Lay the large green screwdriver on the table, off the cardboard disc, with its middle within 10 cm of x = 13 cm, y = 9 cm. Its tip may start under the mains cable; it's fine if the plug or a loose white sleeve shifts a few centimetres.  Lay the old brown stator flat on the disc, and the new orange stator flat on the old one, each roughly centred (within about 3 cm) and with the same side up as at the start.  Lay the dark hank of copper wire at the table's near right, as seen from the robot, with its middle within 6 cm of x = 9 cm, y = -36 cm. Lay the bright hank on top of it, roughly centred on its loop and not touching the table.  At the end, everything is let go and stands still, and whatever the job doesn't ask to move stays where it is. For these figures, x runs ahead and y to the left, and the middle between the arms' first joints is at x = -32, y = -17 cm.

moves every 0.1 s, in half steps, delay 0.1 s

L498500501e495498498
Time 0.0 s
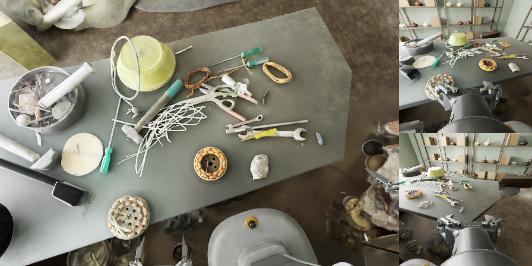C574 R629657277454557568583499556103e675612136 L475659224497560580600501503104e533623093

L495502504500502500500e480496494
L493506510502506499500e458490491
L489510514501508497500e439484487
L483516515500508496500e418476485
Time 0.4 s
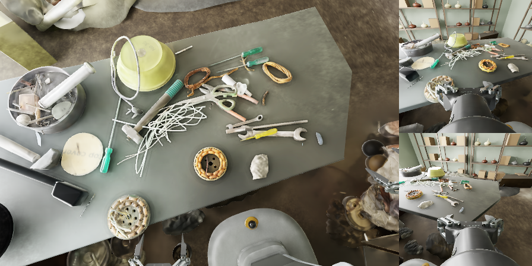C574 R629657277454557568583499556103e675612136 L474659226499559581600501500104e527622092

L476518520500510496500e404468488
L470522521498510496500e390460492
L463524524497508495500e380452498
L457528527497506493500e372442509
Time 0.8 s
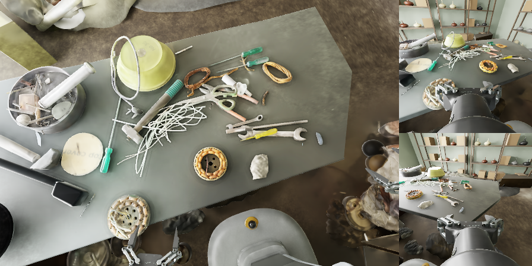C574 R629657277454557568583499556103e675612136 L469661231507558581600497493104e507615090

L447530529495504494500e369436521
L440530532491502495500e367430536
L431530537489500496500e369424550
L425528542490496498500e376422565
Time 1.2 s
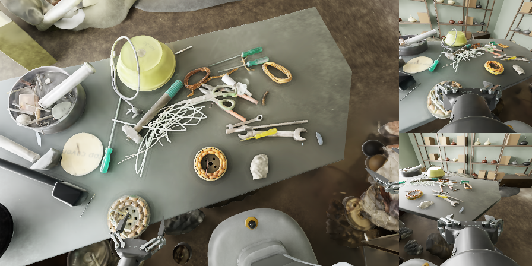C574 R629657277454557568583499556103e675612136 L459665239512560579599492491104e480602096

L417530545488492499500e387420575
L416526548487492501500e397422586
L412522552489490505500e409422593
L413518556490488507500e422428598
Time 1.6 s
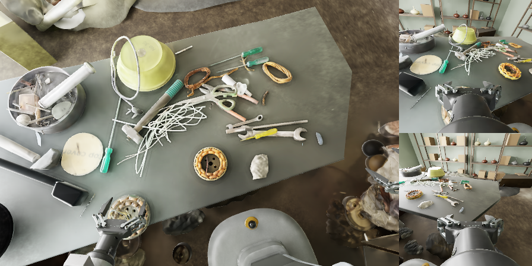C574 R629657277454557568583499556103e675612136 L444669250509565576599491496104e458586111

L418516556490488507500e438434599
L422508556491490509500e450442596
L429504551493490510500e462448588
L441500548495490509500e474458576
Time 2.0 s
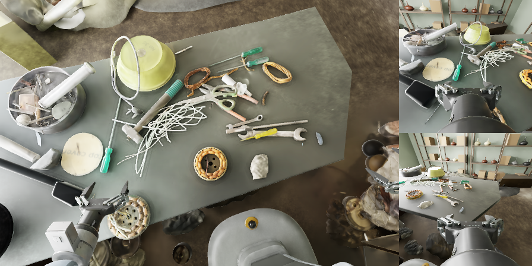C574 R629657277454557568583499556103e675612136 L429671262500569572600495504104e445573131

L454502539496492506500e482468566
L463498530498494505500e488476550
L475496518498496505500e493486528
L490498507e499494512
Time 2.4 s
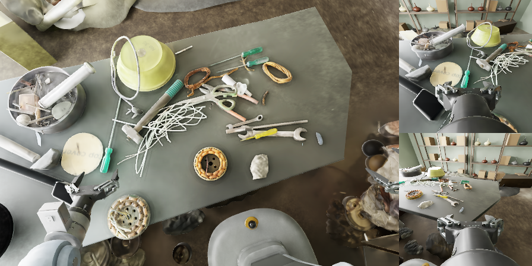C574 R629657277454557568583499556103e675612136 L421670269494571571600499509104e441566142

hold
hold
hold
hold
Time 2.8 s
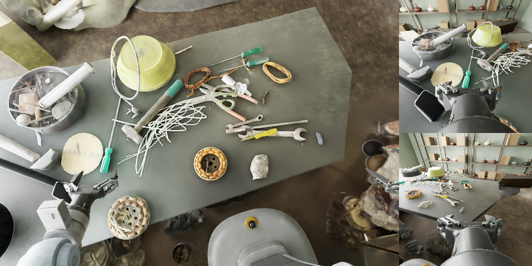C574 R629657277454557568583499556103e675612136 L420670270493571570600500510104e441566144

L495512513500514500460
L495524527500528500460
L486536526499528503460
L483542521498522501469
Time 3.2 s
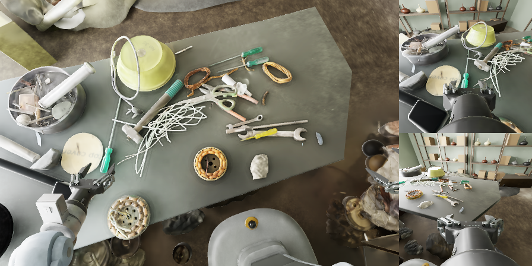C574 R629657277454557568583499556103e675612136 L421672274503570571600500497069e440563153

L488542517498512501481
L490536516499502503491
L500526513
L501520511
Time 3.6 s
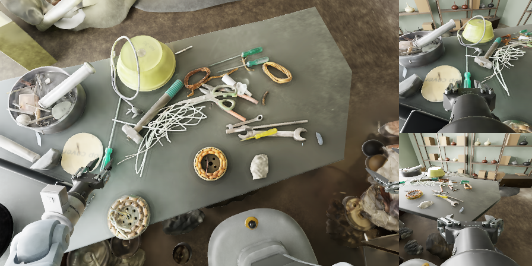C574 R629657277454557568583499556103e675612136 L419680278507571570599500489045e439563165

L498510505500500500460
L498504501500500500460
L500498500500500500466
L503498501500502500478
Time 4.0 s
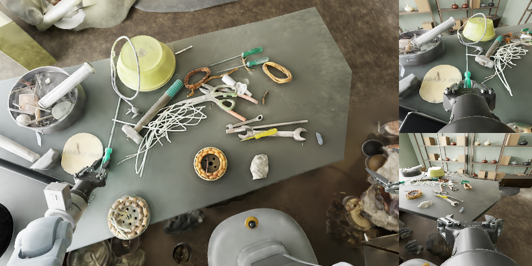C574 R629657277454557568583499556103e675612136 L419682279507571570599501490023e440564168

L503498501500502500478
L501500502500500500478
L499468487489500501490
L498436472478500501490
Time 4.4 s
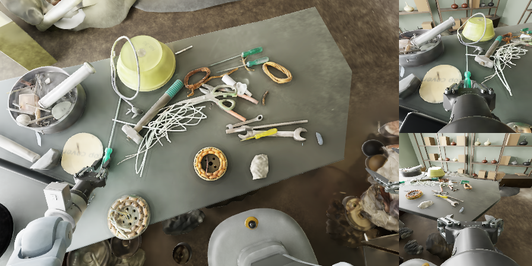C574 R629657277454557568583499556103e675612136 L419681278507573568599500489023e440563166

L497430466485500500490
L501448460491500500490
L500464447493500499490
L500458453496500500490
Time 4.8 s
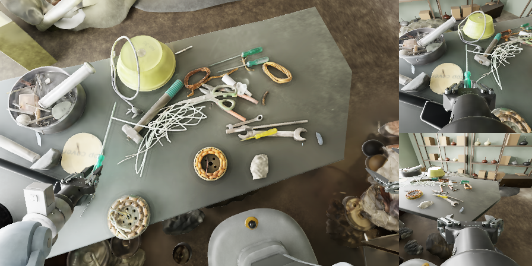C574 R629657277454557568583499556103e675612136 L417670270506580560599500489023e440561154

L502440462508500498490
L503424468521502497490
L503452483515500495490
L506476504507500497490
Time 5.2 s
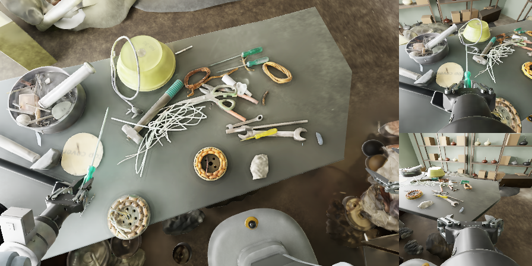C574 R629657277454557568583499556103e675612136 L416660261507577564599500489023e443570135

L506490508
L504498503
hold
hold
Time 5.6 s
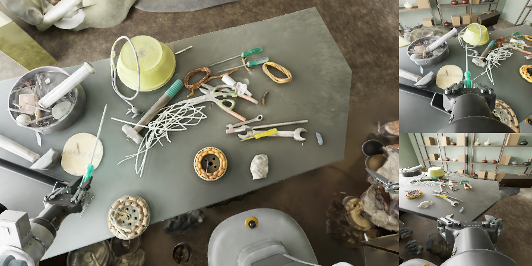C574 R629657277454557568583499556103e675612136 L417658262507575565599500489023e444572133

hold
L528502503500512500490
L555504505502526499490
L571508505502532499490
L567510502502532499490
L568510504502532499490
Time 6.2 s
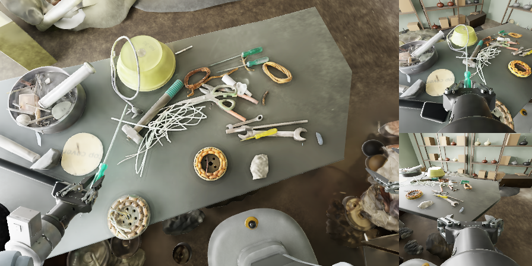C574 R629657277454557568583499556103e675612136 L428658263519574564596500472023e443570135

L565510503502530499490
L564510501501530497490
L566510500501532497490
L565510503500532500490
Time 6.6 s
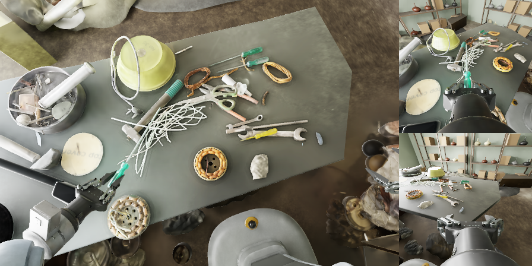C574 R629657277454557568583499556103e675612136 L442659265535572560587500450023e442564143

L564512501500530500490
L555514501502532499490
L544514499501536497490
L536530501500524500490
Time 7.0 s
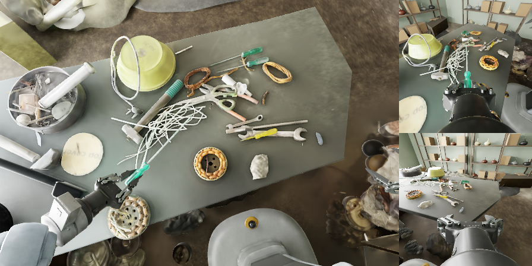C574 R629657277454557568583499556103e675612136 L455661265549571551572500431023e440558153

L533546504501510502490
L530558497499506498490
L519552498499506498490
L502544499498504501490
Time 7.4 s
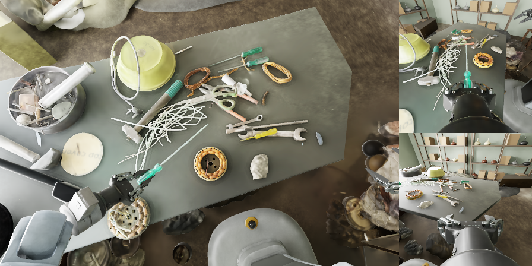C574 R629657277454557568583499556103e675612136 L462669265554570546565500424023e440557164

L500534500
L501528502501504502490
L500524500
L498520501
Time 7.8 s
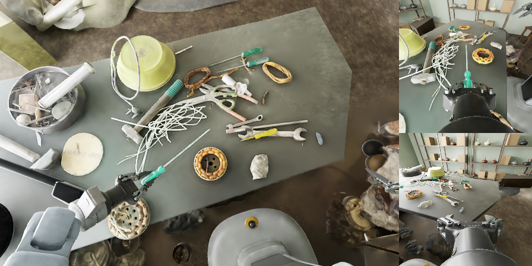C574 R629657277454557568583499556103e675612136 L463676265555571544563500422023e440559170

L499516503
L499514503500502500490
L499512503
L498512501
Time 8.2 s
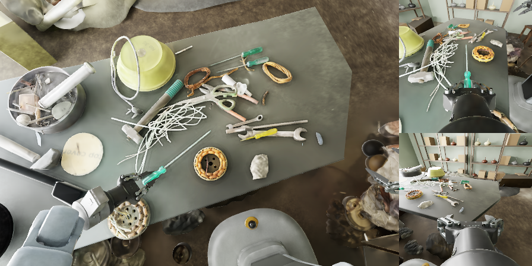C574 R629657277454557568583499556103e675612136 L463679265555571544562500422023e440560173

L500512500
L501508502
L499502503
L500500504
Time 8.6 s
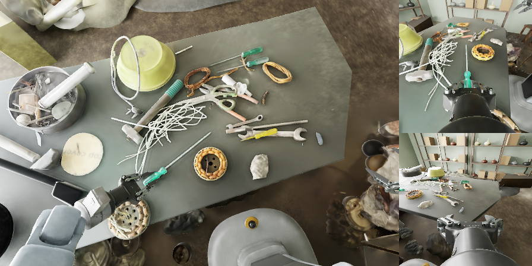C574 R629657277454557568583499556103e675612136 L463681265555571543562500421023e440561174

hold
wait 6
L500500500500502500522
L500500500500502500522
L499500498500500500519
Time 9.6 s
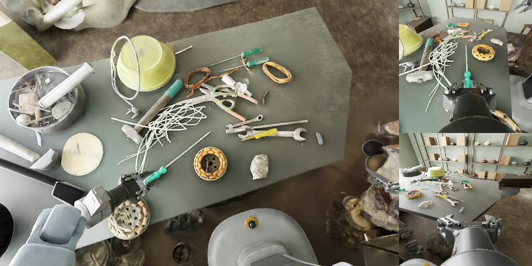C574 R629657277454557568583499556103e675612136 L463681265555571544562500421031e440561174

L500502496500500500507
L501502497
L499500498
hold
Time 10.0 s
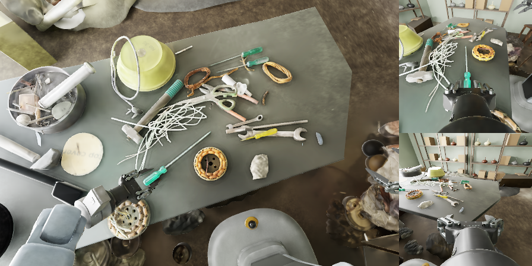C574 R629657277454557568583499556103e675612136 L463681265556571544561500421044e440561174

hold
L492462497500500500460
L484422494500500500460
L468422488504502505467
L460448477508506507487
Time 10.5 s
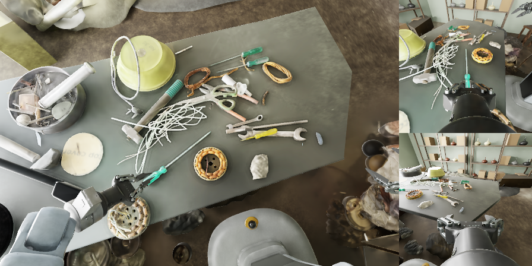C574 R629657277454557568583499556103e675612136 L461672264555571544561501421007e440558167

L450478464510510511500
L446492464512512516500
L441498463512510516500
L442498465511508515500
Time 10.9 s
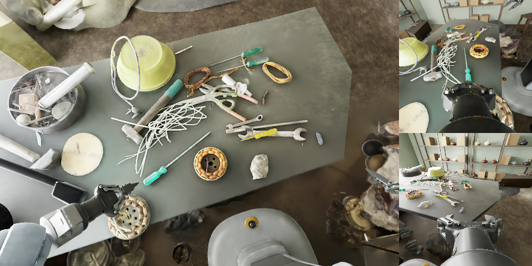C574 R629657277454557568583499556103e675612136 L451668257552573545554513417000e440558157

L445498466510508513500
L456498472510506511500
L463500478507506510500
L479498488504504505500
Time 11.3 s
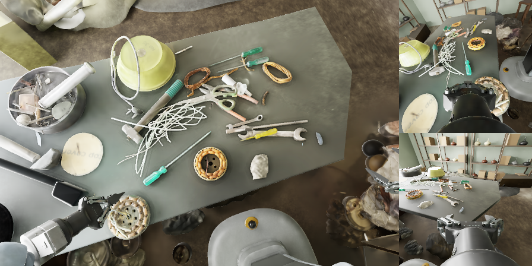C574 R629657277454557568583499556103e675612136 L441668250548574547548523415000e441561149

L481498491504502503500
L481500487503502505500
L478500486503502505500
L485498492
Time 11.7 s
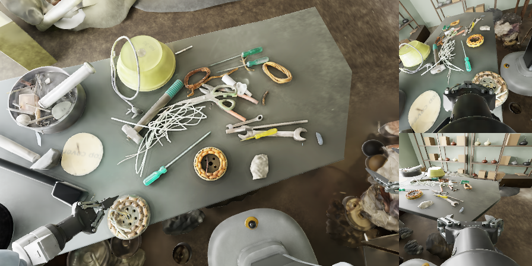C574 R629657277454557568583499556103e675612136 L437668248546575548545527415000e441562147

L487500491502502504500
L489502490
L490500493503502501500
L490498493504502503500
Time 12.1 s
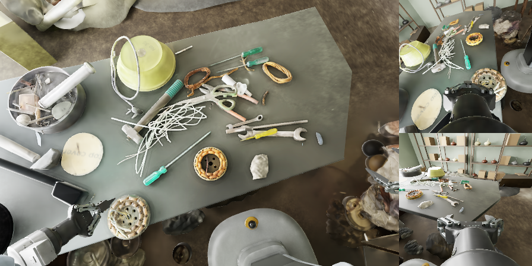C574 R629657277454557568583499556103e675612136 L435668247545575549543529415000e441563145

L489502492e501512488
L495500498
hold
hold
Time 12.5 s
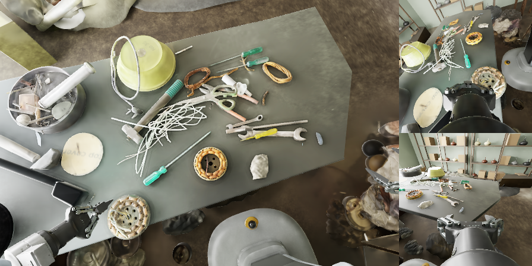C574 R629657277454557568583499556103e675612136 L433668246544575549543531415000e441564144

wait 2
L516510515
L530522530
L539532532
L535540523
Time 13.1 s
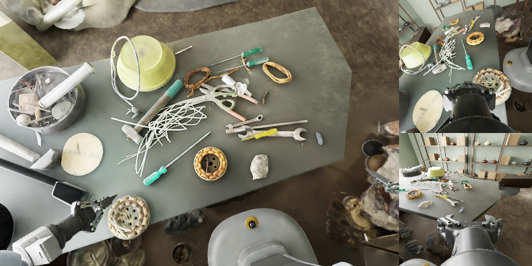C574 R629657277454557568583499556103e675612136 L437670250544575550543531415000e441563148

L523542511
L513540505
L502534499
L499526498
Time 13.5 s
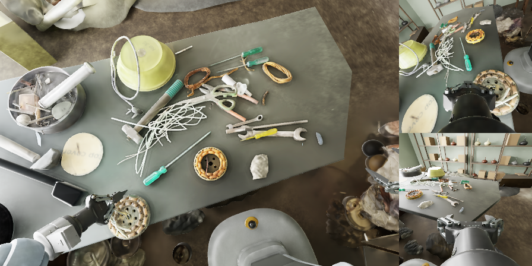C574 R629657277454557568583499556103e675612136 L441678253545575549542531415000e440561156

L499512489e500514487
L502502481e501516464
L507500468
L514504458
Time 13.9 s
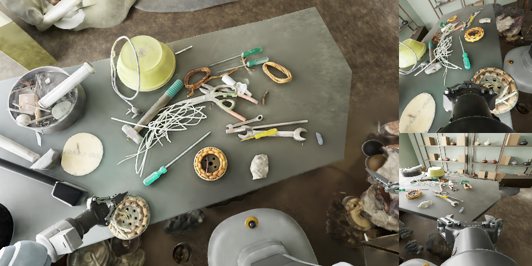C574 R629657277454557568583499556103e675612136 L440679251544574550543532415000e440563154

L514508458
L514510463
L509472472
L507434477
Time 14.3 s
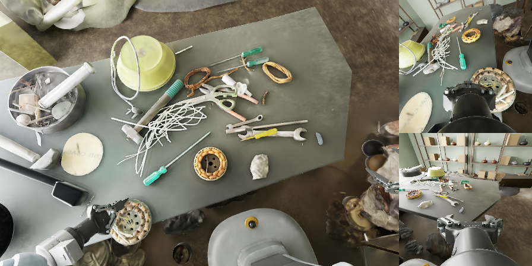C574 R629657277454557568583499556103e675612136 L442678245544575550543531415000e442567143

L512434483507496506500
L513452485515490513500
L521474470518484514540
L520476473522480518540
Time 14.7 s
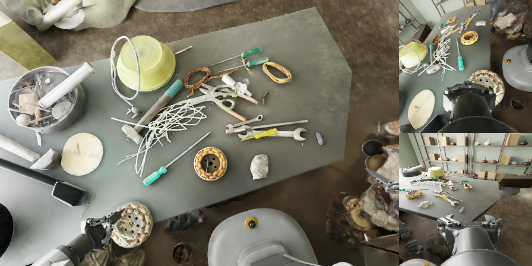C574 R629657277454557568583499556103e675612136 L442670238536576554545537419003e451581121

L524480462522478518540
L529482453520480519539e608540397
L526482452521480521526e615524407
L526484451521480521515
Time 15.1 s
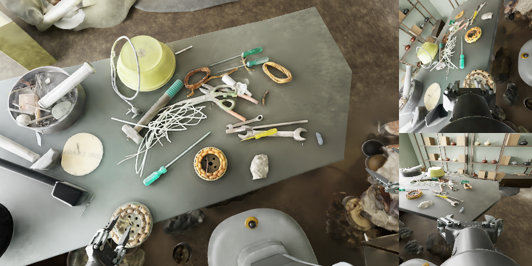C574 R629657277454557568583499556103e675612136 L444666230515571569550555433056e472594099

L524486456520478519500
L521486464520478519500
L524492462515482524500
L526498457512484525500
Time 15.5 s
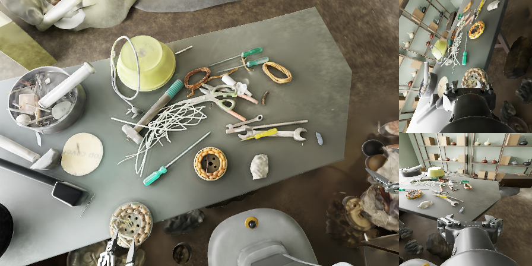C574 R629657277454557568583499556103e675612136 L447664220492561579549571449065e496597085

L528502461507488523500
L524508467503490521500
L519508475501492517500
L516506482501496511500e533486491
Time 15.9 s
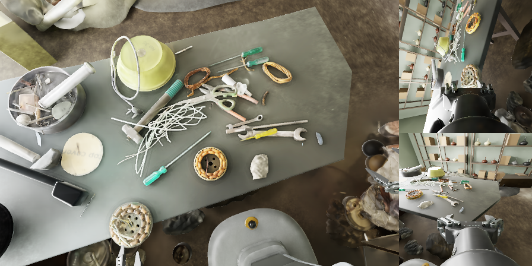C574 R629657277454557568583499556103e675612136 L451665212475556579539581456065e515596079

L512504488502496510500e526486494
L509506487501496511500
L510508489500496509500
L507504492502496508500
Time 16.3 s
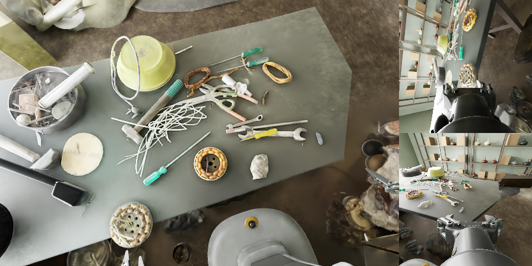C574 R629657277454557568583499556103e675612136 L453667209469553579534584457065e522595078

L509504491502496508500
L508504489502496508500
L507504490502496508500
L505502496e496484495
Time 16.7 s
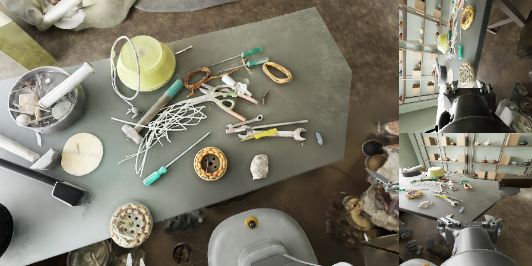C574 R629657277454557568583499556103e675612136 L454668207464550578529586458065e526594078

L504500498e485484496
L505500502
hold
hold
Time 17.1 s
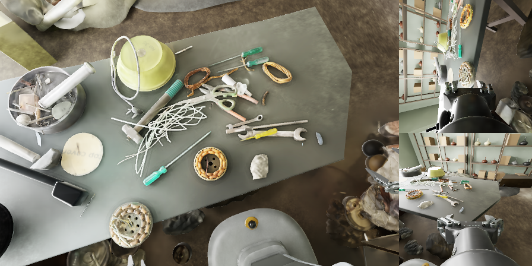C574 R629657277454557568583499556103e675612136 L454668206462550578529586459065e526593077

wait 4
L500512504513500509500
L501524506526498519500
L501544497529496520500
L501546497529496520500e493552519
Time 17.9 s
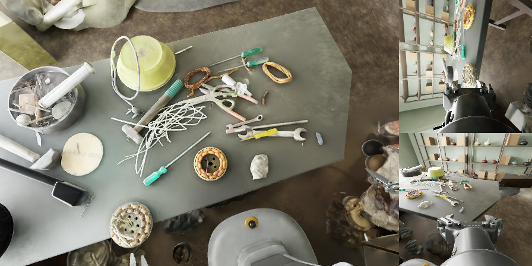C574 R629657277454557568583499556103e675612136 L455669208458535584519594470065e529598079

L499544498531496519500e475554523
L500546500529498520500
L493544510524498518500
L488540517519498513500e475570540
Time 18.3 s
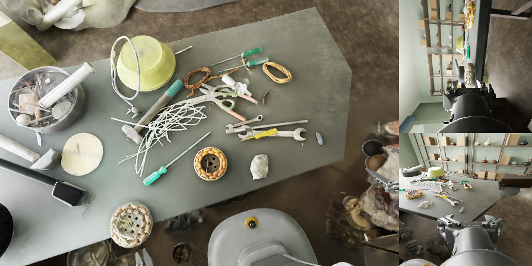C574 R629657277454557568583499556103e675612136 L455675209454508588504600493065e527610084

L479526532511498506500e459548530
L474518543
L477506541
L481502531
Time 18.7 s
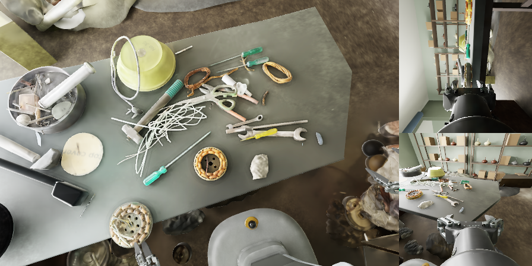C574 R629657277454557568583499556103e675612136 L451679216453500588500600500065e522620090

L491504513498500501460
L497504504498500501460e487500501
L500504500500500500460e490496498
L499504498500500500464
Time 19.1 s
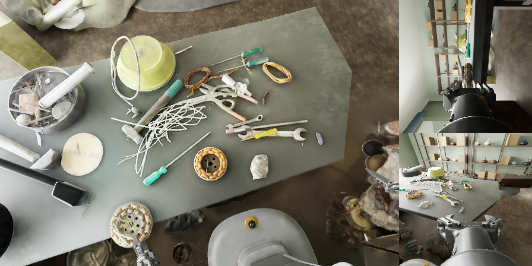C574 R629657277454557568583499556103e675612136 L450679219453500588500600500033e520622092

L497498499500500500472
L497498499500500500472
L498498501500500500472
L498484501
L498470501
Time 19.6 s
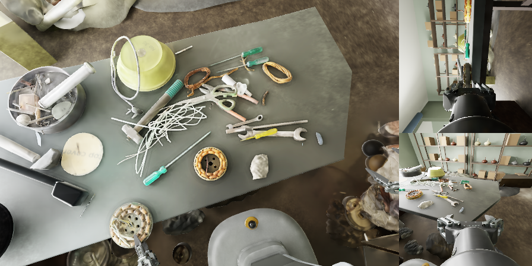C574 R629657277454557568583499556103e675612136 L450679219453501588500600499029e519621091

L498444501
L497418504
L498386510508500503490
L499368516511502504490
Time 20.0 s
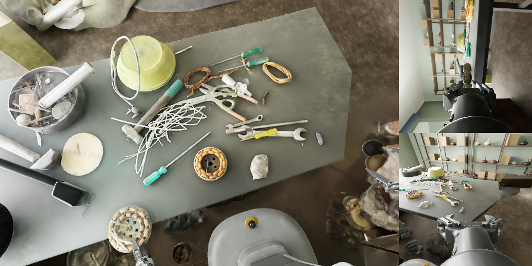C574 R629657277454557568583499556103e675612136 L450674217452506588503600495029e520616088

L501404517510502507490e483464482
L502446514507502506490e481484493
L504472509506502504490
L504474509507502501490
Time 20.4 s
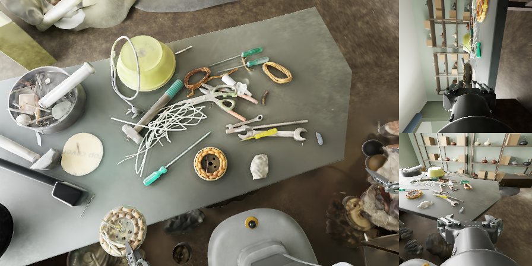C574 R629657277454557568583499556103e675612136 L449663218453504588501600496029e518609084

L501472511508500503490
L501472511506500504490
L500476509506500504490
L501484506
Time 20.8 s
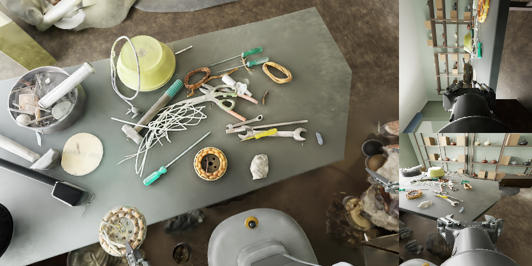C574 R629657277454557568583499556103e675612136 L450661218453502588501600498029e518609084

L499492503
hold
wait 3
L482496524496496497490
L464496546493492494490
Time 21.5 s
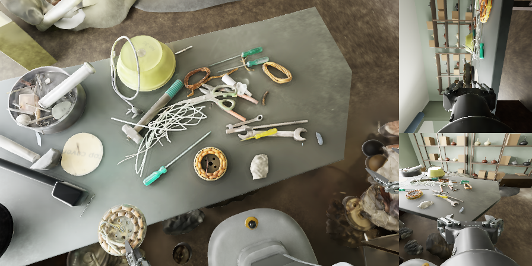C574 R629657277454557568583499556103e675612136 L449660219452502588501600498029e518611085

L457492560492490493490
L461488562492492493490
L462490560492492493490e453532531
L460490561491490495490
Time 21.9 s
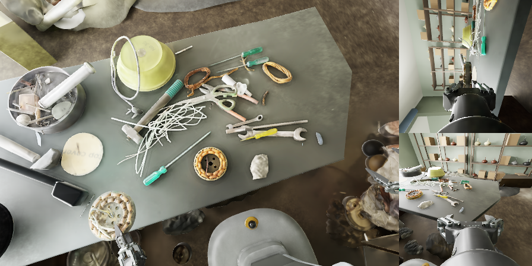C574 R629657277454557568583499556103e675612136 L440660230446510584507600493029e513617090

L463492562491492495490
L466494564492494493490
L461492562492492493490
L460492561490490493490
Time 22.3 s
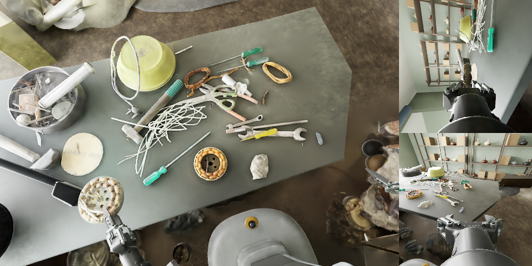C574 R629657277454557568583499556103e675612136 L432659241441518579512598487029e504625098

L463492562490492493490
L463494562491492495490
L458494561491490495490
L455498559489490494490
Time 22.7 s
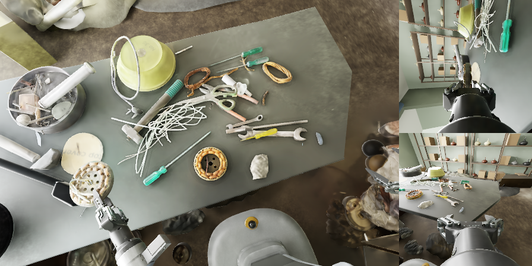C574 R629657277454557568583499556103e675612136 L424658253436526573519597482029e494632110

L455496559489492494490e475542584
L454492557489490496490e486546588
L453498555490488493490
L450502554490488493490
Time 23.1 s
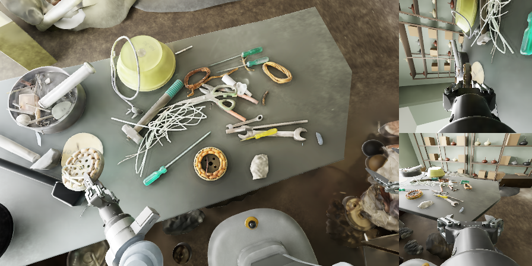C574 R629657277454557568583499556103e675612136 L416657264433534566525594477029e488640127

L449512552492494497490e490526582
L447520547e512532574
L449538537
L448548531
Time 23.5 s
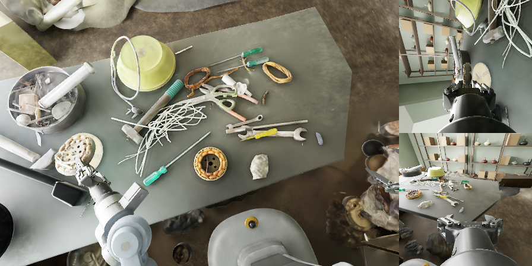C574 R629657277454557568583499556103e675612136 L408660275432538563528593475029e486645142

L460544523
L477542517e522518534
L490536507e531520523
L494526501
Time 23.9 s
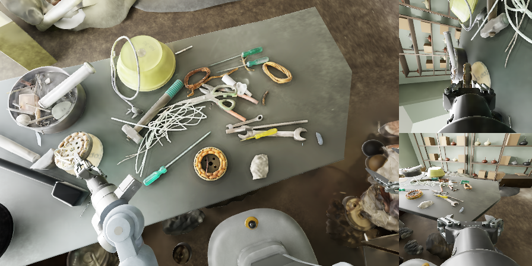C574 R629657277454557568583499556103e675612136 L402668279432539562529592474029e488647149

L490508498495498498514
L491506500489498492514
L492510502484500485525
L496524500483500482517e483496530
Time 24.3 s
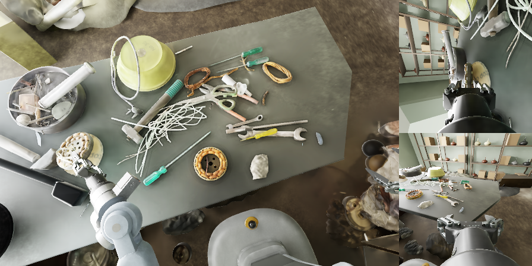C574 R629657277454557568583499556103e675612136 L401668280433542561532591472042e488648152

L499534498480500481519e487496535
L498542496479500479511
L499540494481500482506
L501538493484500485500
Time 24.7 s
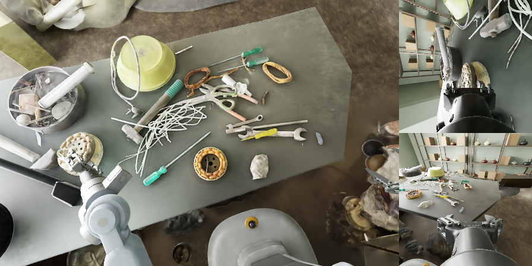C574 R629657277454557568583499556103e675612136 L400670281438555556541583464064e484646158

L513534485489500490500
L520528477491500495500
L528526469492500497500e525514482
L530526466493500494500e531516481
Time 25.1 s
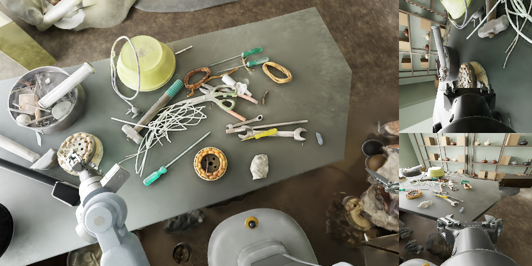C574 R629657277454557568583499556103e675612136 L401671280440559554544581461065e483646158

L537522465495500494500
L538516463494502496500
L540502464494502496539
L540496462493500494539e520508477
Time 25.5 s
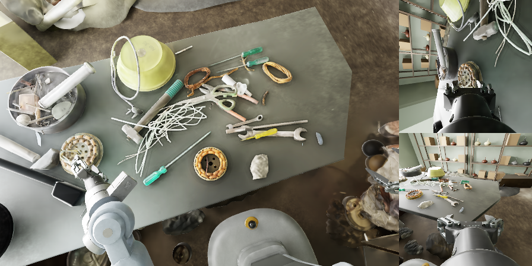C574 R629657277454557568583499556103e675612136 L407669275440559554544581461069e488648154

L534478464493500494529e511504486
L535460471492500493511
L526452475493500494500
L520452482494502496500
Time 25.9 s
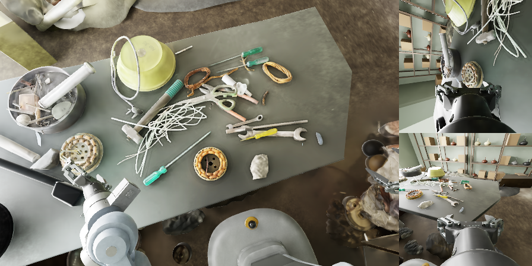C574 R629657277454557568583499556103e675612136 L412657270440559554544581461103e488648152

L515488484493500494500e497500508
L510518489493500494500e508506507
L514542491491500491500
L508542489491500491500
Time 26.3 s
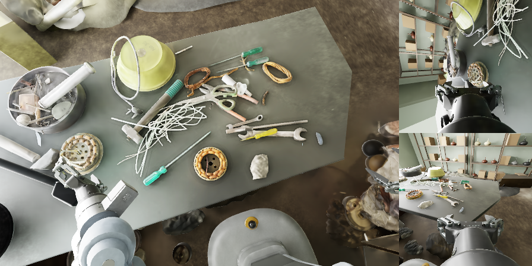C574 R629657277454557568583499556103e675612136 L413648269439558555543582462103e487647153

L508540489492500493500
L508540489490500493500
L508530494493500494500
L505518497
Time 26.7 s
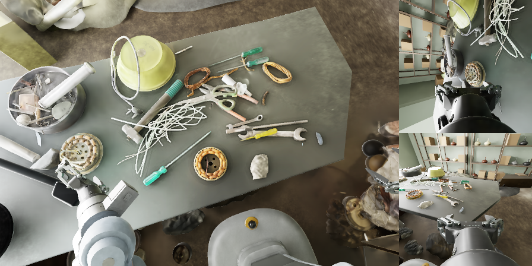C574 R629657277454557568583499556103e675612136 L413652268441560553545580460103e487647153

L504508498
L504506498
L502504499
hold
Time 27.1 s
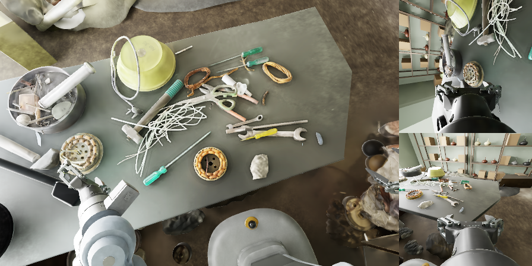C574 R629657277454557568583499556103e675612136 L414653268441562552546579459103e487647152

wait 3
Le498498496
L501502497500502500500e495496489
L499502494500506500500e488490479
L496498491501508502500e481486469
L494498487500508500500e475480461
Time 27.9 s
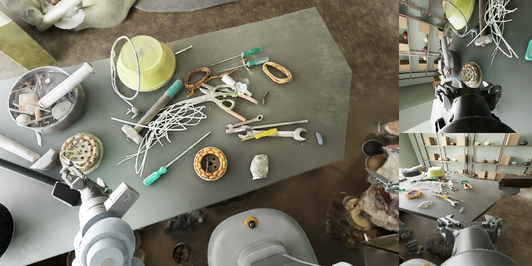C574 R629657277454557568583499556103e675612136 L414654267443562554546578457103e485646150

L500500485500510500500e470474454
L501496484502512499500e467466447
L508498483501514497500e464458442
L510494484501514497500e460452442
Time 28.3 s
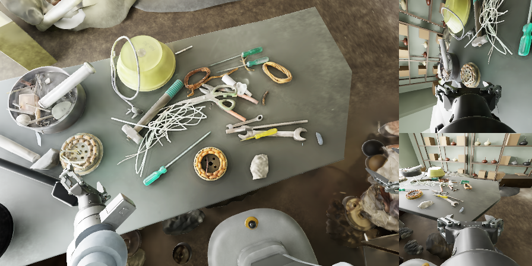C574 R629657277454557568583499556103e675612136 L415655265449563559544578454103e479640140

L518494487500516496500e458444442
L524492489501518493500e454436444
L532490492501518493500e453428447
L540492492500518491500e453420451
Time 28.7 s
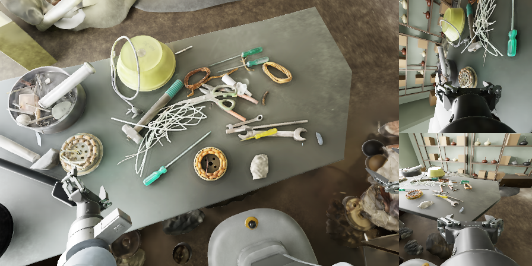C574 R629657277454557568583499556103e675612136 L420654263460565565542576450103e471628129

L551492496499520487500e452416458
L557492500499520487500e452410467
L568492504500518485500e454408477
L579496503498518481500e456406485
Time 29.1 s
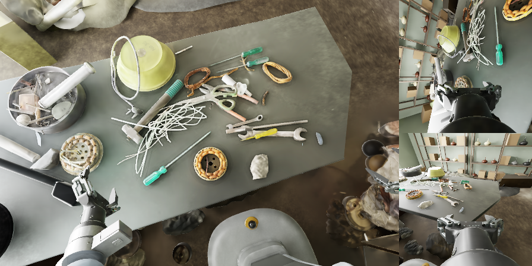C574 R629657277454557568583499556103e675612136 L431653263476568569543571444103e461611122

L584496505497518479500e456406496
L588500505494516478500e458406509
L593504505494514478500e460410519
L597506505493514477500e464414528
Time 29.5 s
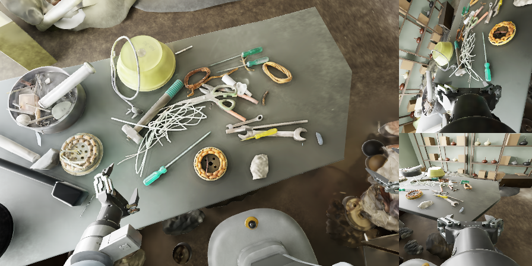C574 R629657277454557568583499556103e675612136 L449653264496572569547562438103e453593122

L600510502493512475500e468420535
L598512501491510476500e471428542
L598516498489508476500e474436548
L594516498489506476500e475444551
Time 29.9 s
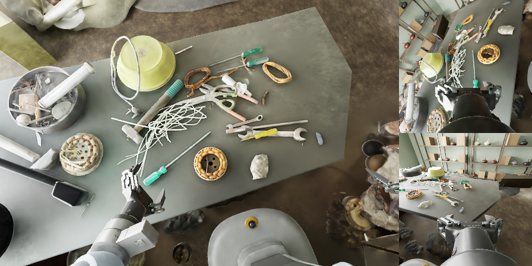C574 R629657277454557568583499556103e675612136 L469655264514575564553549431103e446577128

L590516495489504476500e480450551
L583518494488504479500e484460551
L578516492489502481500e486464551
L567514493491502485500e489470547
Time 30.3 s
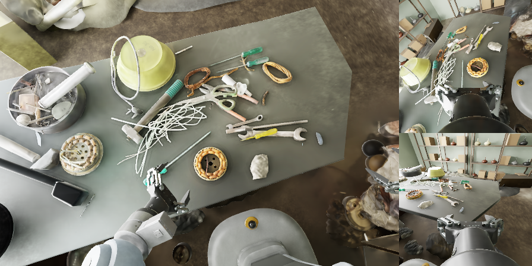C574 R629657277454557568583499556103e675612136 L486659263528577558559534426103e442568138

L558512493491502486500e492478539
L546512494490500489500e494486534
L533508496494500492500e496490524
L521504497e498494514
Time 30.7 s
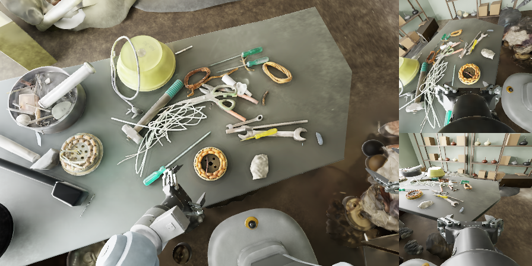C574 R629657277454557568583499556103e675612136 L496661262535577553561524424103e441564145

L510502498e499496507
L505498502
L504498503
L504498503
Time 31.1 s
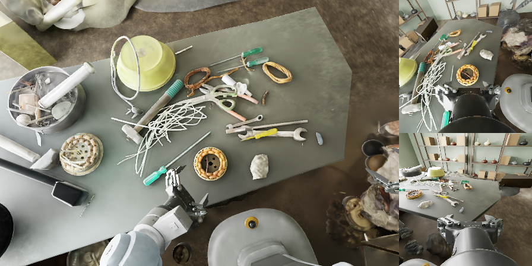C574 R629657277454557568583499556103e675612136 L498662261536577552561522424103e441563147

hold
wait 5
L514516516494492501500
L527534529487484501500
L535544532486484502500
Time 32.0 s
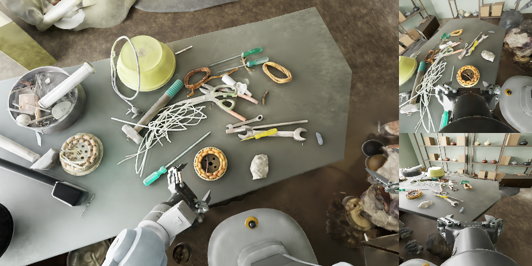C574 R629657277454557568583499556103e675612136 L500663264534578552565520427103e440560154

L533546533486484502500
L530542532486484504500
L529540533486486504500
L523532525490488502500
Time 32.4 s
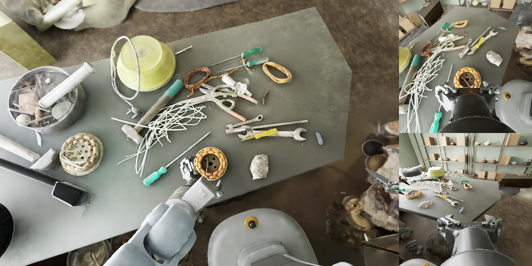C574 R629657277454557568583499556103e675612136 L507672271527584547573514433103e441557176

L515524522494490501500
L507526510496496500500e513496542
L501526506e511494533
L490520502
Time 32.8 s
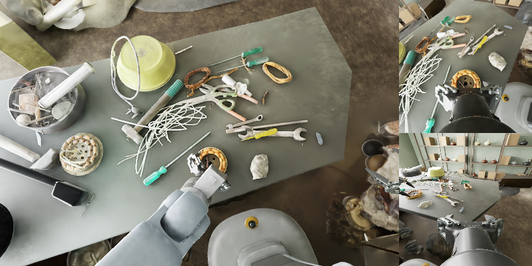C574 R629657277454557568583499556103e675612136 L511677274524586545576512436103e444557187

L489512505
L489508505
L490506507
L492506506495500494500
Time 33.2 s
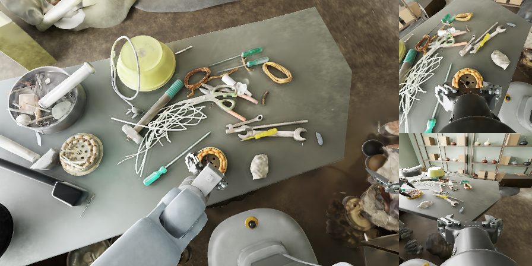C574 R629657277454557568583499556103e675612136 L509679276524586545576512437103e444557189

L493506503490500489500
L489506505490498489500
L492504506490498489500e505494511
L496502506495500494480e505494511
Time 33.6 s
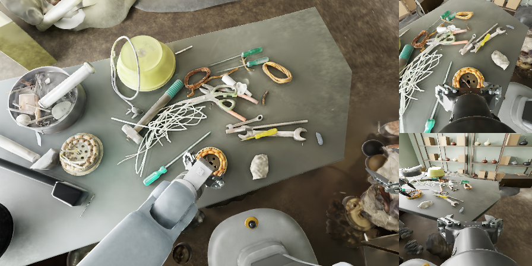C574 R629657277454557568583499556103e675612136 L508680276530587540577502436103e445557189

L494500505499500498480
L493500503500500500485
L493502503501500502488
L495502503501498502488
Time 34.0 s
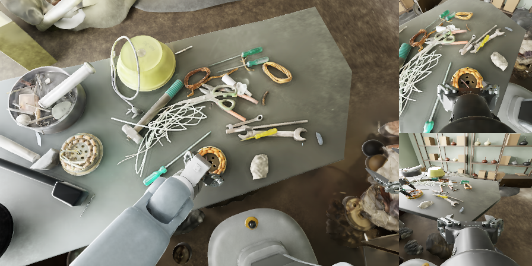C574 R629657277454557568583499556103e675612136 L508680276532587538577500436096e445556190

L495500503500498500488
L495490503
L495478503
L499454503
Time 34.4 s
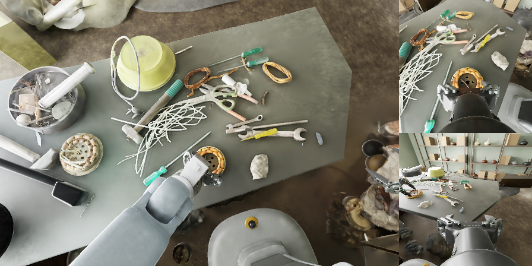C574 R629657277454557568583499556103e675612136 L507680276531587538577500436096e445555189

L508434507
L511416510
L510406511e504450470
L512398512e508444470
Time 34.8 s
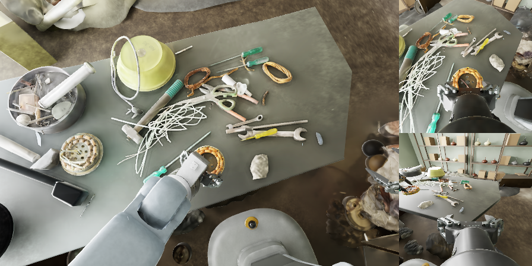C574 R629657277454557568583499556103e675612136 L506669275531588537578499437096e444551184

L509400509
L507438506
L508472507
L506490504e504492503
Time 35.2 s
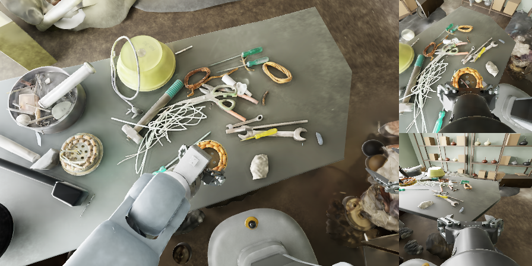C574 R629657277454557568583499556103e675612136 L507655276531587538577500437096e445543179

L506490504
L508490507
L509488509
L507490506
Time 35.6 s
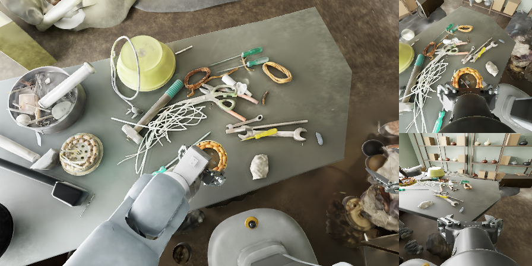C574 R629657277454557568583499556103e675612136 L507655276531587538578500437096e445542179

L504496503
L501496502
hold
hold
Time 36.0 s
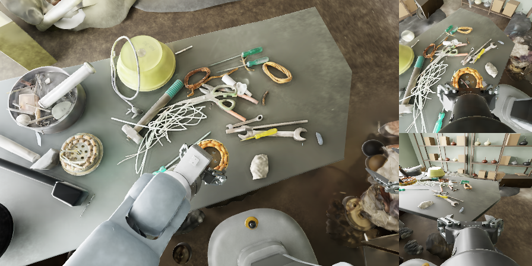C574 R629657277454557568583499556103e675612136 L508654276532587538577500436096e446542180

hold
hold
L485504507498494501490e501500502
L442512527497480499490e501500502
L378522550496460500490e499502503
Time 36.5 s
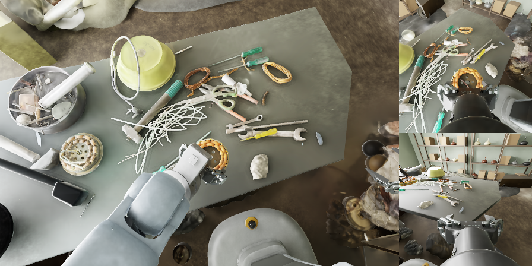C574 R629657277454557568583499556103e675612136 L506654277532587539579498439096e446542180

L311530564495440503490e498504501
L262530562495428503490e498506501
L228528547495420504490e498506501
L205518525498418505490e498508501
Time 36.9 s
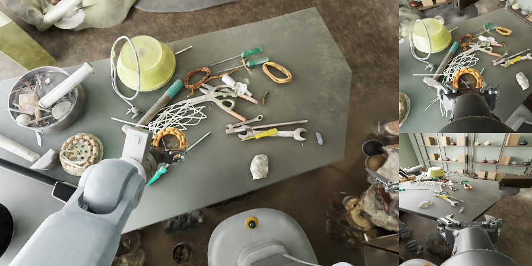C574 R629657277454557568583499556103e675612136 L470660288515588545597495477096e445543180

L203506502501420506490e498508501
L222492482502426508490e498508501
L261482470504438509490e498506501
L317480466503452507490e498504501
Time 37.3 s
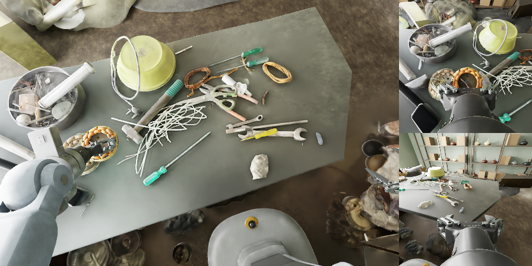C574 R629657277454557568583499556103e675612136 L416660288487588546595498531096e445544180

L384486474503470505490e498504501
L450494488500488504490e500502500
L489500496
hold
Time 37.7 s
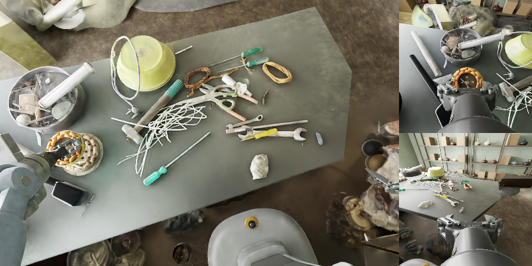C574 R629657277454557568583499556103e675612136 L397658284477587544588500547096e445544180

hold
L496498500
L496498500
L496498502
L496498502
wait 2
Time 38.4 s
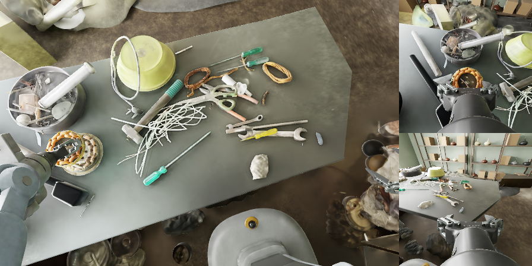C574 R629657277454557568583499556103e675612136 L396658284476587544588500547096e445545180

hold
L500528500
L500556500
L503562496
L504548498
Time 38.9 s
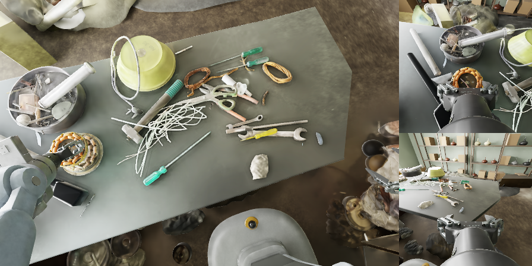C574 R629657277454557568583499556103e675612136 L396665283476587543588501547096e445547183

L500528504
L500520504
L501510502502500499514e505498515
L502502504502500499508e505494511
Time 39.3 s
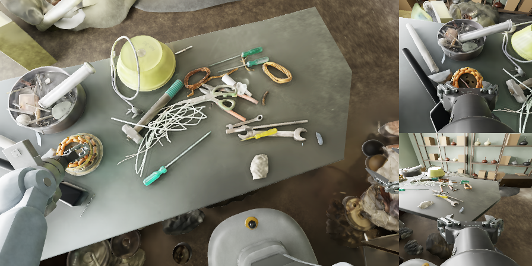C574 R629657277454557568583499556103e675612136 L396671283476587543588501547097e445550185

L501498502500502500507
L506512489
L507516486
L507516486
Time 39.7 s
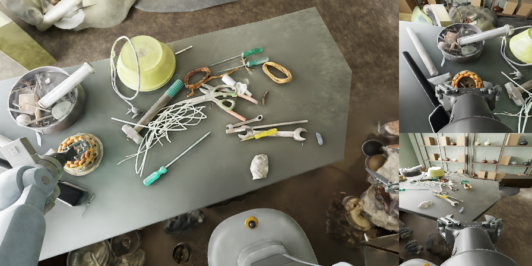C574 R629657277454557568583499556103e675612136 L395669285476586545588500547103e445549187

L506514489
L503498492
L502482495
L501458497
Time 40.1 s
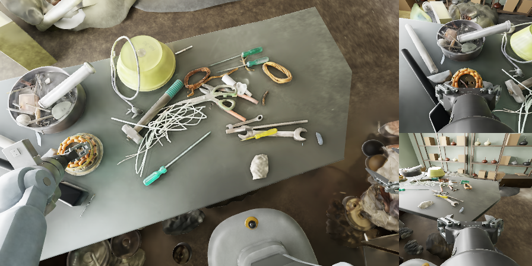C574 R629657277454557568583499556103e675612136 L396670284477587544588500547103e445548186

L501448493
L506436480
L513430467e504452447
L521430459e507450439
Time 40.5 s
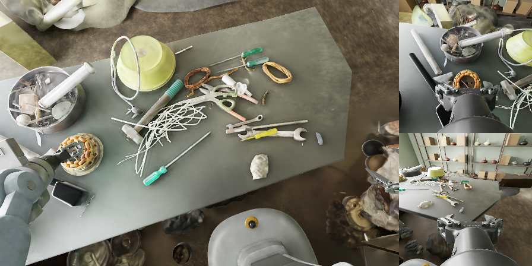C574 R629657277454557568583499556103e675612136 L397659281476587544588500547103e445543179

L524432458
L516462473
L508488494
hold
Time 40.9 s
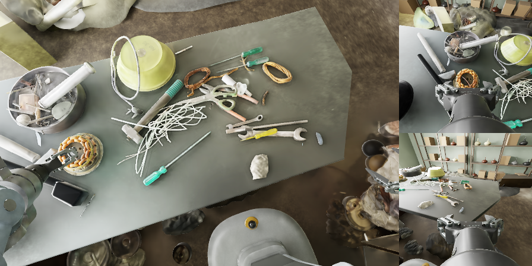C574 R629657277454557568583499556103e675612136 L400648275477586544588500547103e446536169

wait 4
R501500502e503498501
R504502505e511494506
R510506507499498498500e525488515
R518510509498496496500e539482522
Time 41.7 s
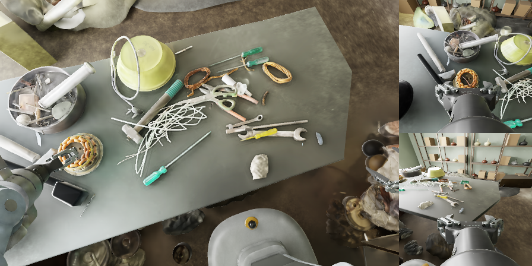C574 R629657278454557568582499557103e677611138 L400648275476587544588500547103e446536169

R523512516497496495500e549476530
R528514522498496492500e559470541
R529514529498494492500e565462549
R531514534497494493500e571456562
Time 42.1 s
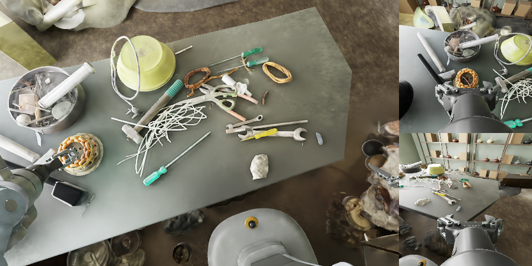C574 R633658282454559566580496559103e687606144 L400648275476587544588500547103e446536169

R536512543498494490500e571450573
R534510550498494490500e571444582
R530508559498494490500e568440594
R525506568498492490500e563436607
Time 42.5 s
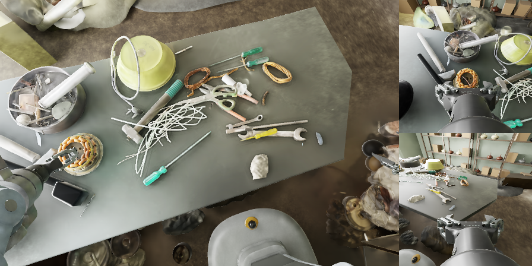C574 R639660291454562563577493563103e701596160 L400648275476587544588500547103e446536169

R518502577500492491500e553432619
R512500587500494491500e544432627
R498500591500496491500e530432636
R483496601500496491500e517434645
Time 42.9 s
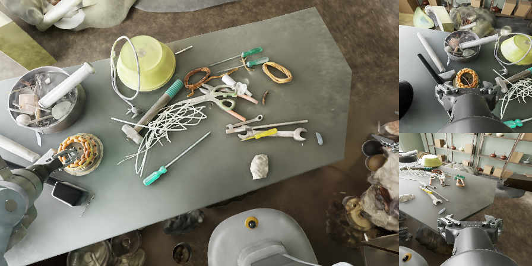C574 R640659307454565561574489567103e711582184 L400648275476587544588500547103e446536169

R467496604501494493500e500438652
R451492609504494494500e483444653
R434496606502496495500e468450654
R414498604503496496500e450456653
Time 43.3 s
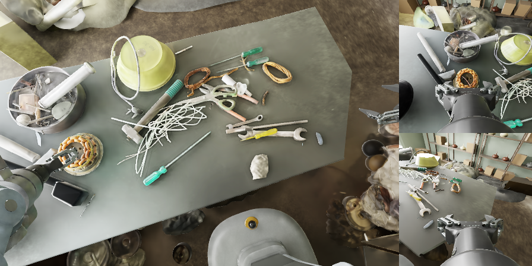C574 R631657328455566560571486569103e710570215 L400648275476587544588500547103e446536169

R395500597504494498500e435466649
R385500589e422472640
R368502581503498501500e410482633
R355508568502496504500e400490622
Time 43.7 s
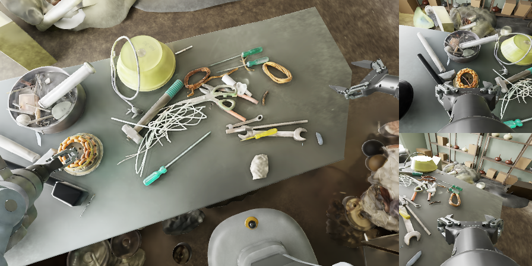C574 R609657347453565560569484571103e697563244 L400648275476587544588500547103e446536169

R346512554503496505500e392498610
R343512542503498505500e386504597
R342518525499498507500e384510583
R343518514499498507500e384514569
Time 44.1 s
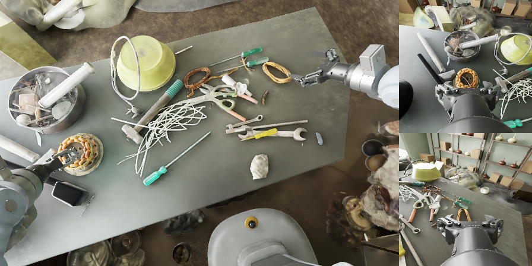C574 R577659357449562560568487572103e675563266 L400648275476587544588500547103e446536169

R349518502498500505500e387518557
R354518491496500506500e393520545
R364516484497500508500e402520535
R381518481497500508500e411520526
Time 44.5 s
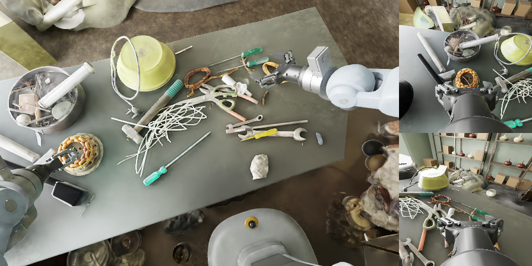C574 R546662356446561558568492572103e653566277 L400648275476587544588500547103e446536169

R396516476496500506500e420518517
R414512476495502504500e433516512
R431510479e446512507
R449508484499500503500e460510505
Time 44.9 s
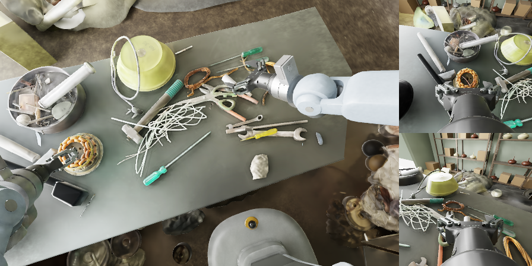C574 R526665351444560556569496572103e638569281 L400648275476587544588500547103e446536169

R472506491e478506501
R491502500e494504501
hold
hold
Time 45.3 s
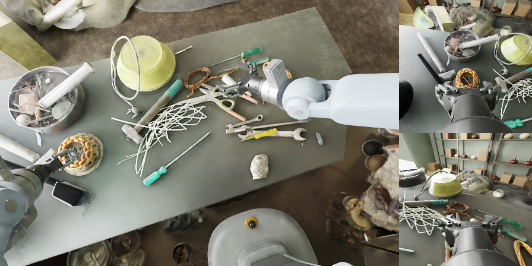C574 R520666350443560556569497573103e633570281 L400648275476587544588500547103e446536169

hold
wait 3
R489510510497506499460
R478520519494510496460
R469524523491512495460
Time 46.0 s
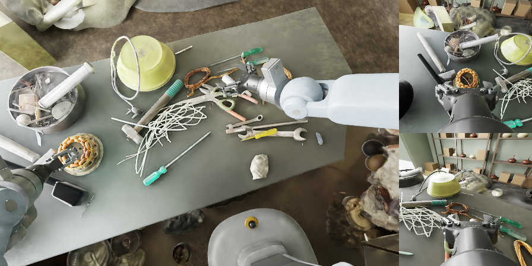C574 R519667351445561557571498571084e631571281 L400648275476587544588500547103e446536169

R471522529491512495467
R472522531493512494479
R474524530493514494489
R474524530493516494500
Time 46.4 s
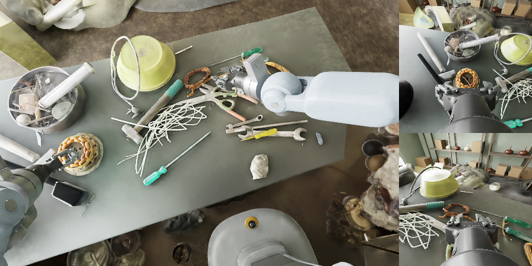C574 R513672355452567557576499565043e620576281 L400648275476587544588500547103e446536169

R475524532490516493500
R475524532494510496500
R478524534499506498500
R489530527
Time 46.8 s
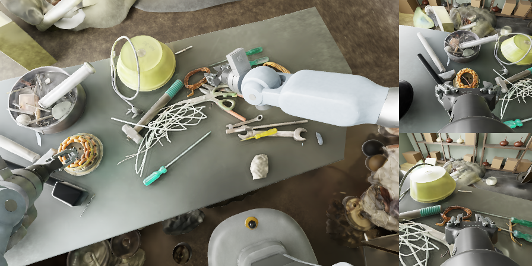C574 R507677360459571557581500558042e608581279 L400648275476587544588500547103e446536169

R489528523
R495520518
R498516514
R499508507500500500460
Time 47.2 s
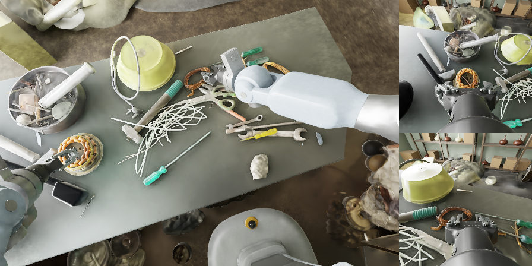C574 R505682364460572557582499558042e601586276 L400648275476587544588500547103e446536169

R499504503500500500460
R500500500500500500469
R500500500500500500476
R500500500500500500476
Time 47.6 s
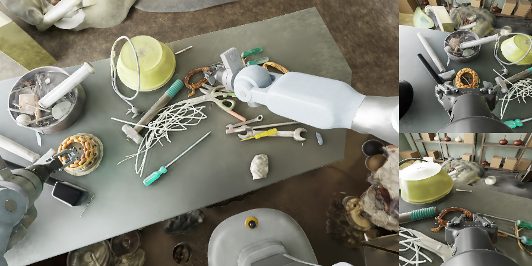C574 R505683365460572558582499557025e600586276 L400648275476587544588500547103e446536169

R500500500500500500476
R500484500
R500466500
R498432501
R496410502
R504400489
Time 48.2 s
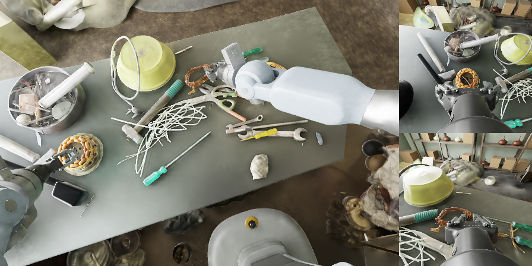C574 R506675365461572557582499557025e603581278 L400648275476587544588500547103e446536169

R512402474
R505442478
R494478487
R497500493
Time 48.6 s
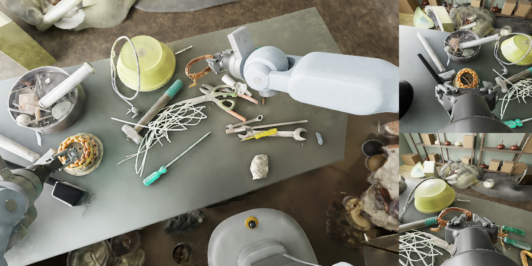C574 R507660362461571558582499557025e610571280 L400648275476587544588500547103e446536169

hold
hold
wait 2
R521500484
R541502465500502500490
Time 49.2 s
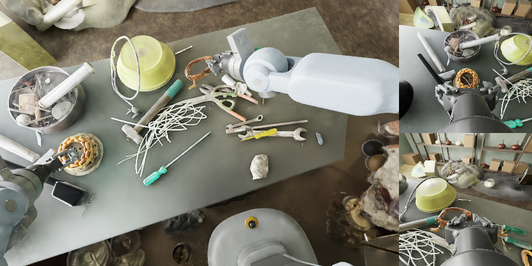C574 R508661361461572558582499557025e612571280 L400648275476587544588500547103e446536169

R551502452
R544502444498500501490
R545502446498502501490
R544502447
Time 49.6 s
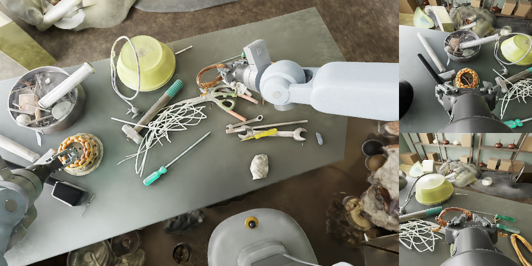C574 R519661353462572558583499555025e623568282 L400648275476587544588500547103e446536169

R544502447e559498499
R546502448500500500490e558500497
R546502448501502502490
R544504444499502503490
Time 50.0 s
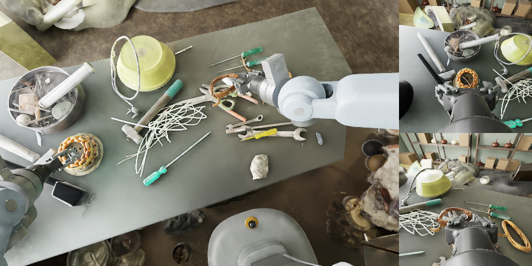C574 R529662344463572559584499554025e635567281 L400648275476587544588500547103e446536169

R546502448
R546500452500502500490
R548500451
R546502448
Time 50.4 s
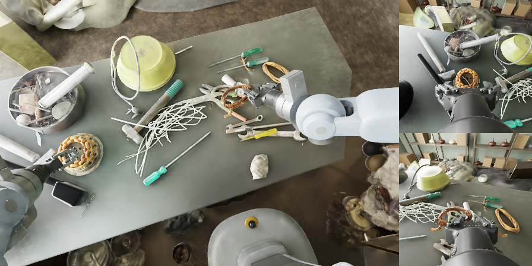C574 R539663334464572560586499552025e645567280 L400648275476587544588500547103e446536169

R548502451500502500490
R547502449
R547500449
R550500450500502500490
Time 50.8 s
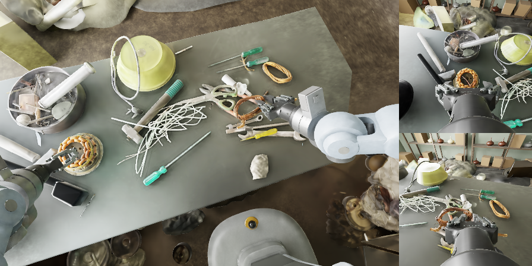C574 R550663325465572560586499551025e654566277 L400648275476587544588500547103e446536169

R548500451
R544500448499502503490
R548502451
R547502449
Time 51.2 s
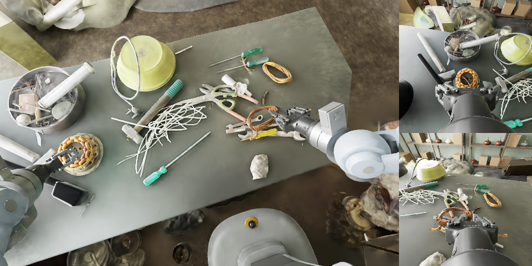C574 R560664316466572561587500549025e664565273 L400648275476587544588500547103e446536169

R550502450500502500490
R548500451
R547500449500502500490
R548502451
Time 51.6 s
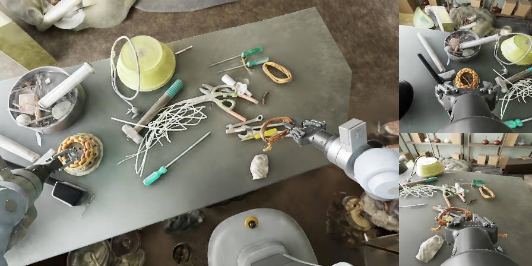C574 R571664307468572562588499547025e673565268 L400648275476587544588500547103e446536169

R547504449500504500490
R550504450
R545516450
R544530453
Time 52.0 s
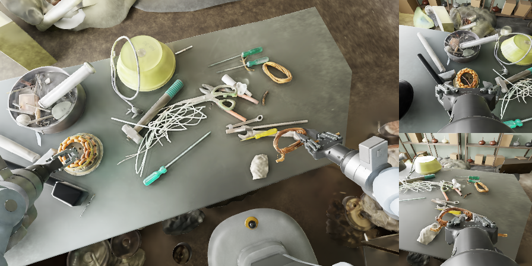C574 R581665298469571563589499545025e680566263 L400648275476587544588500547103e446536169

R533544462
R521548475
R514542487
R508536494
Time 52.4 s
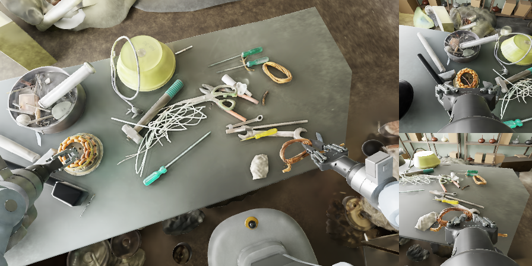C574 R587673292469572563589499545025e684569260 L400648275476587544588500547103e446536169

R504530494
R502526495e481502516
R503522496e479496516
R500516500
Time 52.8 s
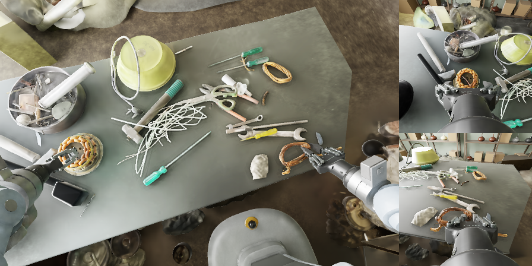C574 R588679290469572562589499545025e682571262 L400648275476587544588500547103e446536169

R501512502
R499512498
R501514497
R499514498e482498513
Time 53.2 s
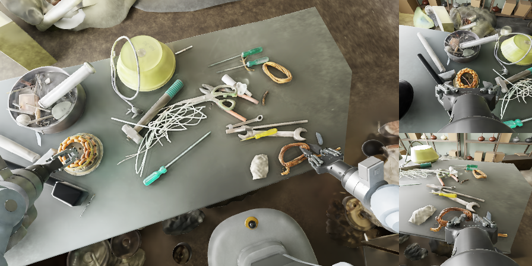C574 R589681290469572562589499545025e680571263 L400648275476587544588500547103e446536169

R499510498e481492516
hold
R497500504
R497498504
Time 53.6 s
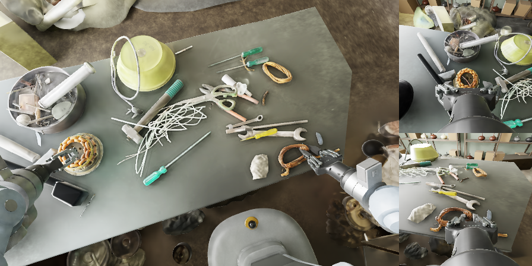C574 R589683290469572562589499545025e677571265 L400648275476587544588500547103e446536169

R497498504
hold
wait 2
R500500500500502500516
R500500500500502500516
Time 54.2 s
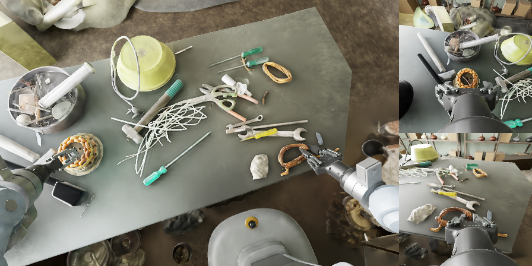C574 R589683290469572562589499545025e677571265 L400648275476587544588500547103e446536169

R499500498500500500514
R501502497498500501505
hold
hold
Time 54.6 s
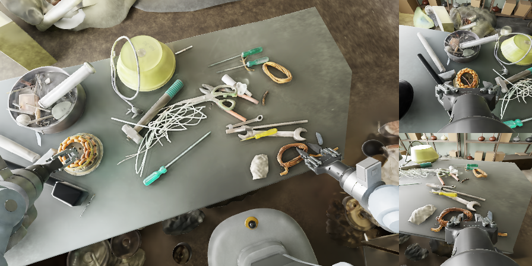C574 R588682290469572562589500545039e677570265 L400648275476587544588500547103e446536169

hold
R502500499485500492500
R500498500471500485500
R495492504466500483500
R496492506466500483500
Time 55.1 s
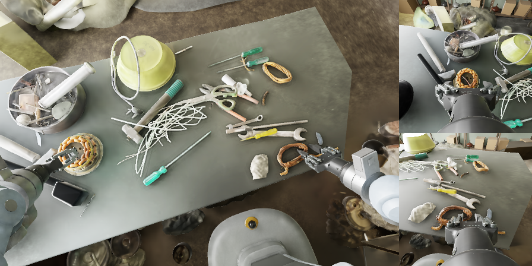C574 R589683289475582551589499545039e677566265 L400648275476587544588500547103e446536169

R496482506482500491500
R498472505
R506466484
R509456476
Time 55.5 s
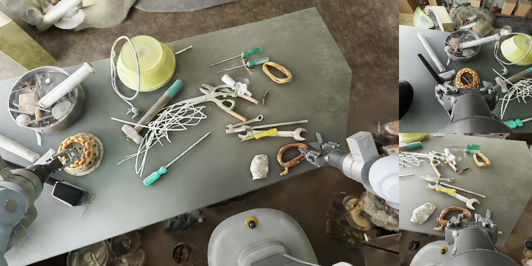C574 R589680289481589541590499545039e678561264 L400648275476587544588500547103e446536169

R511442471
R513434465
R505456478
R498484490
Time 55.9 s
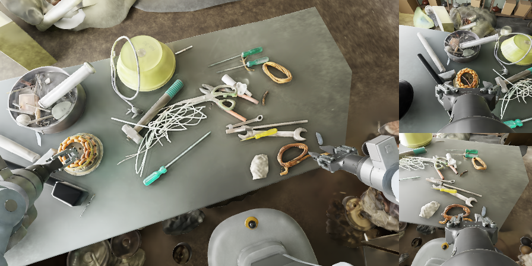C574 R592669284481589541590499544039e684557259 L400648275476587544588500547103e446536169

hold
hold
hold
R496500529501494502540
R490500555502490504540
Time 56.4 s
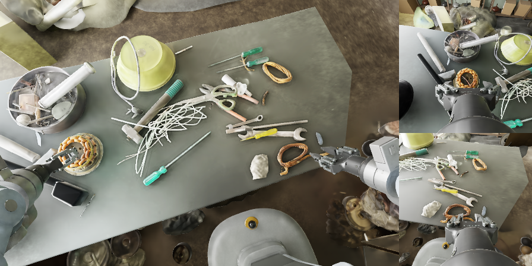C574 R592668283480589541589499546045e685557258 L400648275476587544588500547103e446536169

R495498580504492503538
R494498578505490502519
R493498580506490504508
R492500577504490503500
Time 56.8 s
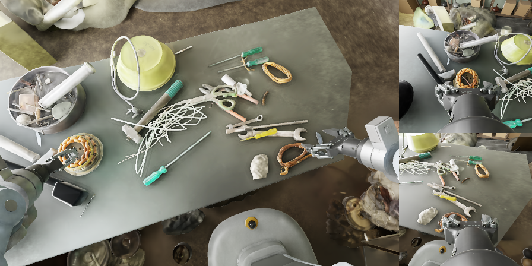C574 R590668296474588540585501553087e685556257 L400648275476587544588500547103e446536169

R492500579505490502500
R491498579505490502500
R493500576505490502500
R492498579505490502500
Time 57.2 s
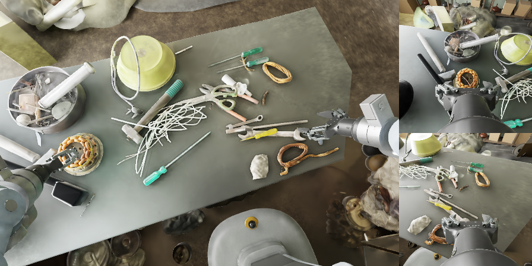C574 R587668310469586540580501560087e683555259 L400648275476587544588500547103e446536169

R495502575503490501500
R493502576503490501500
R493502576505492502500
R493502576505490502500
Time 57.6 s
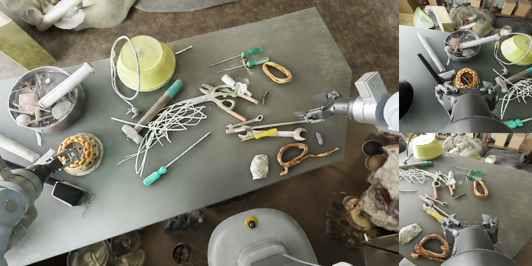C574 R585668324464585539575501566087e679554262 L400648275476587544588500547103e446536169

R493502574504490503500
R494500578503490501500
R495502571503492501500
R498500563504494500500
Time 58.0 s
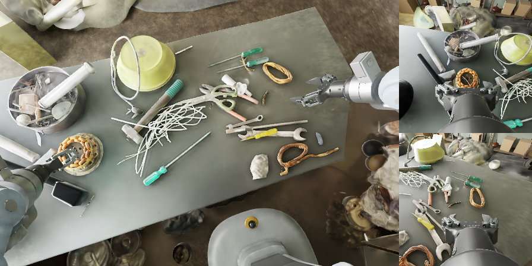C574 R583669338460583538569501572087e674555266 L400648275476587544588500547103e446536169

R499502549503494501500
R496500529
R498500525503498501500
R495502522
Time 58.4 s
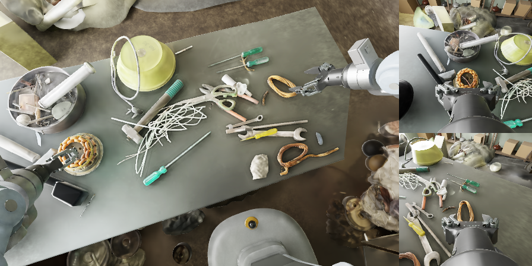C574 R583669346458583537567500574087e670555269 L400648275476587544588500547103e446536169

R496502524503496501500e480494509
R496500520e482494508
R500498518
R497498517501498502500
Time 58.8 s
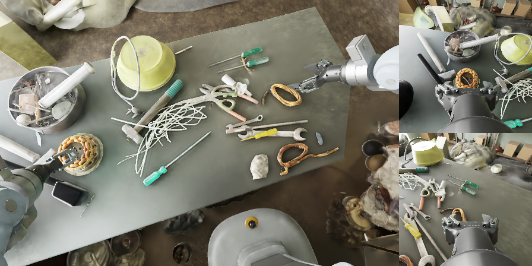C574 R582669349457582537565500576087e667555270 L400648275476587544588500547103e446536169

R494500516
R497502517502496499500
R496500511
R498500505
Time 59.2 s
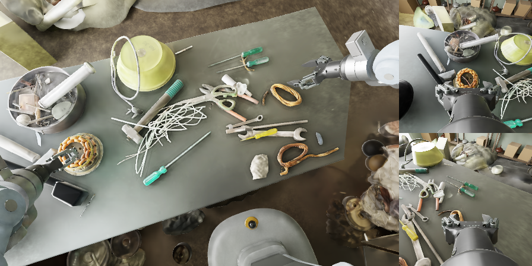C574 R582669352456582537564499577087e666555271 L400648275476587544588500547103e446536169

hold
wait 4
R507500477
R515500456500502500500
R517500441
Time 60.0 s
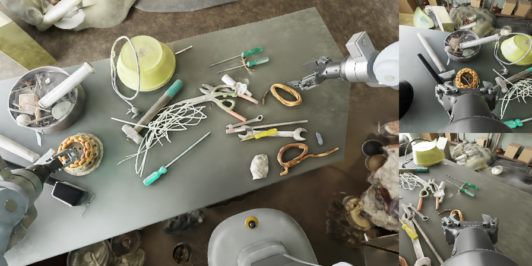C574 R583669350456582537564499577087e667555270 L400648275476587544588500547103e446536169

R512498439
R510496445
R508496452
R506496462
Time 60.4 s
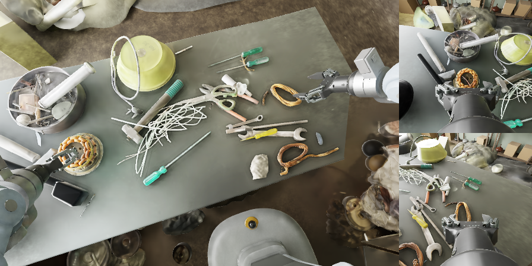C574 R586669339457582537564499577087e674554266 L400648275476587544588500547103e446536169

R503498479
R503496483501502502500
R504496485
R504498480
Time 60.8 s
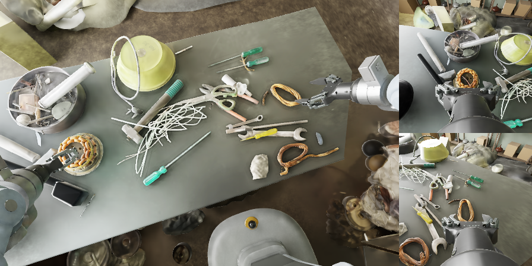C574 R587669335456582538565499576087e678554263 L400648275476587544588500547103e446536169

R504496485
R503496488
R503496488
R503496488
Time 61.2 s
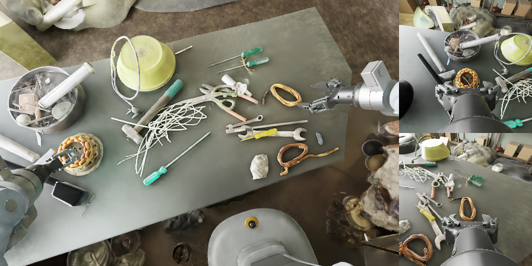C574 R588669332456582538565499576087e680554262 L400648275476587544588500547103e446536169

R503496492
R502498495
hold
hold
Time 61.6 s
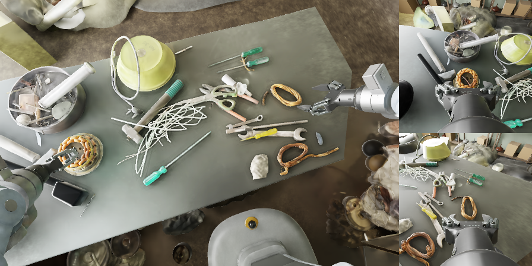C574 R588669330456582538565500576087e681554261 L400648275476587544588500547103e446536169

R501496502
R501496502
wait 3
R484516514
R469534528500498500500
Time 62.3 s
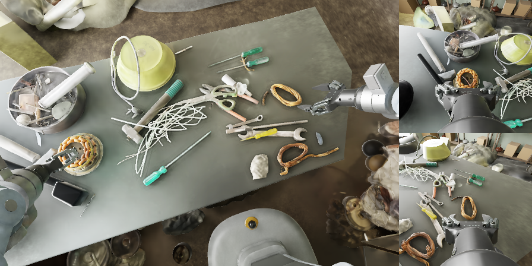C574 R588669330456581538565499576087e680554261 L400648275476587544588500547103e446536169

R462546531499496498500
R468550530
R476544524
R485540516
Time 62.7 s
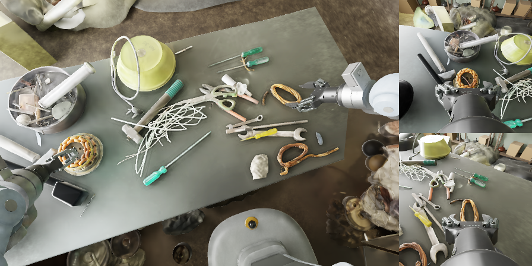C574 R581677336456582537563499577087e671557268 L400648275476587544588500547103e446536169

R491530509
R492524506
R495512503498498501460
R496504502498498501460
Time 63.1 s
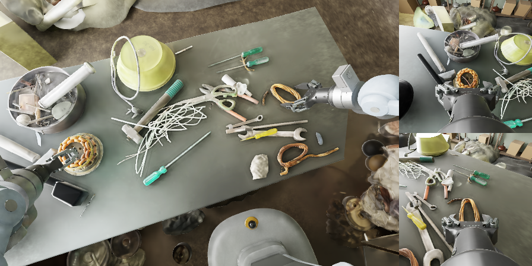C574 R579683338456582537563499577083e667560271 L400648275476587544588500547103e446536169

R498502501500500500460
R500502500500500500460
R499502498500500500460
R498502496500500500460
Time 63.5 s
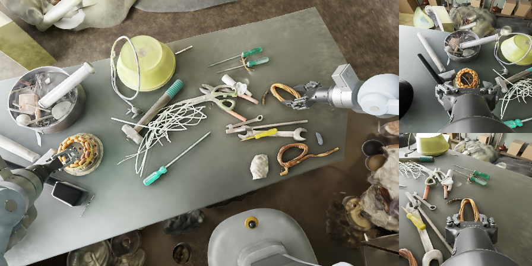C574 R579683338456582537563499577066e667560271 L400648275476587544588500547103e446536169

R498488496
R499474494
R500450496
R500436496
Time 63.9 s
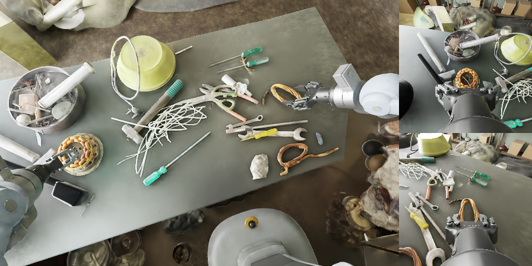C574 R579680337456582536563499578066e668559270 L400648275476587544588500547103e446536169

R498422492
R498416490
R496444495
R496478500
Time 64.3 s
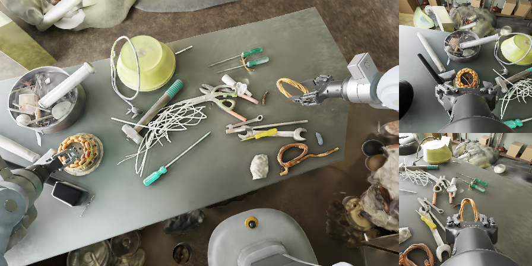C574 R579666335456582537563499578066e673553266 L400648275476587544588500547103e446536169

hold
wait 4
R501498473500504500490
R500500447500506500490
R492502426498506501490
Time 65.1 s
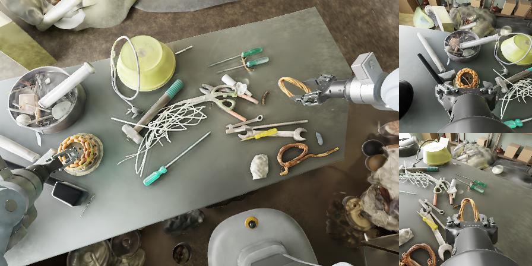C574 R580665333457582538565498576066e675552265 L400648275476587544588500547103e446536169

R490500427499506503490
R491498429499506503490
R493500428498506501490
R493498428500506500490
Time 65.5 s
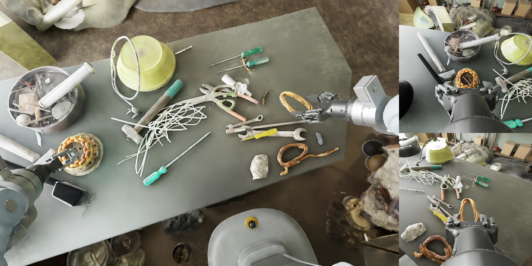C574 R580665319459582540569499572066e679553262 L400648275476587544588500547103e446536169

R493498428501506502490
R492500426499508503490
R494502426498508501490
R493504424498506501490
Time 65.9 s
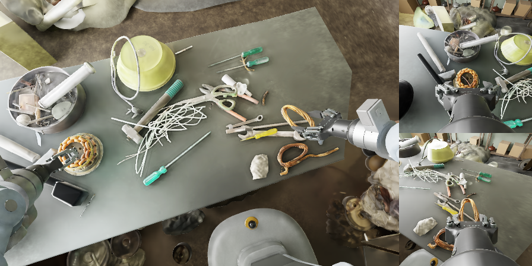C574 R579665306462582543574499567066e682554260 L400648275476587544588500547103e446536169

R492502426498506501490
R494508426498508501490
R494510426498510501490
R495524436
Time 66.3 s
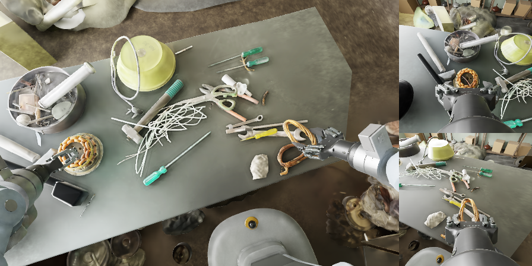C574 R579666293465582546579499562066e681556261 L400648275476587544588500547103e446536169

R491530453
R496532469
R497530479
R499528487
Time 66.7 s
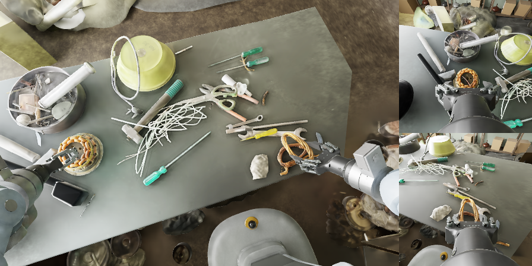C574 R578671285465582546579500561066e678559264 L400648275476587544588500547103e446536169

R500524496
R501518497
R499514498
R499514498
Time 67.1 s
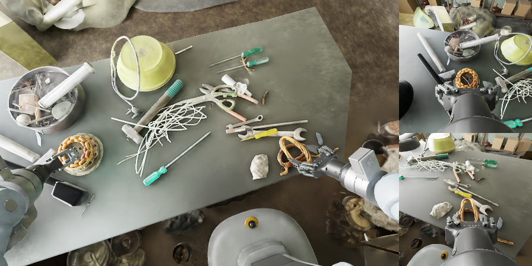C574 R578675283465582545579500561066e676561266 L400648275476587544588500547103e446536169

R499514498
R499516498
R500512500
R500506500
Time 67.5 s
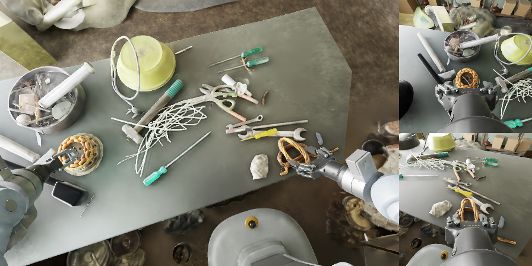C574 R578677283465582545579500561066e675562266 L400648275476587544588500547103e446536169

hold
hold
hold
R498502501501500502516
R498502501500500500516
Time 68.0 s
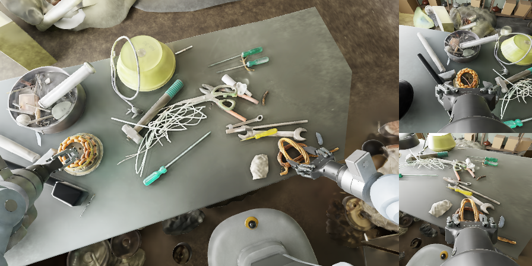C574 R578678283465582546579500561066e675563267 L400648275476587544588500547103e446536169

R500502500500500500514
R500500500500498500505
hold
hold
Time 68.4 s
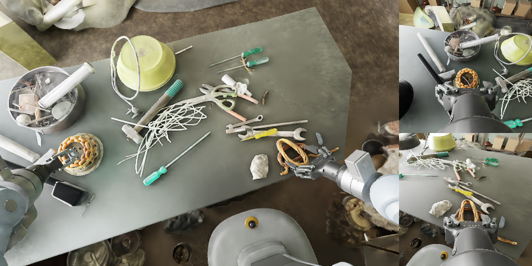C574 R578678283465582545579500561080e675563267 L400648275476587544588500547103e446536169

hold
R501480502
R500460500
R505432487
R514414474
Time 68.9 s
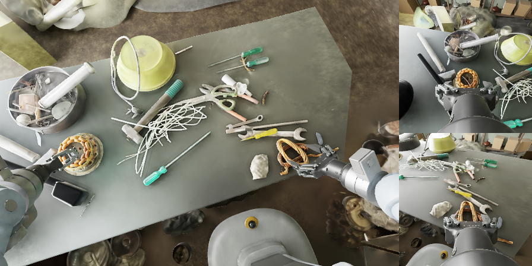C574 R579673283465582545579499561080e678560264 L400648275476587544588500547103e446536169

R523408459
R529412449
R518448463
R501480484
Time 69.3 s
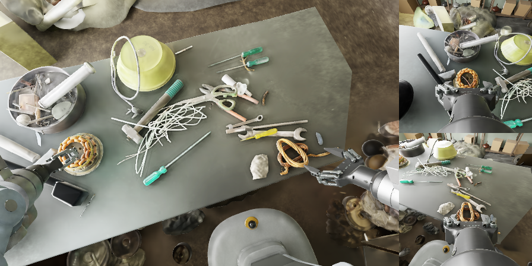C574 R584657276465582546579499561080e690555253 L400648275476587544588500547103e446536169

hold
hold
hold
hold
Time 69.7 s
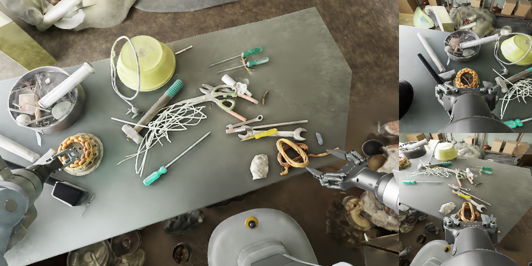C574 R584656275465582546579500561080e691555251 L400648275476587544588500547103e446536169

hold
hold
hold
hold
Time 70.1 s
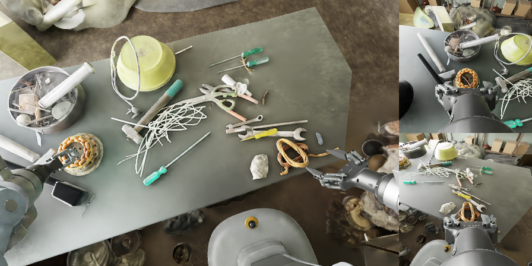C574 R584655275465582545579500562080e691555251 L400648275476587544588500547103e446536169

hold
hold
hold
hold
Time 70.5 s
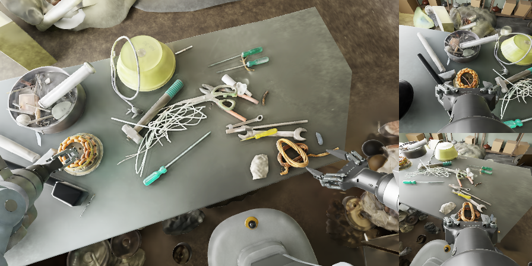C574 R584655275465582545579500562080e691555251 L400648275476587544588500547103e446536169

done
